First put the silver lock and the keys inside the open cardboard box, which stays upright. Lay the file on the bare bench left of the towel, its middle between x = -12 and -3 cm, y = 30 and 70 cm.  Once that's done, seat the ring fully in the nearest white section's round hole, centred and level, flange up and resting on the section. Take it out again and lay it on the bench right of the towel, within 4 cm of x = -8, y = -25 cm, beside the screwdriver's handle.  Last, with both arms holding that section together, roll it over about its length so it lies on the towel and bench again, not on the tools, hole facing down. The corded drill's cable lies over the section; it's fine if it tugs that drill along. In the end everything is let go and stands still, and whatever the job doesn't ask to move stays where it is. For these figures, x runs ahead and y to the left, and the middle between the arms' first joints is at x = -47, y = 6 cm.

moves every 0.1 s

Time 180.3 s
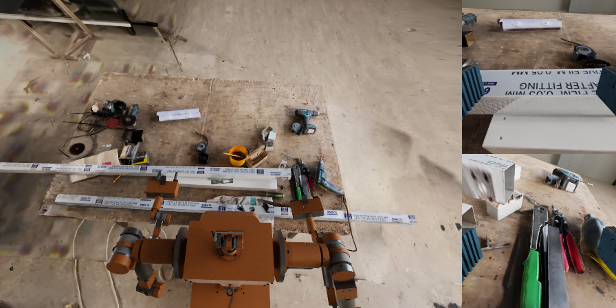C560 R602821376502535594596472508088e617802230 L409817400504534594600498497088e403815255

R499492508496498500460
R498482517492496500460 L503500502
R497466536486492499462 L503500502
R497461550478489498474 L502499501
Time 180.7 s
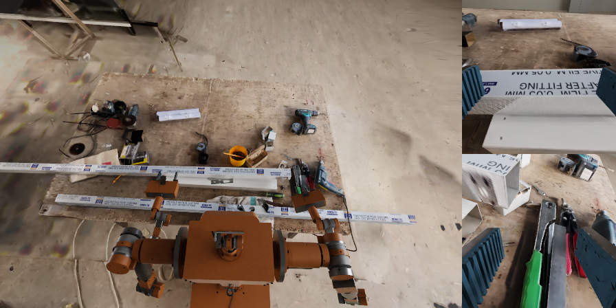C560 R601818381496551586595475519054e627807247 L409817400504534594600498497088e403815255

R497461565481489497486 L503499501
R497471572482490498495 L502499501
R496485573483490499500
R494498570482490499500
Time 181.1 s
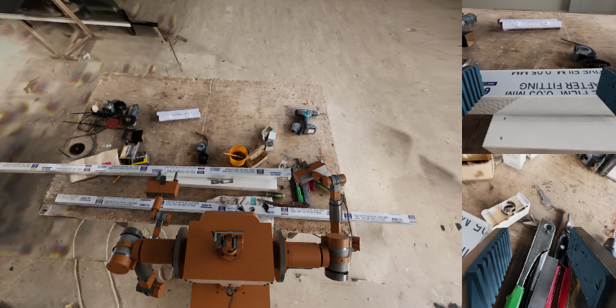C560 R601811412486578561589482542042e633802308 L409817400504534594600498497088e403815255

R492514564483491499500
R494525559485493500500
R493533551487493500500
R492541546488494500500
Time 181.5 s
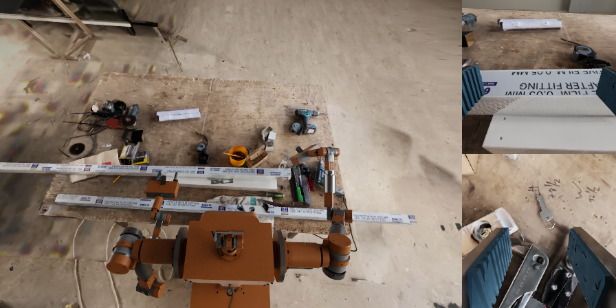C560 R600822433482588543584491554042e627792333 L409817400504534594600498497088e403815255

R493538540489495500500
R492531534491495500500
R493519522495497500500
R493509514497498500500
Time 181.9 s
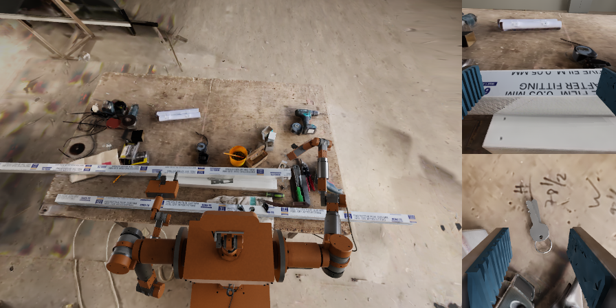C560 R600839447481594528580498559042e618781348 L409817400504534594600498497088e403815255

R495500508
R496496504
R496496502
R495496501
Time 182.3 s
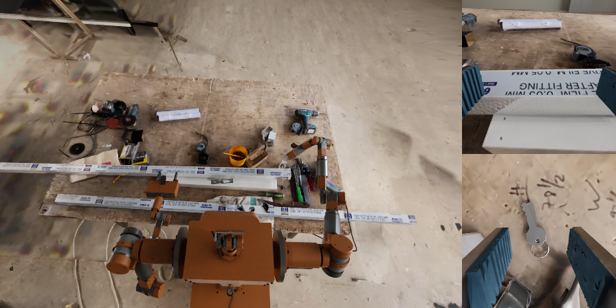C560 R600840448481594527580499560042e617779350 L409817400504534594600498497088e403815255

R496497501
R496497501
R498498501
R498499501
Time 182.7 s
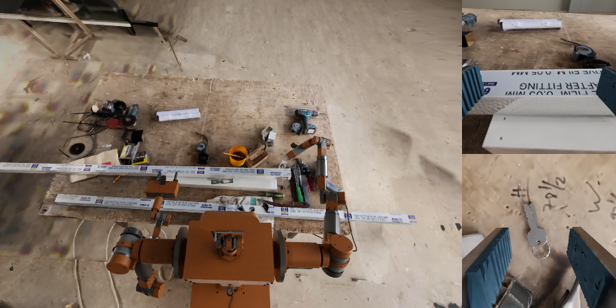C560 R599839448481594527580499560042e617779350 L409817400504534594600498497088e403815255

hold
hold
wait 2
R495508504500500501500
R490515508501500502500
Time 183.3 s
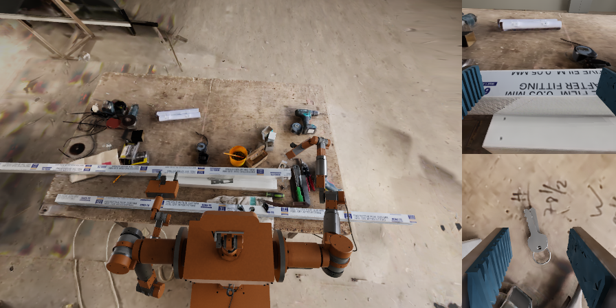C560 R598841449480594528580499560042e615779351 L409817400504534594600498497088e403815255

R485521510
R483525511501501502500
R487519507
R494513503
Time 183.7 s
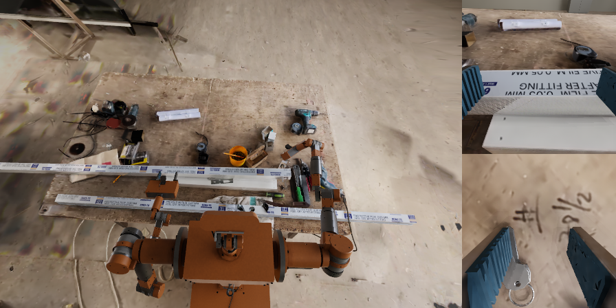C560 R592850453478593529580500559042e610778353 L409817400504534594600498497088e403815255

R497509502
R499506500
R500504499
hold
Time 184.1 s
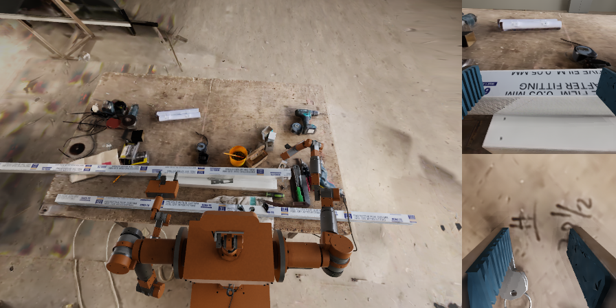C560 R592851454478593530581500559042e610777353 L409817400504534594600498497088e403815255

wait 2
R499493500
R499484500
R492487496499500498500
R485493492496499496500
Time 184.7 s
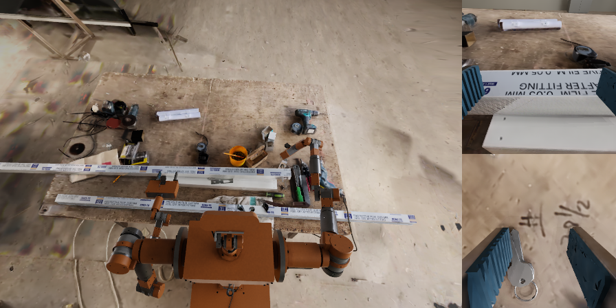C560 R590848452480594527580500560042e609778353 L409817400504534594600498497088e403815255

R484500493496499496500
R487506494497499497500
R493509496
R498511499
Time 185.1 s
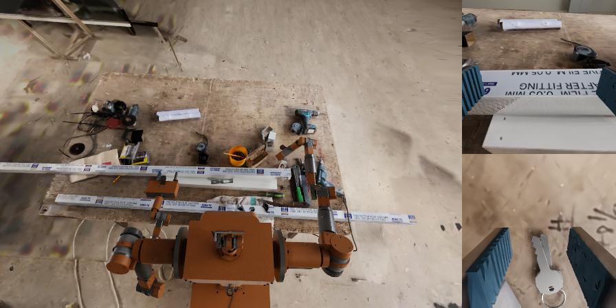C560 R585850450482596524579500561042e605777354 L409817400504534594600498497088e403815255

R500509500
R500507500
R500504500
hold
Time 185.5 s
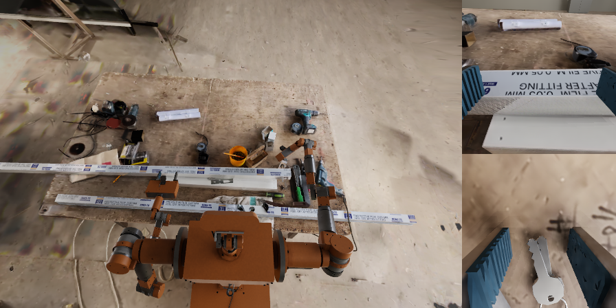C560 R585852450483596524580500560042e605777355 L409817400504534594600498497088e403815255

hold
hold
R500500500500500500460
R500500500500500500460
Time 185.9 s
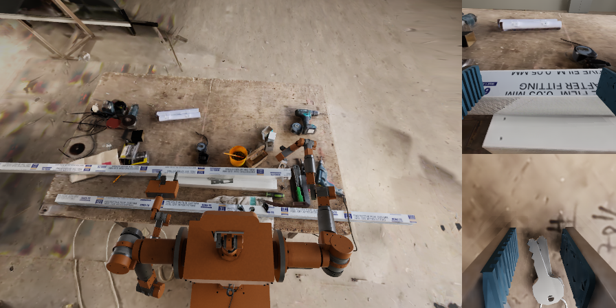C560 R585852450483596524580500561025e605777355 L409817400504534594600498497088e403815255

R500500500500500500469
R500500500500500500481
R500500500500500500490
R500500500500500500490
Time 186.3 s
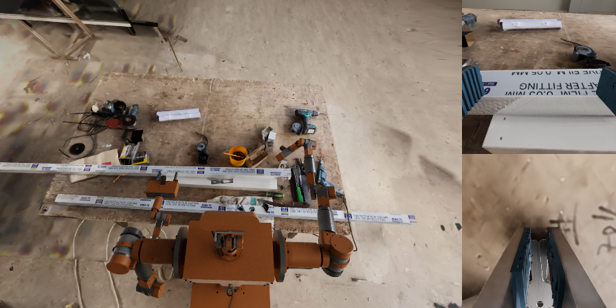C560 R585852450483596524580500561012e605777355 L409817400504534594600498497088e403815255

R500500500500500500490
R500490500
R500480500
R500470501
R500462501
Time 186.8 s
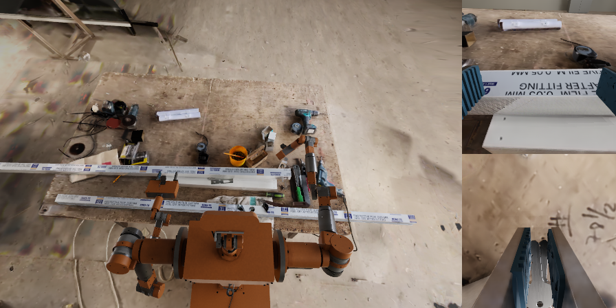C560 R585843449483596523579500561012e606777355 L409817400504534594600498497088e403815255

R498465500500506500490
R495473497499511501490
R491478493496521503490
R487481491494530504490
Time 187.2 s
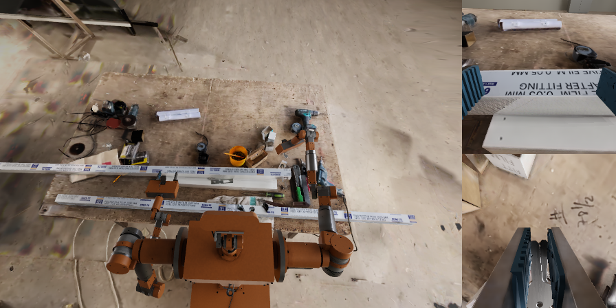C560 R583831448486596523592504539012e605776355 L409817400504534594600498497088e403815255

R483485489494531504490e479505499
R481487487494531504490e476506498
R476491484494531505490
R475494483494531504490
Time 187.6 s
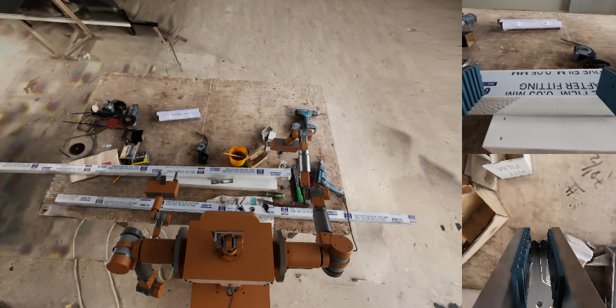C560 R576827442490597520599511496012e597778355 L409817400504534594600498497088e403815255

R474495482494530504490
R474495482494531504490
R475496482494531504490
R475495482494530505490
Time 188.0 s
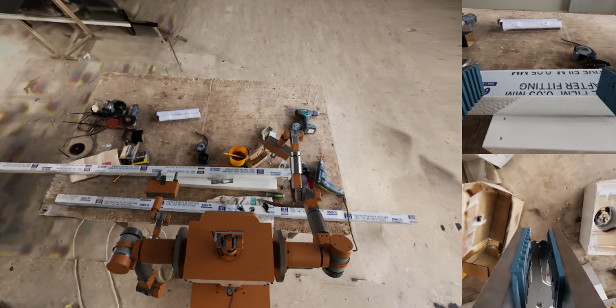C560 R564825434493599514582514444012e586780353 L409817400504534594600498497088e403815255

R478496484495526504490
R482497487496521503490e477502494
R487498491497515502490e481501495
R491498495498508502490
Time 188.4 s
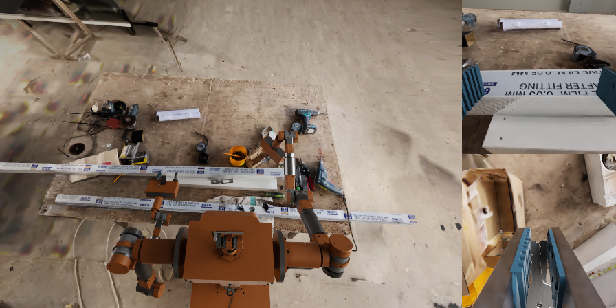C560 R557823429492599511563513423012e578781351 L409817400504534594600498497088e403815255

R496499498499504501490
hold
hold
hold
hold
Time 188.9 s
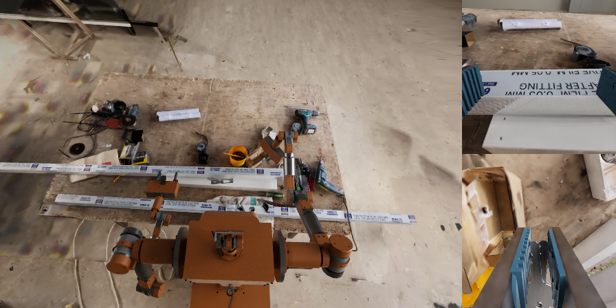C560 R557823429492599511561513422012e578781351 L409817400504534594600498497088e403815255

R498505508502500501490 L509501495498503501460
R495510516503500502490 L518502491496506501460
R494513521504500503490 L533503483491512503460
R492515525505500504490 L548504476488517504464
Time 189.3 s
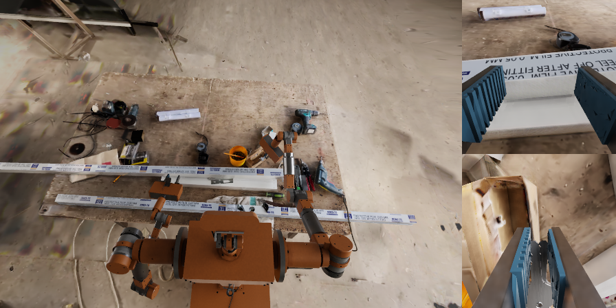C560 R555828436489598517560520422012e578780352 L420819394515544589599500484047e396815257

R492517525505500504490 L554502475488519504476
R492519523505500504490 L554503476487518505489
R494522517503500502490 L557503479488520505500
R495525510 L559500482491523505500e484502549
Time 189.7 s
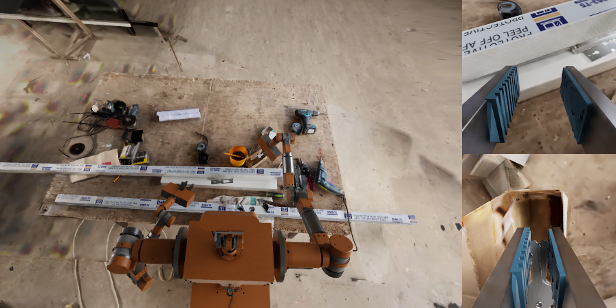C560 R552837445485596522559527424012e578779353 L444821383535562571589501455031e389815270

R496522506 L557501486495526507500e482498552
R496519504 L559502488497528507500
R497513503 L558502490497528507500
R498509502 L559501492497528507500
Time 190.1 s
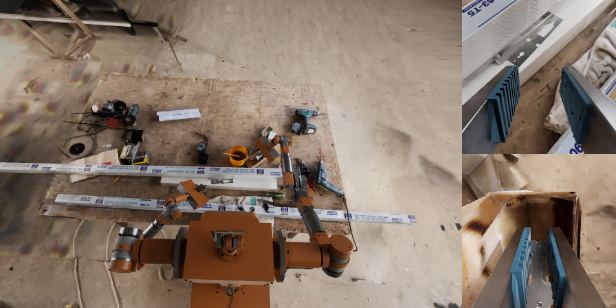C560 R551844447485596522559527423012e577777354 L470822377554570547563504422031e386814295

R500504501500499500514 L559500494498528507500
R500500500500499500505 L558500495498528507500
R502490498 L559501494498529507500
R503480496 L560501494498528507500
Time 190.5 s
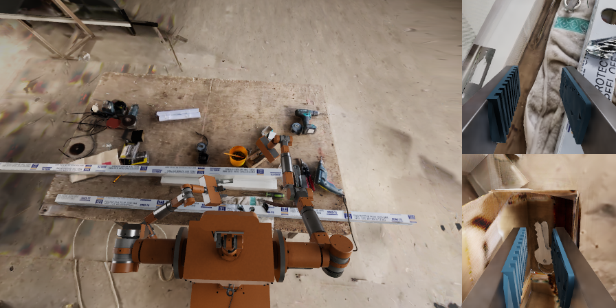C560 R551842446484596522559527424018e578777354 L495824372560578518523505403031e395807322

R508472494 L558501494498527507500e552481548
R513466492 L560500493497528507500e562479542
R526473490497493496500e505495504 L562502493497526506500
R536480488494485492500e511487511 L561503496498524505500
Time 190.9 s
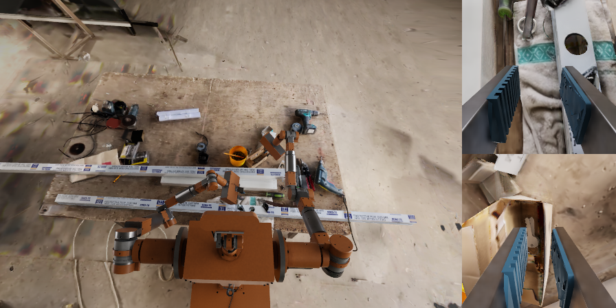C560 R559830442487598517566521428017e580778354 L521826368554584491482501402031e419798338

R542490482492483492540 L558508498499513503500e563484507
R549498477492482490540 L559510499500503500500e563494488
R545506475493485491539 L552511494
R538510476494487493526 L542510497
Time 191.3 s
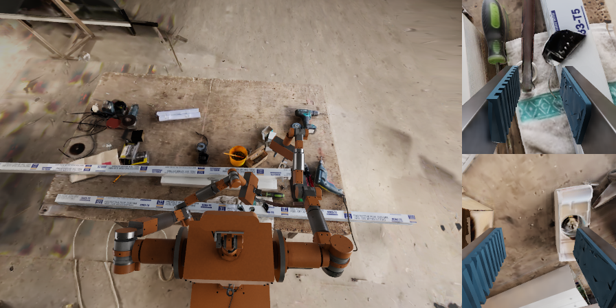C560 R577829432497600503584504446058e588777355 L543831367552584487475500403031e441793338

R526509482496491495514 L527507499
R516505489498495497500 L517503499e522498490
R507502495499497498500 L507502500e515501490
R502501499 L504500498
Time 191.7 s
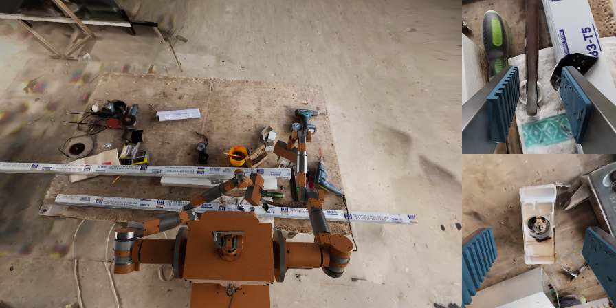C560 R583831428501600500587499452065e592780353 L550832367552584487475500403031e448792336

hold
hold
hold
R500509500500499501491
R500517500500498501491
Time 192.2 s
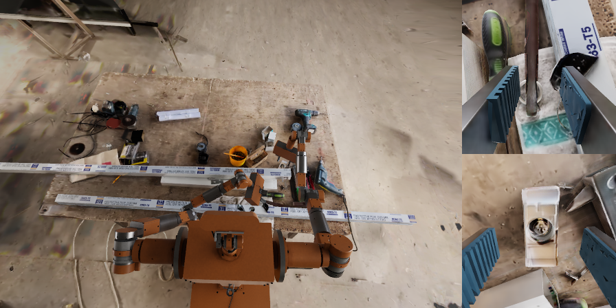C560 R583832428501600501588500452061e592780353 L550832367552585487475500403031e448792336

R500523499500499500495
R500525500
R499521498
R500514499
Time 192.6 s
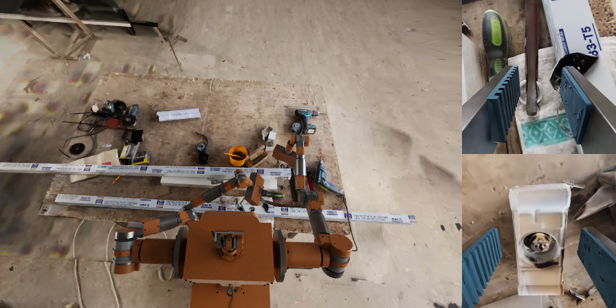C560 R583843428501600501588500453058e592783351 L550832367552585487475501403031e448792336

R500507500
hold
hold
hold
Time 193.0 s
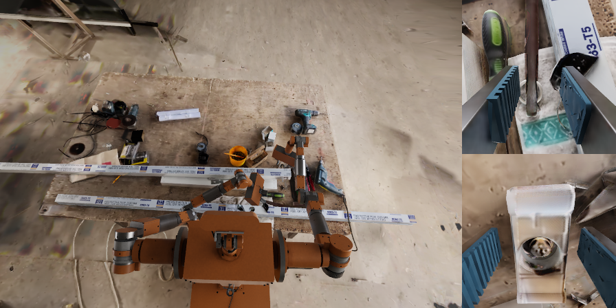C560 R583844428501600500588500453058e592783351 L550832367552585487475501403031e448792336

R500500500500500500460 L500502500
R500500500500500500460 L500503500
R500500500500500500460 L501505501
R500500500500500500465 L502508502
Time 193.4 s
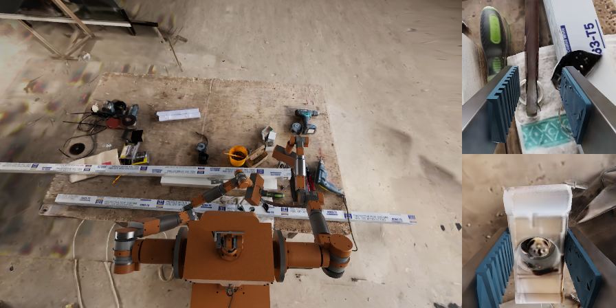C560 R583844428501600500588499453036e592783351 L550833367552585487475500403031e448792336

R500500500500500500466 L503511502
R500500500500500500466 L504512502500499501500e508501493
R499491503 L503512502e508502492
R499482506 L504510500
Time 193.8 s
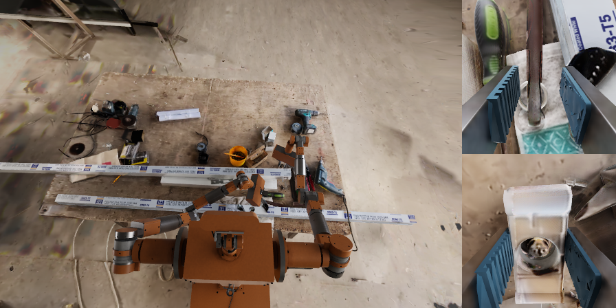C560 R583842428501600500588499453036e591782351 L551839368551585487475500403031e451792333

R489476508502504503490 L504510500
R479474508504509505490 L504510500
R468474507505513507490 L504509500
R459473506507516508490 L504509501
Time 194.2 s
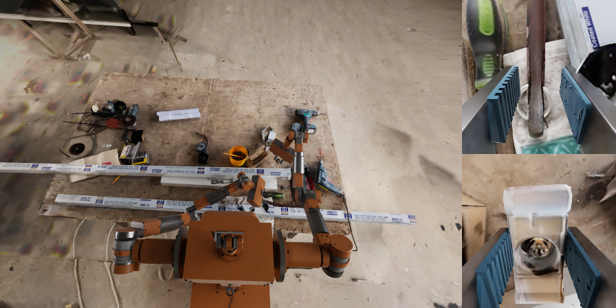C560 R573831431494600507580509440036e587781352 L553843368551585487475500403031e452792333

R462481506506514507490 L504508500
R467488506505511506490 L504508500
R471494508504510506490 L504508500
R473498510503509505490 L503508500
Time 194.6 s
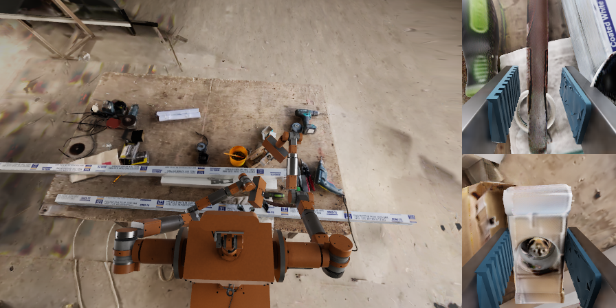C560 R559826435487598516567521428036e579782351 L555847369551585487475500403031e453791333

R475501511503508504490e480498497 L503506500
R475502512504507504490e480498497 L503505499
R481504509502504503490 L502504500
R489506507 L501502500
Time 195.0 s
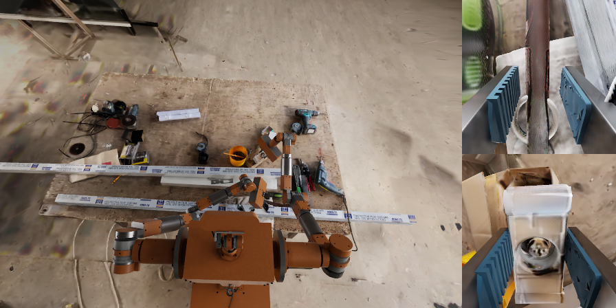C560 R551828439484596521560526424036e573781350 L556849368551585487475500403031e454791332

R496503504
hold
hold
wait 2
R500500502500502500490
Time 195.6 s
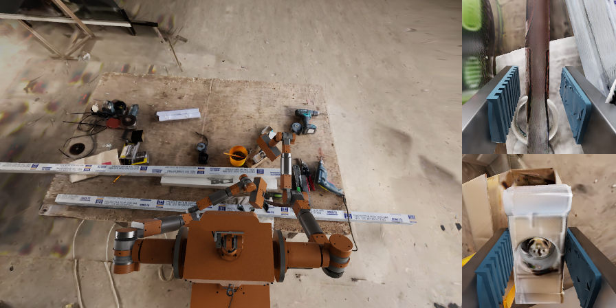C560 R550828440484597521559526424036e573780351 L556849368551585487475500403031e454791332

R500501504
R499502504
R499504502
R499504501
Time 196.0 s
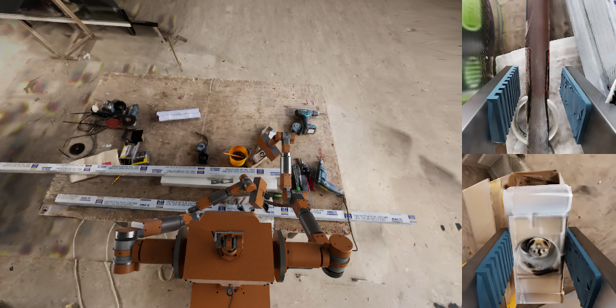C560 R550829441484596521558526423036e572779351 L556849368551585487475500403031e454791332

R499505501
R499505501
R499505501
R500505501
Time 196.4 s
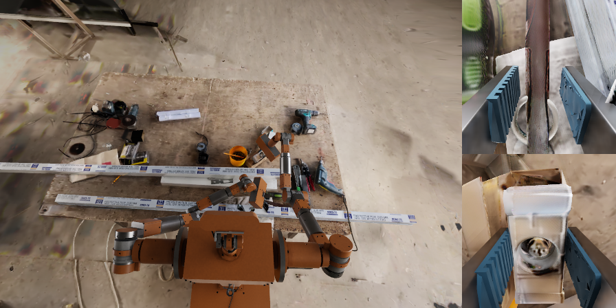C560 R549832442484597521558526423036e572779351 L556849368551585487475500403031e454791332

R500504501
R499503500
R499504500
R500505501
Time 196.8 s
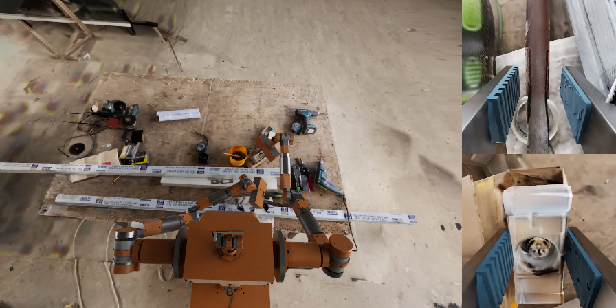C560 R549833442484596521558526423036e572779351 L556849368551585487475500403031e454791332

R500505501
R499504501
R499505501
R499505501
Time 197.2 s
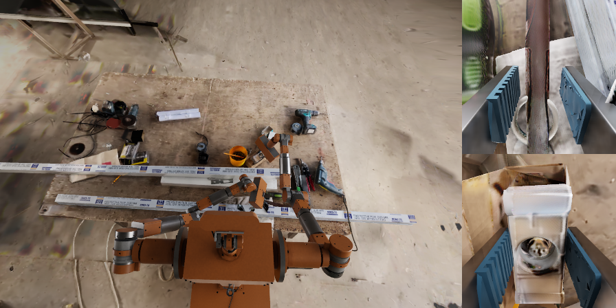C560 R549835443484596521559526423036e572779351 L556849368551585487475500403031e454791332

R499504501
R499504501
R499504501
R500502500
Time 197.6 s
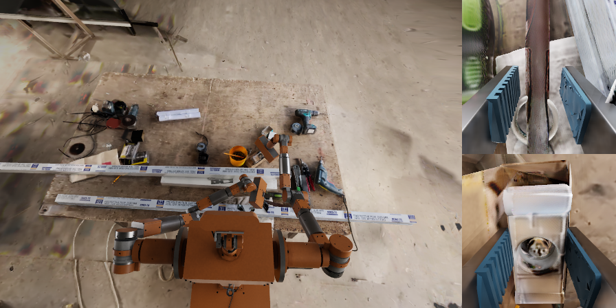C560 R548837443484597521559526423036e572779351 L556849368551585487475500403031e454791332

hold
hold
hold
R501500499500500500514 L501501501500500500469
R502500497500500500506 L503502501500500500469
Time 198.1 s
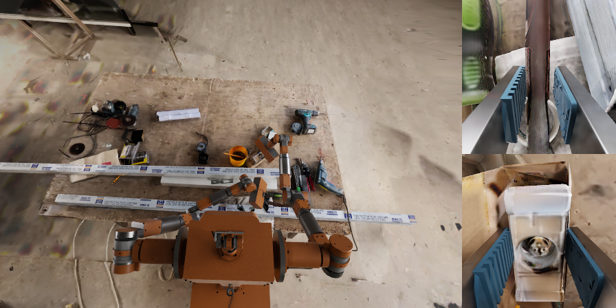C560 R548837443484596521558526423037e572779351 L556849368551585487475500403021e454791332

R501500498 L502501501500500500479
L500500500500500500485
R502498499 L496491502500497500485
R502494497 L493481504500495500485
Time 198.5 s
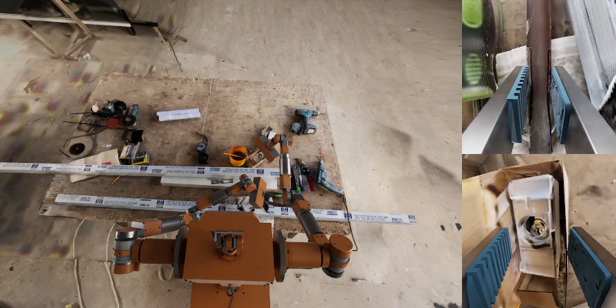C560 R549835443484596522558527423042e573780351 L555848369550586488478499403016e453792332

R504487495 L484480504500494499490
R506481493 L475482504500494499490
R506478492 L458490504500493500490
R506477491 L445496504500493500490
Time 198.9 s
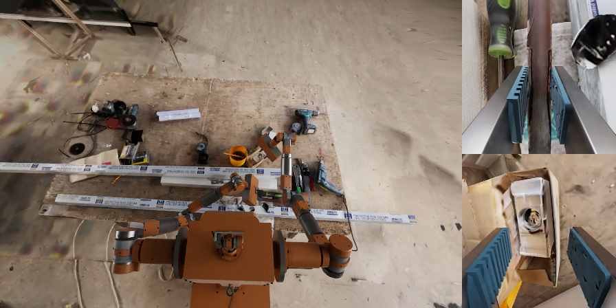C560 R551827439484596521558527423042e573781350 L541840371552585493487500401016e443798330

R505477488 L436499504500493500490
R503479487 L434501503500492500490e457523480
R501481482498493497500 L433500503500495500490e456518483
R499481479496486494500 L434500502
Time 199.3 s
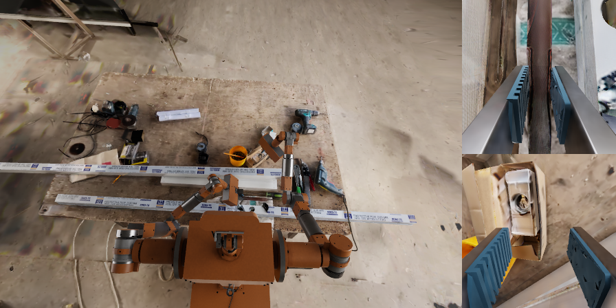C560 R552820433485597519561524425042e573782349 L517840372553585497495499400016e425807324

R497482476495484494500 L433502504
R495482473494483493500 L432502504
R495486470494483493500 L432502503
R495487470495483493500 L432502503
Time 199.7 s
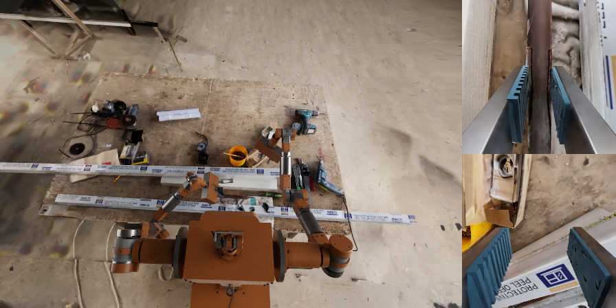C560 R550812420493600506582509444042e572779351 L485840374553585497495500400016e401809320

R497491468497484495511 L433502503
R497494465499485497511 L432502504
R499498465500486497505e496518484 L431502504
R501501463500486497500e497518483 L432501503
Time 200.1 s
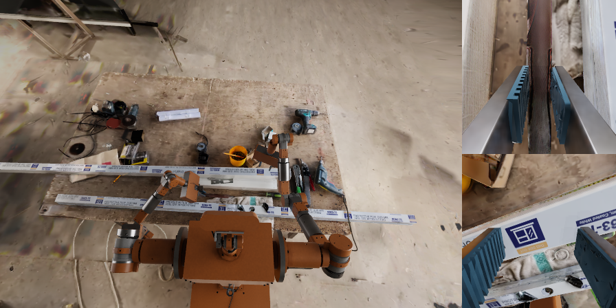C560 R549809405497600502593504464053e571785347 L457840376553585497495500400016e380806315

R500504465499486498500 L434502503
R501507466499486498500 L432502504
R501511469499488498500 L433502503
R501515471499490498500 L435503503
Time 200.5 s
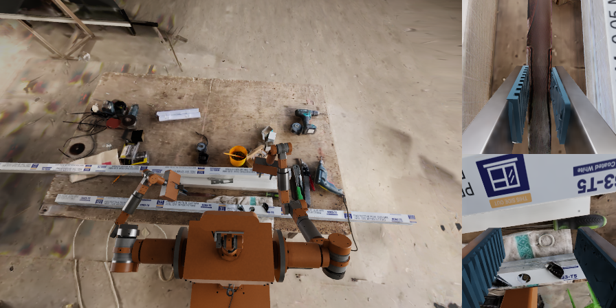C560 R549812391500600501598500482053e572792339 L429841378553585497495500400016e363800310

R501521474500493499500 L448508502
R501525477500495500500 L459512501
R501529479500496500500 L468517500
R500532481500496500500 L472520500
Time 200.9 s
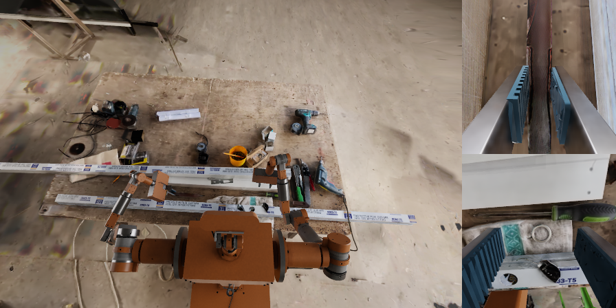C560 R549823382500600501599500490053e575801329 L413846379553585498495501400016e355796305

R500533481499496500500 L480516500
R501531482499496499500 L487512499
R501528485500496499500 L494506500500500500515
R500523487 L498502500500500500515
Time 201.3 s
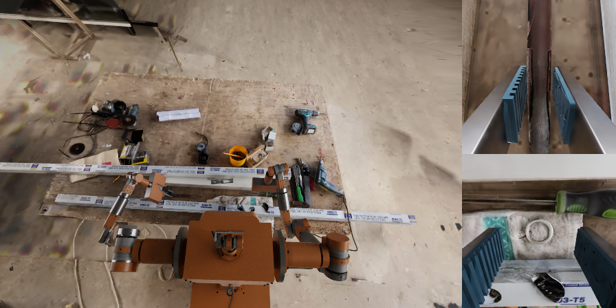C560 R549836375501600501600499495053e577807319 L408850379553585498495500400025e353795304

R500518489499498500500 L497491500500500500510
R500515491499498500500 L494482500
R500510495 L490472501
R501506496 L488465501
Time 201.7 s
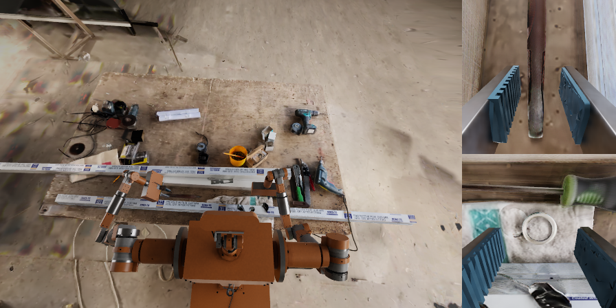C560 R549841372501600500600499497053e578809315 L406844378553585497496499400030e351793304

R501503498 L491475501
L494484501
L497493500
L499498501
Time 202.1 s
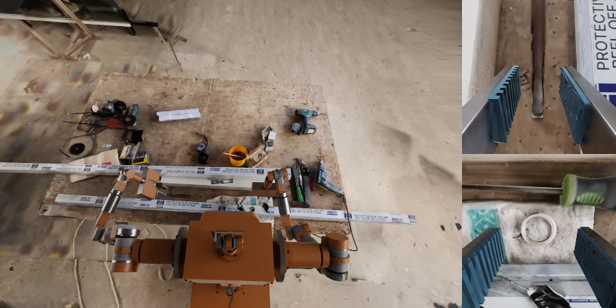C560 R549841372501600500600499497053e578810314 L403836378553585498496500400030e348790305

hold
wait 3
R500508498500499500500
R499515495
R500519494500499500500
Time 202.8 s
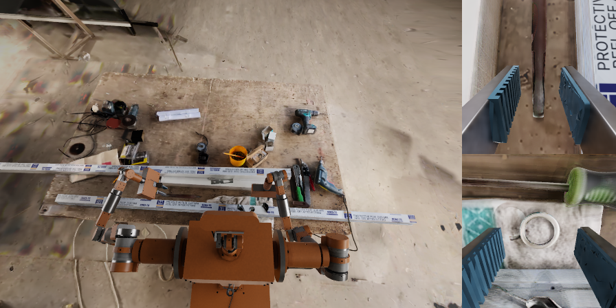C560 R549845371500600501600500498053e579811311 L403836378553585498496500400030e348790305

R500519496
R500516498
R500512499
R500506500
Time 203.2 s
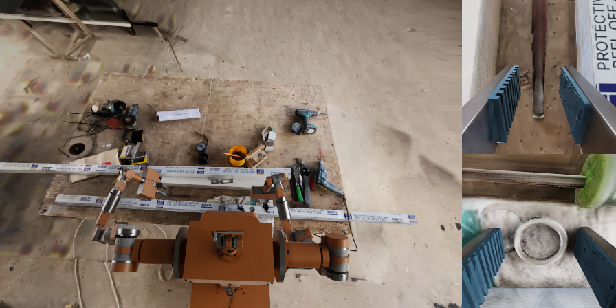C560 R549851371500600501600500499053e580812308 L403836378553585498496500400030e348790305

hold
hold
hold
R500500500500499500460
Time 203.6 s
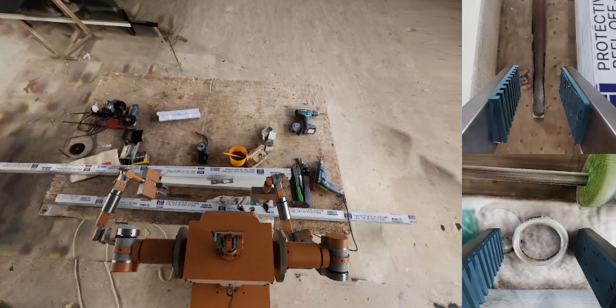C560 R549852370500600500600500499053e580812308 L403836378553585498496500400030e348790305

R500500500500499500460
R500500500500500500460
R500500500500500500464
R500500500500500500464
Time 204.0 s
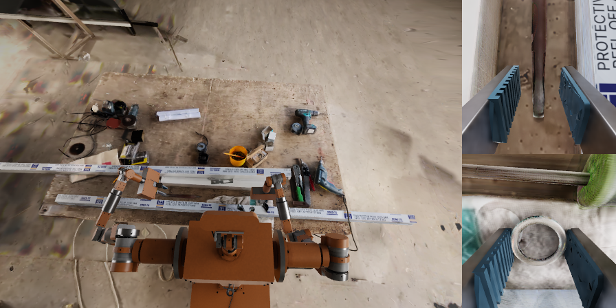C560 R549852370500600500600500500037e580812308 L403836378553585498496500400030e348790305

R500500500500500500464
R500490500
R500479501
R500466504
R499457504
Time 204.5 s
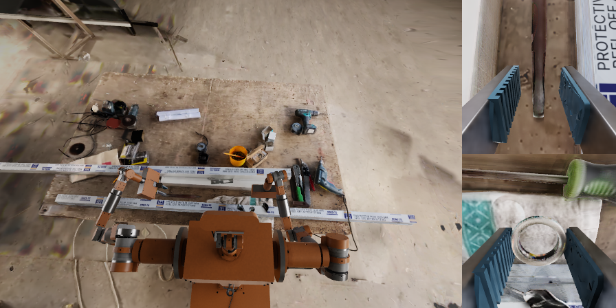C560 R549841370501600499600499500037e578810312 L403836378553585498496500400030e348790305

R494464500
R489476494
R480485483
R472492476
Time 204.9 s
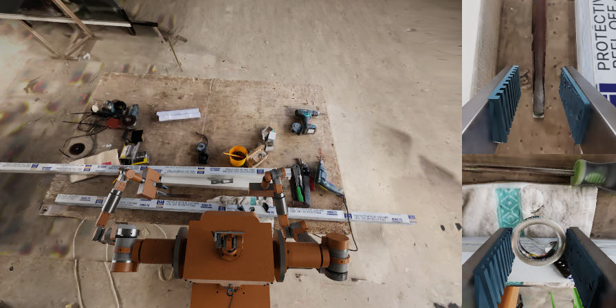C560 R544832368500600501600500500037e574808316 L403836378553585498496500400030e348790305

R469495471
R468496470
R475500478
R482504484
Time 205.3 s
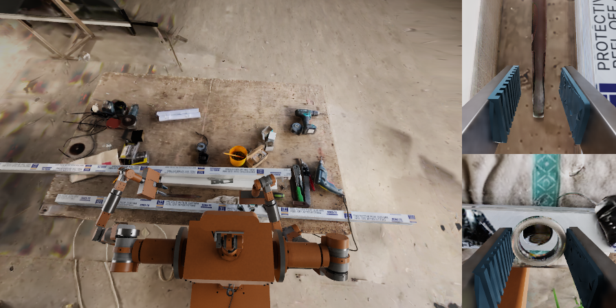C560 R531831356500600500600500500037e565808310 L403836378553585498496500400030e348790305

R491508491
R496511496
R499507499
R500502499
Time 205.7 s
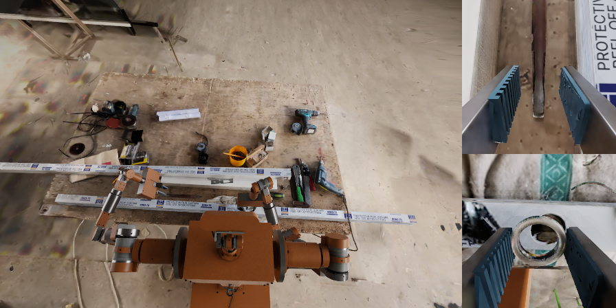C560 R529834354500600500600500500037e565810306 L403836378553585498496500400030e348790305

hold
hold
R503505498
R506510496499501500490
R504511497
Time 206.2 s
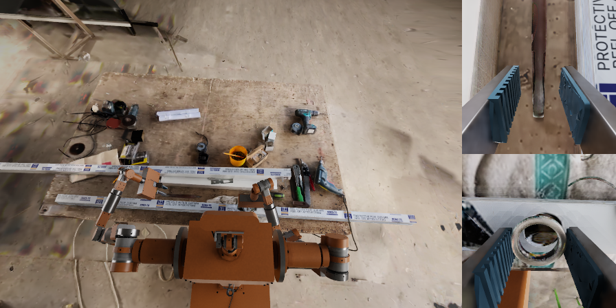C560 R530836353500600500600500499037e566811304 L403836378553585498496500400030e348790305

R501510499
R500507499
R500505500
R500504500
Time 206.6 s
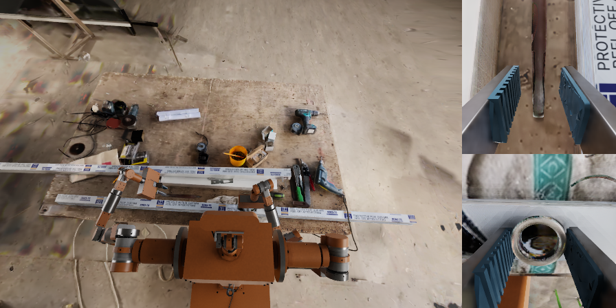C560 R530839353500600500600500499037e566811303 L403836378553585498496500400030e348790305

R501503500
R500503500
R500502500
R500501499500500500514
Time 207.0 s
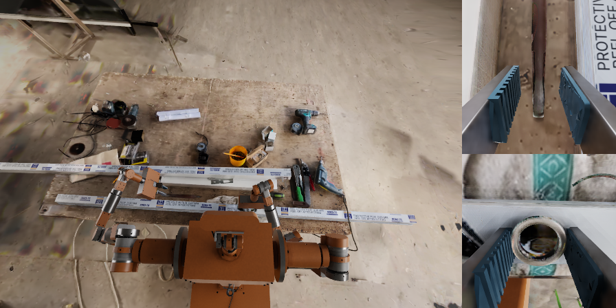C560 R530840353500600500600500499037e567811302 L403836378553585498496500400030e348790305

R500500500500500500511
R500500500500500500508
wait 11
R500501500
hold
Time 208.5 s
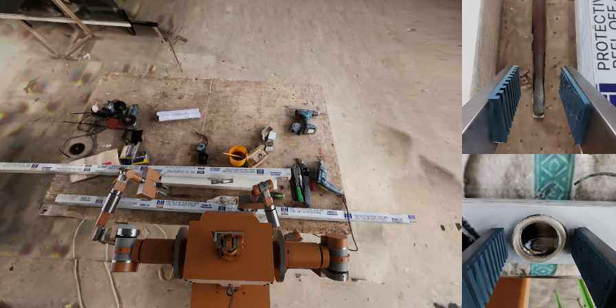C560 R530840353500600500600500499048e567812302 L403836378553585498496500400030e348790305

R500501500500500500460
R500501500500500500460
R499500499500499500462
R500499500500500500464
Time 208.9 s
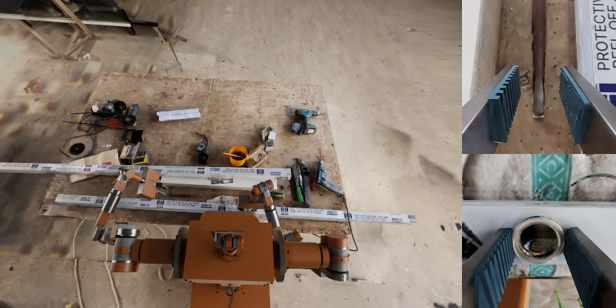C560 R531840353501600500600499498037e567811302 L403836378553585498496500400030e348790305

R500500500500500500464
R500500500500500500464
R500490500
R500481500
R504479502
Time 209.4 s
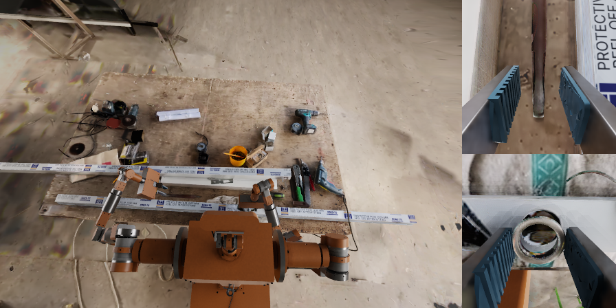C560 R531836353501600499600499498037e567811305 L403836378553585498496500400030e348790305

R507480504501498500490
R520489508501495500490
R531497512500494500490
R547501517500492500490
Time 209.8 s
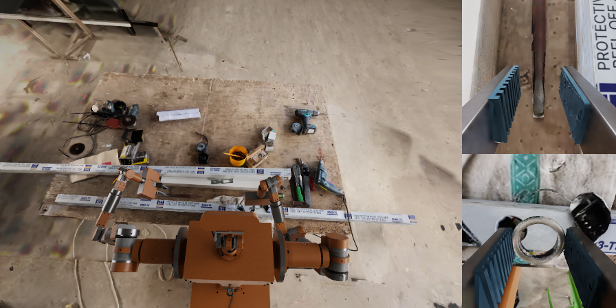C560 R538832355501600499600499505037e571810309 L403836378553585498496500400030e348790305

R558502520501489500490
R563502521501489499490
R562501521500489499490
R554505518500491500490
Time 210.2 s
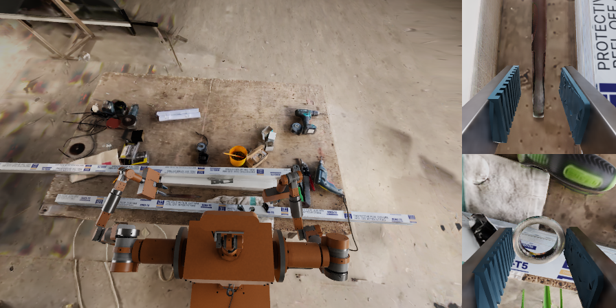C560 R566832364500600500597500524037e594811314 L403836378553585498496500400030e348790305

R545510515500492500490
R533522508500496499490
R523532503
R516533499
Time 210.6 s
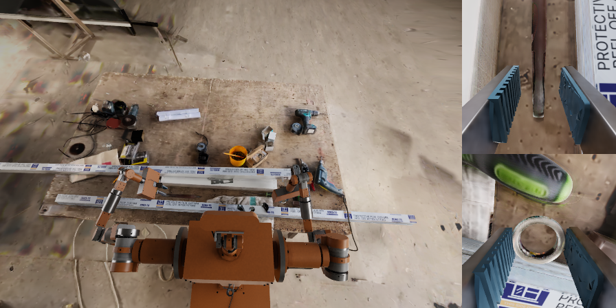C560 R578840368501600501596499529037e604811310 L403836378553585498496500400030e348790305

R511532498
R505523498
R502516498
R500508499499499500514
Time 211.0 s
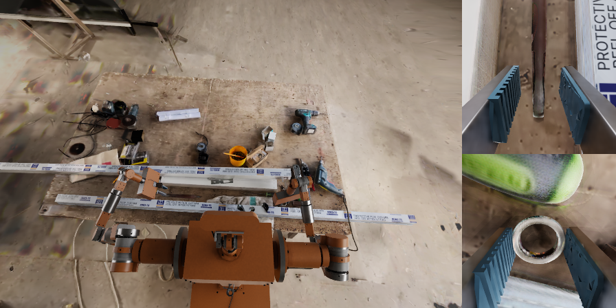C560 R580851367501600500596499529038e607813304 L403836378553585498496500400030e348790305

R500502500500499500512
R500500500500500500509
hold
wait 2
R502490500500498500500
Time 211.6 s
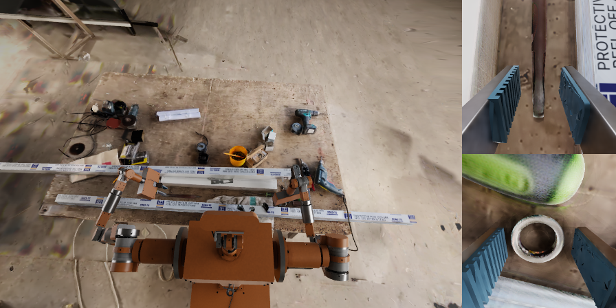C560 R581851367501600500595499530049e607813305 L403836378553585498496500400030e348790305

R503481500500496500500
R506470501501492500500
R509462500500490500500
R516471497501486500527
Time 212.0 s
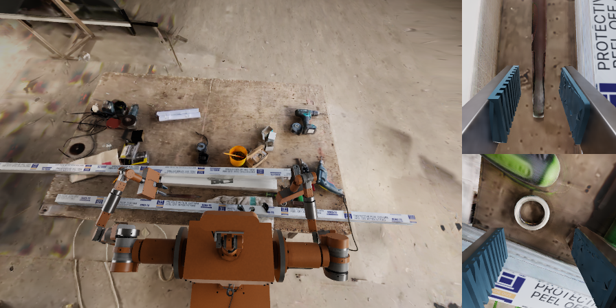C560 R583840366501600499592500540049e610810310 L403836378553585498496500400030e348790305

R521482494501483500527
R532493487500477500518 L492500495500500505540
R541499482500471500505 L484500490500501511540
R546501479500470499500 L478500486500501515535
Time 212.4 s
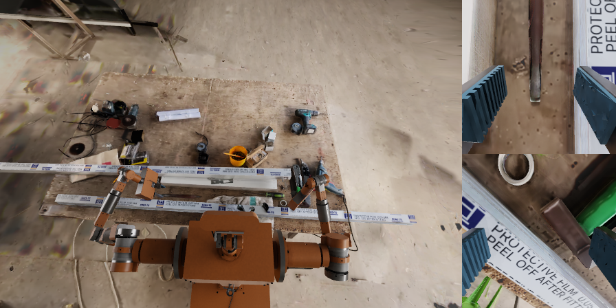C560 R597835360500600500567500574076e628806305 L398836377543590498496500400058e346788305

R549501478500469499500 L473500483501501517523
R550501478500470498500 L473499483501501517510
R548502478500470499500 L473499482500501518500
R542501480500474499500 L472499482501502518500
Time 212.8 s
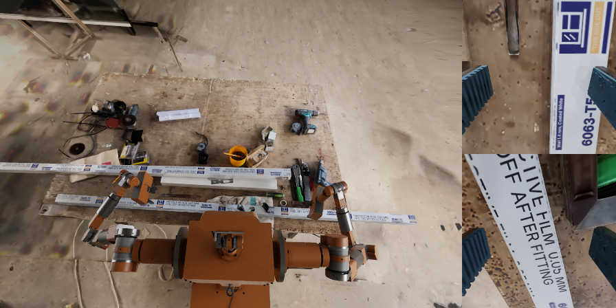C560 R616835351500600500526500596076e649798291 L385835370517598499494500400075e341784302

R536501483499479499500 L473499483501502518500
R523501488499486499500 L480500486500501513500
R515501493500492499500 L487500491500500508500
R507500497500496500500 L493500495500500504500
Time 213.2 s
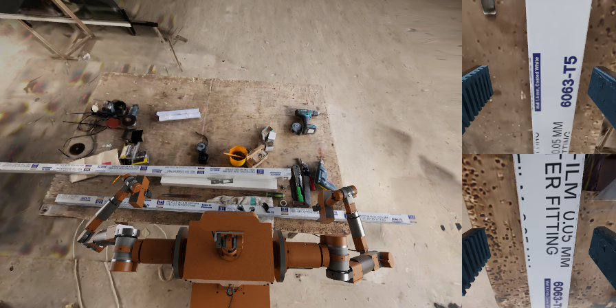C560 R625836347501600500507500600076e658792284 L378835365500600500493500400075e338782300

R502500499
hold
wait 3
R500505501500500500495 L499506498500500500495
R501510503500499500495 L499511497500499500495
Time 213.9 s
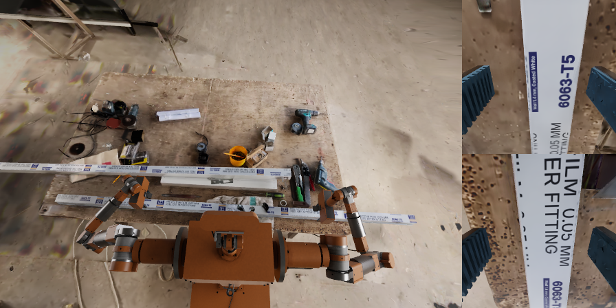C560 R625837347500600500507500600073e658792283 L377836364500600500493500400072e338782299

R501513504 L499514495
R500515504 L500516494
R500512503500499500500 L500513494500499501500
R500510502 L500511495
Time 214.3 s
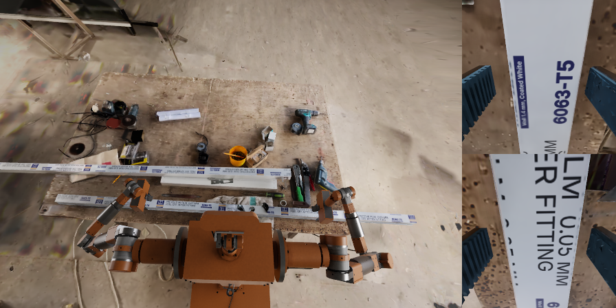C560 R626842349500600501505499600072e657793282 L377842362499600501494501400070e339784296

R500505501499499500460 L500506497500499500460
R500502500499499500460 L500502499500500500460
R500501500500500500460 L500501500500500500460
R500500500500500500460 L500500500500500500460
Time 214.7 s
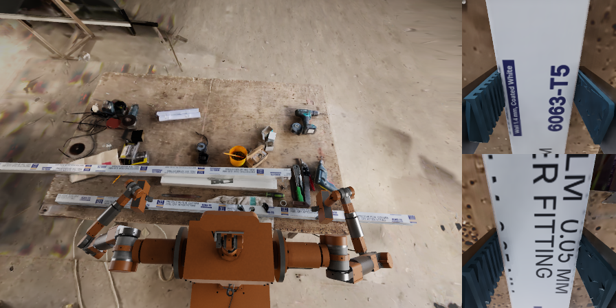C560 R626843349500600500505500600047e657793282 L377843361499600501495501400047e339784295

R500500500500500500460 L500500501500500500460
R500500500500500500460 L500500500500500500460
R500500500500500500460 L500500500500500500460
R500494500509500500490 L500494500508500499490
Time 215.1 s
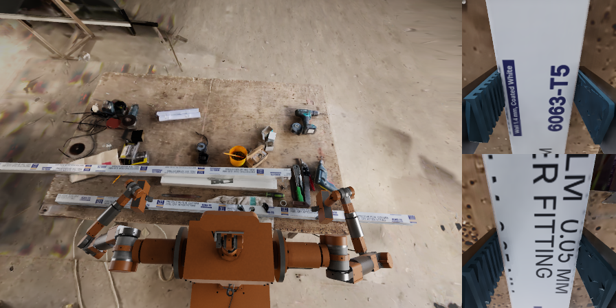C560 R626843349500600500505500600047e657793282 L377843361499600501495501400047e339784295

R500488499517500499490 L500488499516500499490
R501491494518500499490 L499491495518500500490
R500493495518500499490 L500495493518500499490
R501497493518500499490 L500497494518500499490
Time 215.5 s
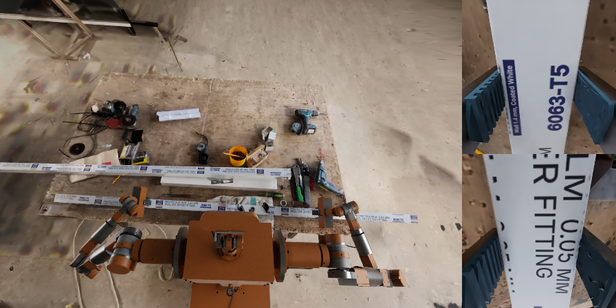C560 R625840349502595530504470595047e661786261 L377840361501595530495530405047e339785272

R500499493518499499490 L500499494518500500490
R502502491517500499490 L501503491517500499490
R500501492518500500490 L500501494518500499490
R499503490516500499490 L500504491517500499490
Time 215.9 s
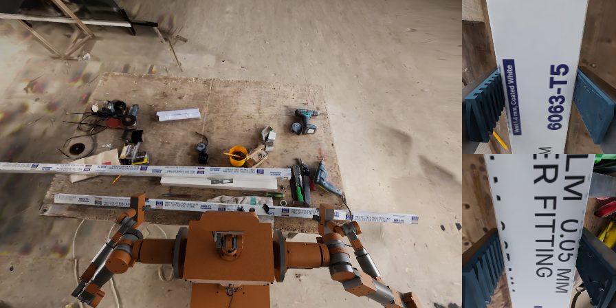C560 R625839348503583556503444583047e660777238 L377839360502583556496556417047e349787246

R500502493517500499490 L499502494518500500490
R499504492517500500490 L500504492517500500490
R499505492518500500490 L500504493518500499490e538493453
R499506493518500500490 L499505493518500499490e538494460
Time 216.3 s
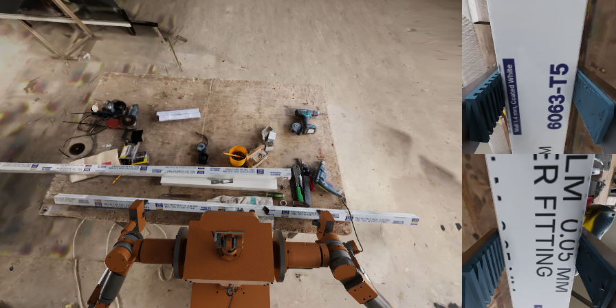C560 R625839347504563577502423563047e650773219 L377840359504564577497577436047e366787224

R500506494518500500490 L499506494518500500490
R500507495518501500490 L499507496518499500490
R500507496518501499490 L499507497518499500490
R500508497518501500490 L499507497519500500490
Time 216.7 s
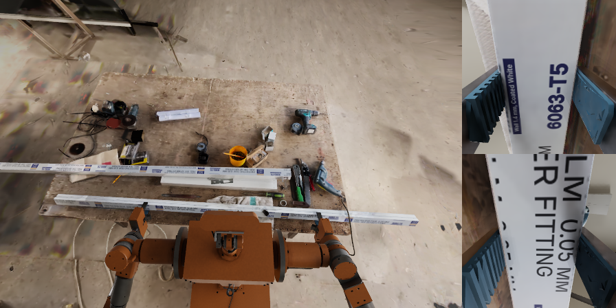C560 R625842345504539592501408539047e632777208 L377842358504539592498592461047e381788215

R500508498518500500490 L500508498519500499490
R500503499510500499514 L500504500510500500514
R500498500502501500509 L499499500501499500508
R500496504493500500513 L500496503492500500512
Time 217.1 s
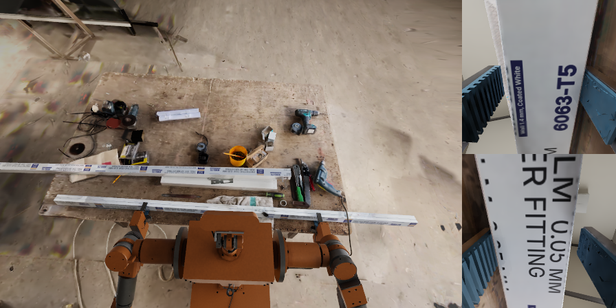C560 R625843345504527596500404527057e622781206 L377842358504527596498596473057e387791215

R500498505484500501500 L500499505484500501500
R499496506483499500510 L501497506483501501510
R498497507483499500507 L501498506483501501507
R499498507483499500510 L501499506482500501510
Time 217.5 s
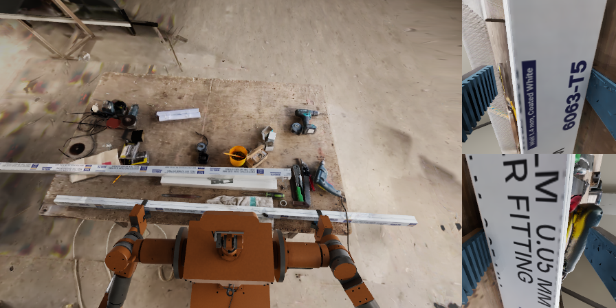C560 R625843347505555584502416555071e642776214 L376843359502555584497584445070e373788220

R499497507483499500507 L501498507483500501507
R500499505483499500510 L501500505483501501510e450495534
R500500503483499501507 L501500503483501501507e446492541
R500498502483499500507 L501498501483501501507
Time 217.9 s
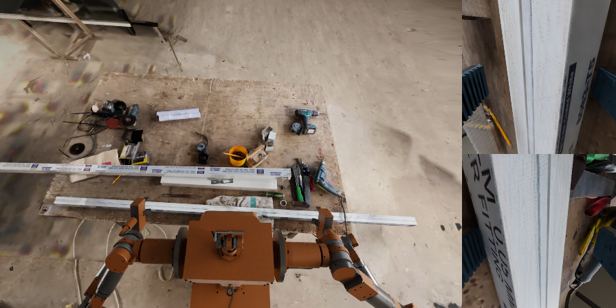C560 R626843348504575566504434575084e659774230 L376844360501575566496566425083e355787236

R500498499483499500500 L501497499483501500500
R500492501484500500500 L500492499483501501500
R501486502484500500500 L499487500483501502500
R500488504487499501500 L500489503487501501500
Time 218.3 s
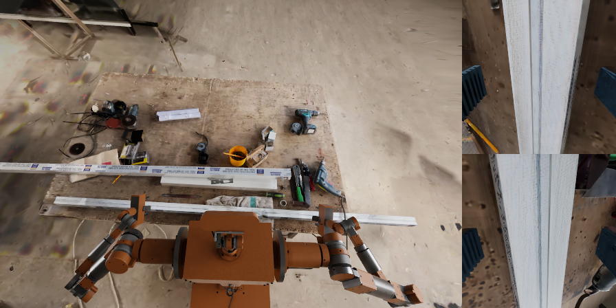C560 R625841346502590544504456590086e665778248 L376841359501590544496544410085e339783258

R501493505490499500500 L500493504490501501500
R501495503484500500500 L500494501483500501500
R499493502477500501500 L499493502476500501500
R499492506480500501500 L498491506480501501500
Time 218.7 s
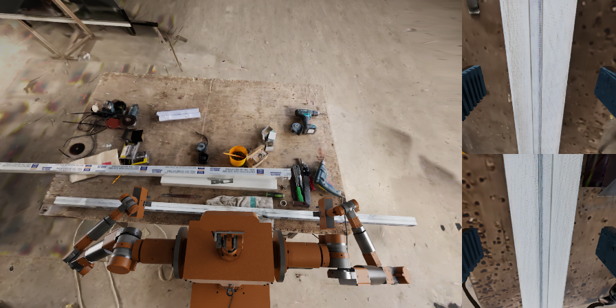C560 R626839345502598520504480598086e665784266 L378840358501598520495520402085e332778279

R498492507482500501500 L498491506483500501500
R498495504488500501500 L500494504488500501500
R499498504494500501500 L500496504493500501500
R500499501497500500500 L500498502
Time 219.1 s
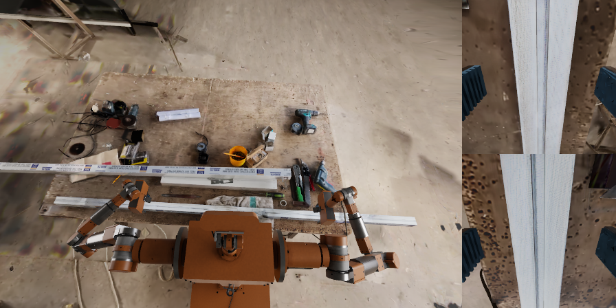C560 R626837346500600500505500600086e661789282 L377837359499600500495500400085e332776296

hold
hold
hold
hold
R500507500500500500484 L499507499501500499484
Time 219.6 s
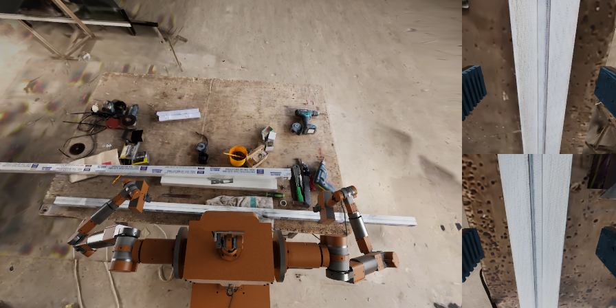C560 R626837346500600500505500600086e661789283 L377837359499600500495499400085e332776297

R501515499500500500484 L499515499501500499484
R501516497499500500491 L499516497499500500492
R501515497 L500515498
R500509499500500500460 L500509499500500500460
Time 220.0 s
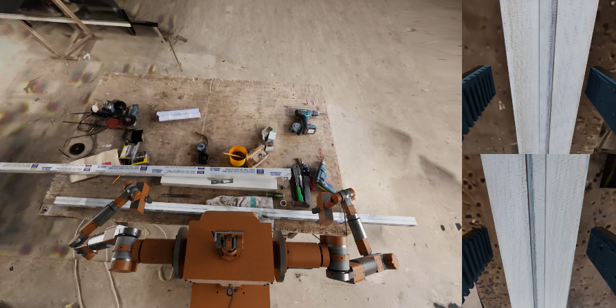C560 R626844346501600500505500600067e660790280 L377843359500600500495500400066e333778294

R500502499500500500460 L500502499500500500460
R500500500500500500460 L500500499500500500460
R500500500500500500460 L500500499500500500460
R500500500500500500460 L500500500500500500460
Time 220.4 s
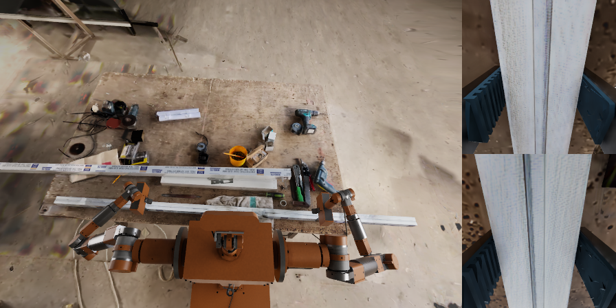C560 R626844346501600500505500600047e661790279 L376844359500600500495500400047e333778293

R500500500500500500460 L500500500500500500460
R500500500500500500460 L500500500500500500460
R500494500508500500490 L500494500509500499490
R500488500517500500490 L500488500517500499490
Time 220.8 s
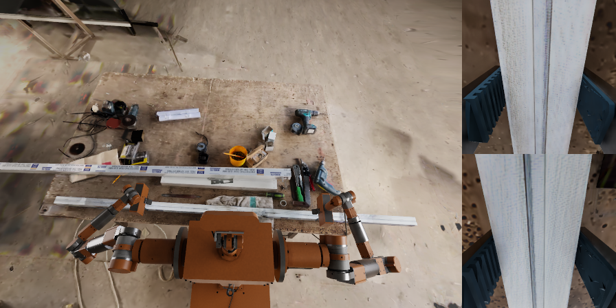C560 R626844346501600505505495600047e661789277 L376844359500600505495505400047e332778290

R501491497518500499490 L499492495517500500490
R501493497518500499490 L500493497518501500490
R500496495518499499490 L500497496518500499490
R501500494517500499490 L501502493517500499490
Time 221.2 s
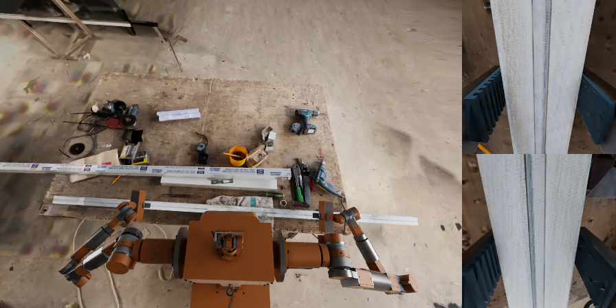C560 R626840346502593537504463593047e666779254 L376840359501593537495537407047e334778265

R500501494518500499490 L500501495518500499490
R500502493517499499490 L501503493517500499490
R500501494517499500490 L500501495518500499490
R500503492517500500490 L501503494517500499490
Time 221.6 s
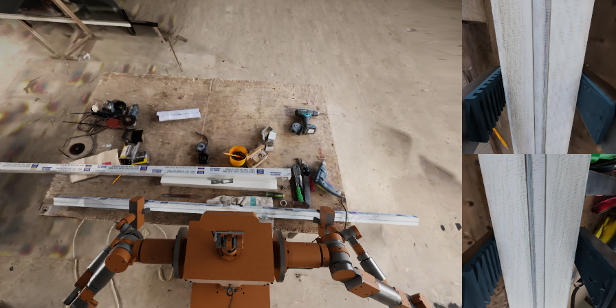C560 R626840346503579562503438579047e664770234 L377840358503579561496561421047e348782239

R499503495518500500490 L499503496518499500490
R498506493516501500490 L500505494518499499490
R499504496518500499490 L500505496518500499490e544501461
R499505496518500500490 L499505497518499499490e544504471
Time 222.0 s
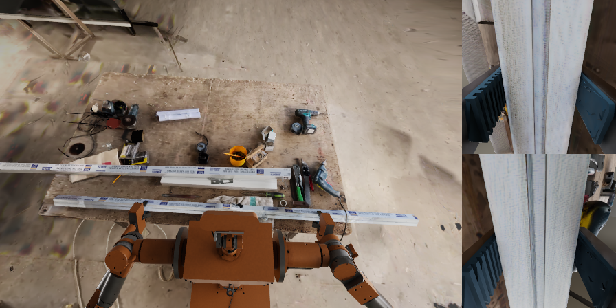C560 R626841346504558581502419558047e649771217 L377841358504558581497581442047e367784221

R500507496518501500490 L499505498519499500490
R499508497518501500490 L499507498518499500490
R500508498518501500490 L500508499518500499490
R500508499518501500490 L499508501519500499490
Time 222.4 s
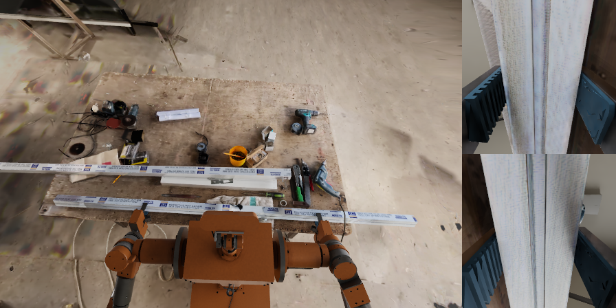C560 R625843345504536593501407536047e629778207 L376843357504536593498593464047e384789215

R500503501511501500514 L499503501511499500514
R501498501503501500509 L499498502502499500508
R500496503492500500513 L500496503492500500512
R500499505484500501500 L501499505484500501500
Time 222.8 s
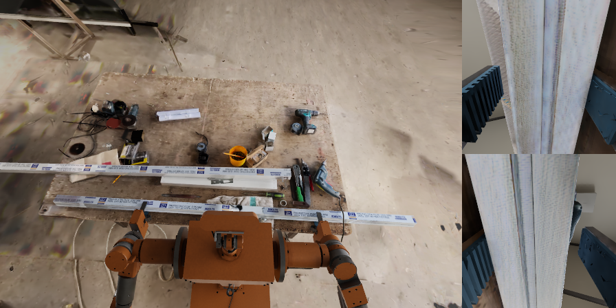C560 R625843346505532594501405532059e624781207 L376843359503532595499595468058e387791216

R498497507483498500509 L502496506483501501510
R498497507483498500507 L502496506483501500507
R500497507483499500510 L501498506482501501509
R500499507482499500507 L502498507483501501507
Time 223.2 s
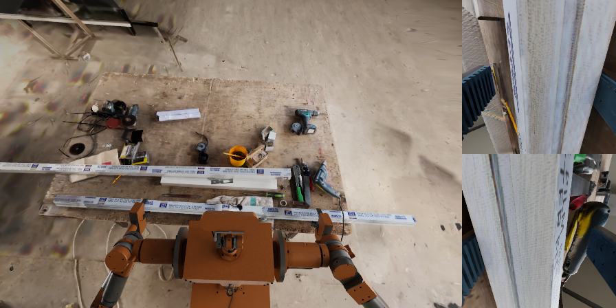C560 R626843348504560580502420560074e651773220 L376844360502560580497580440073e365786224

R498498506483499501510 L501499506483501501510
R500499504483499500508 L501499504483501501507e447489544
R500499501483499500507 L501499501483502501507e450486546
R500499499483499500500 L501499498483502501500
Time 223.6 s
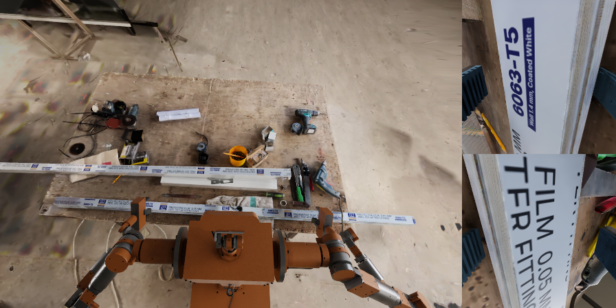C560 R626844348503580560504440580085e666771239 L376845360502579561496561421084e345782242

R501492500484499500500 L500492499483501501500
R500486501483499501500 L501486500483500501500
R500479501486500500500 L500478501486501501500
R500474501489500500500e503508532 L500474499488501500500e470471547
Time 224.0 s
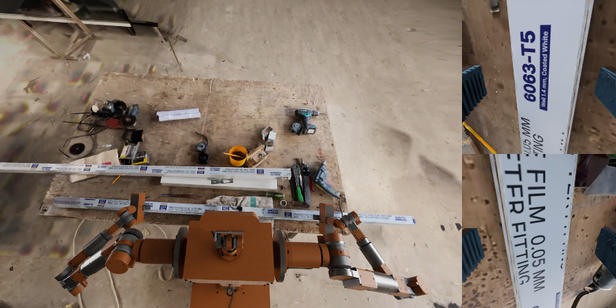C560 R626839345502592538504462592086e670774255 L377839358502592539496539408085e331774264

R500468498487499501500 L498468497486501501500
R501463496484500500500 L498463494483501502500
R500469500488500500500 L498468499488501502500
R498477503493500501500 L498477501493500501500
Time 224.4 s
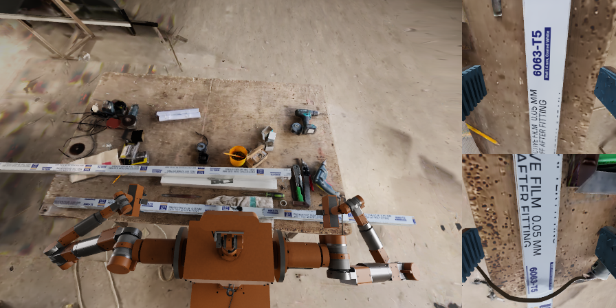C560 R626826343501598519504481598086e671777271 L377826356501598520495520402085e322761284

R500489501497500500500 L499489500496500500500
R500497503 L499496503
L500499501
hold
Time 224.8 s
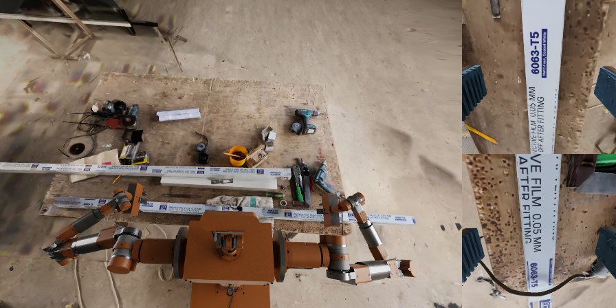C560 R626824343501598517504483598086e670778274 L377824356501598518495518402085e321758287

hold
hold
hold
hold
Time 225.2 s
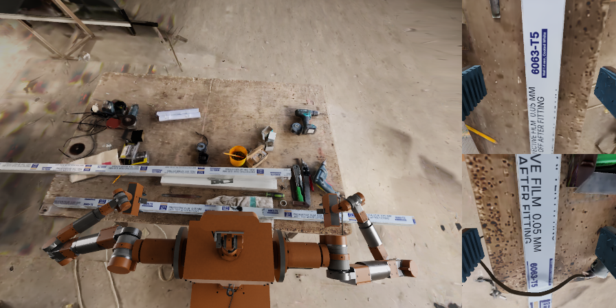C560 R626824343501598517504483598086e670778274 L377824356501598518494518402085e321758287

hold
hold
hold
hold
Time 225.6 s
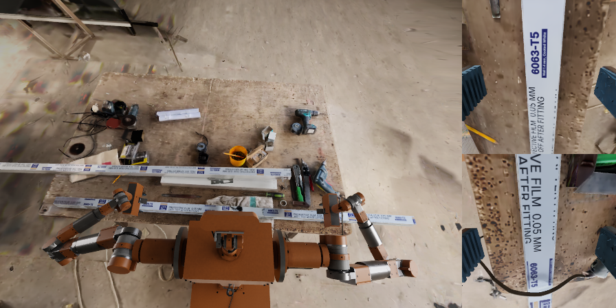C560 R626824344501598517504483598086e670778274 L377824356501598518494518402085e321758287

hold
hold
hold
hold
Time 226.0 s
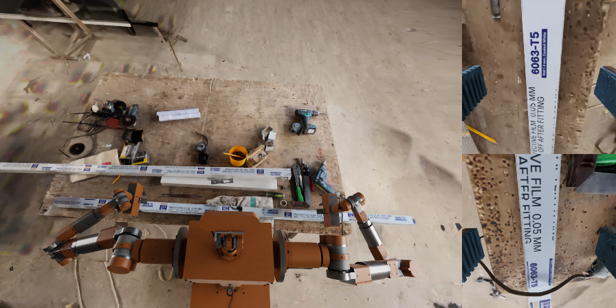C560 R626824344501598517504483598086e670778274 L377824356501598518494518402085e321758287

done
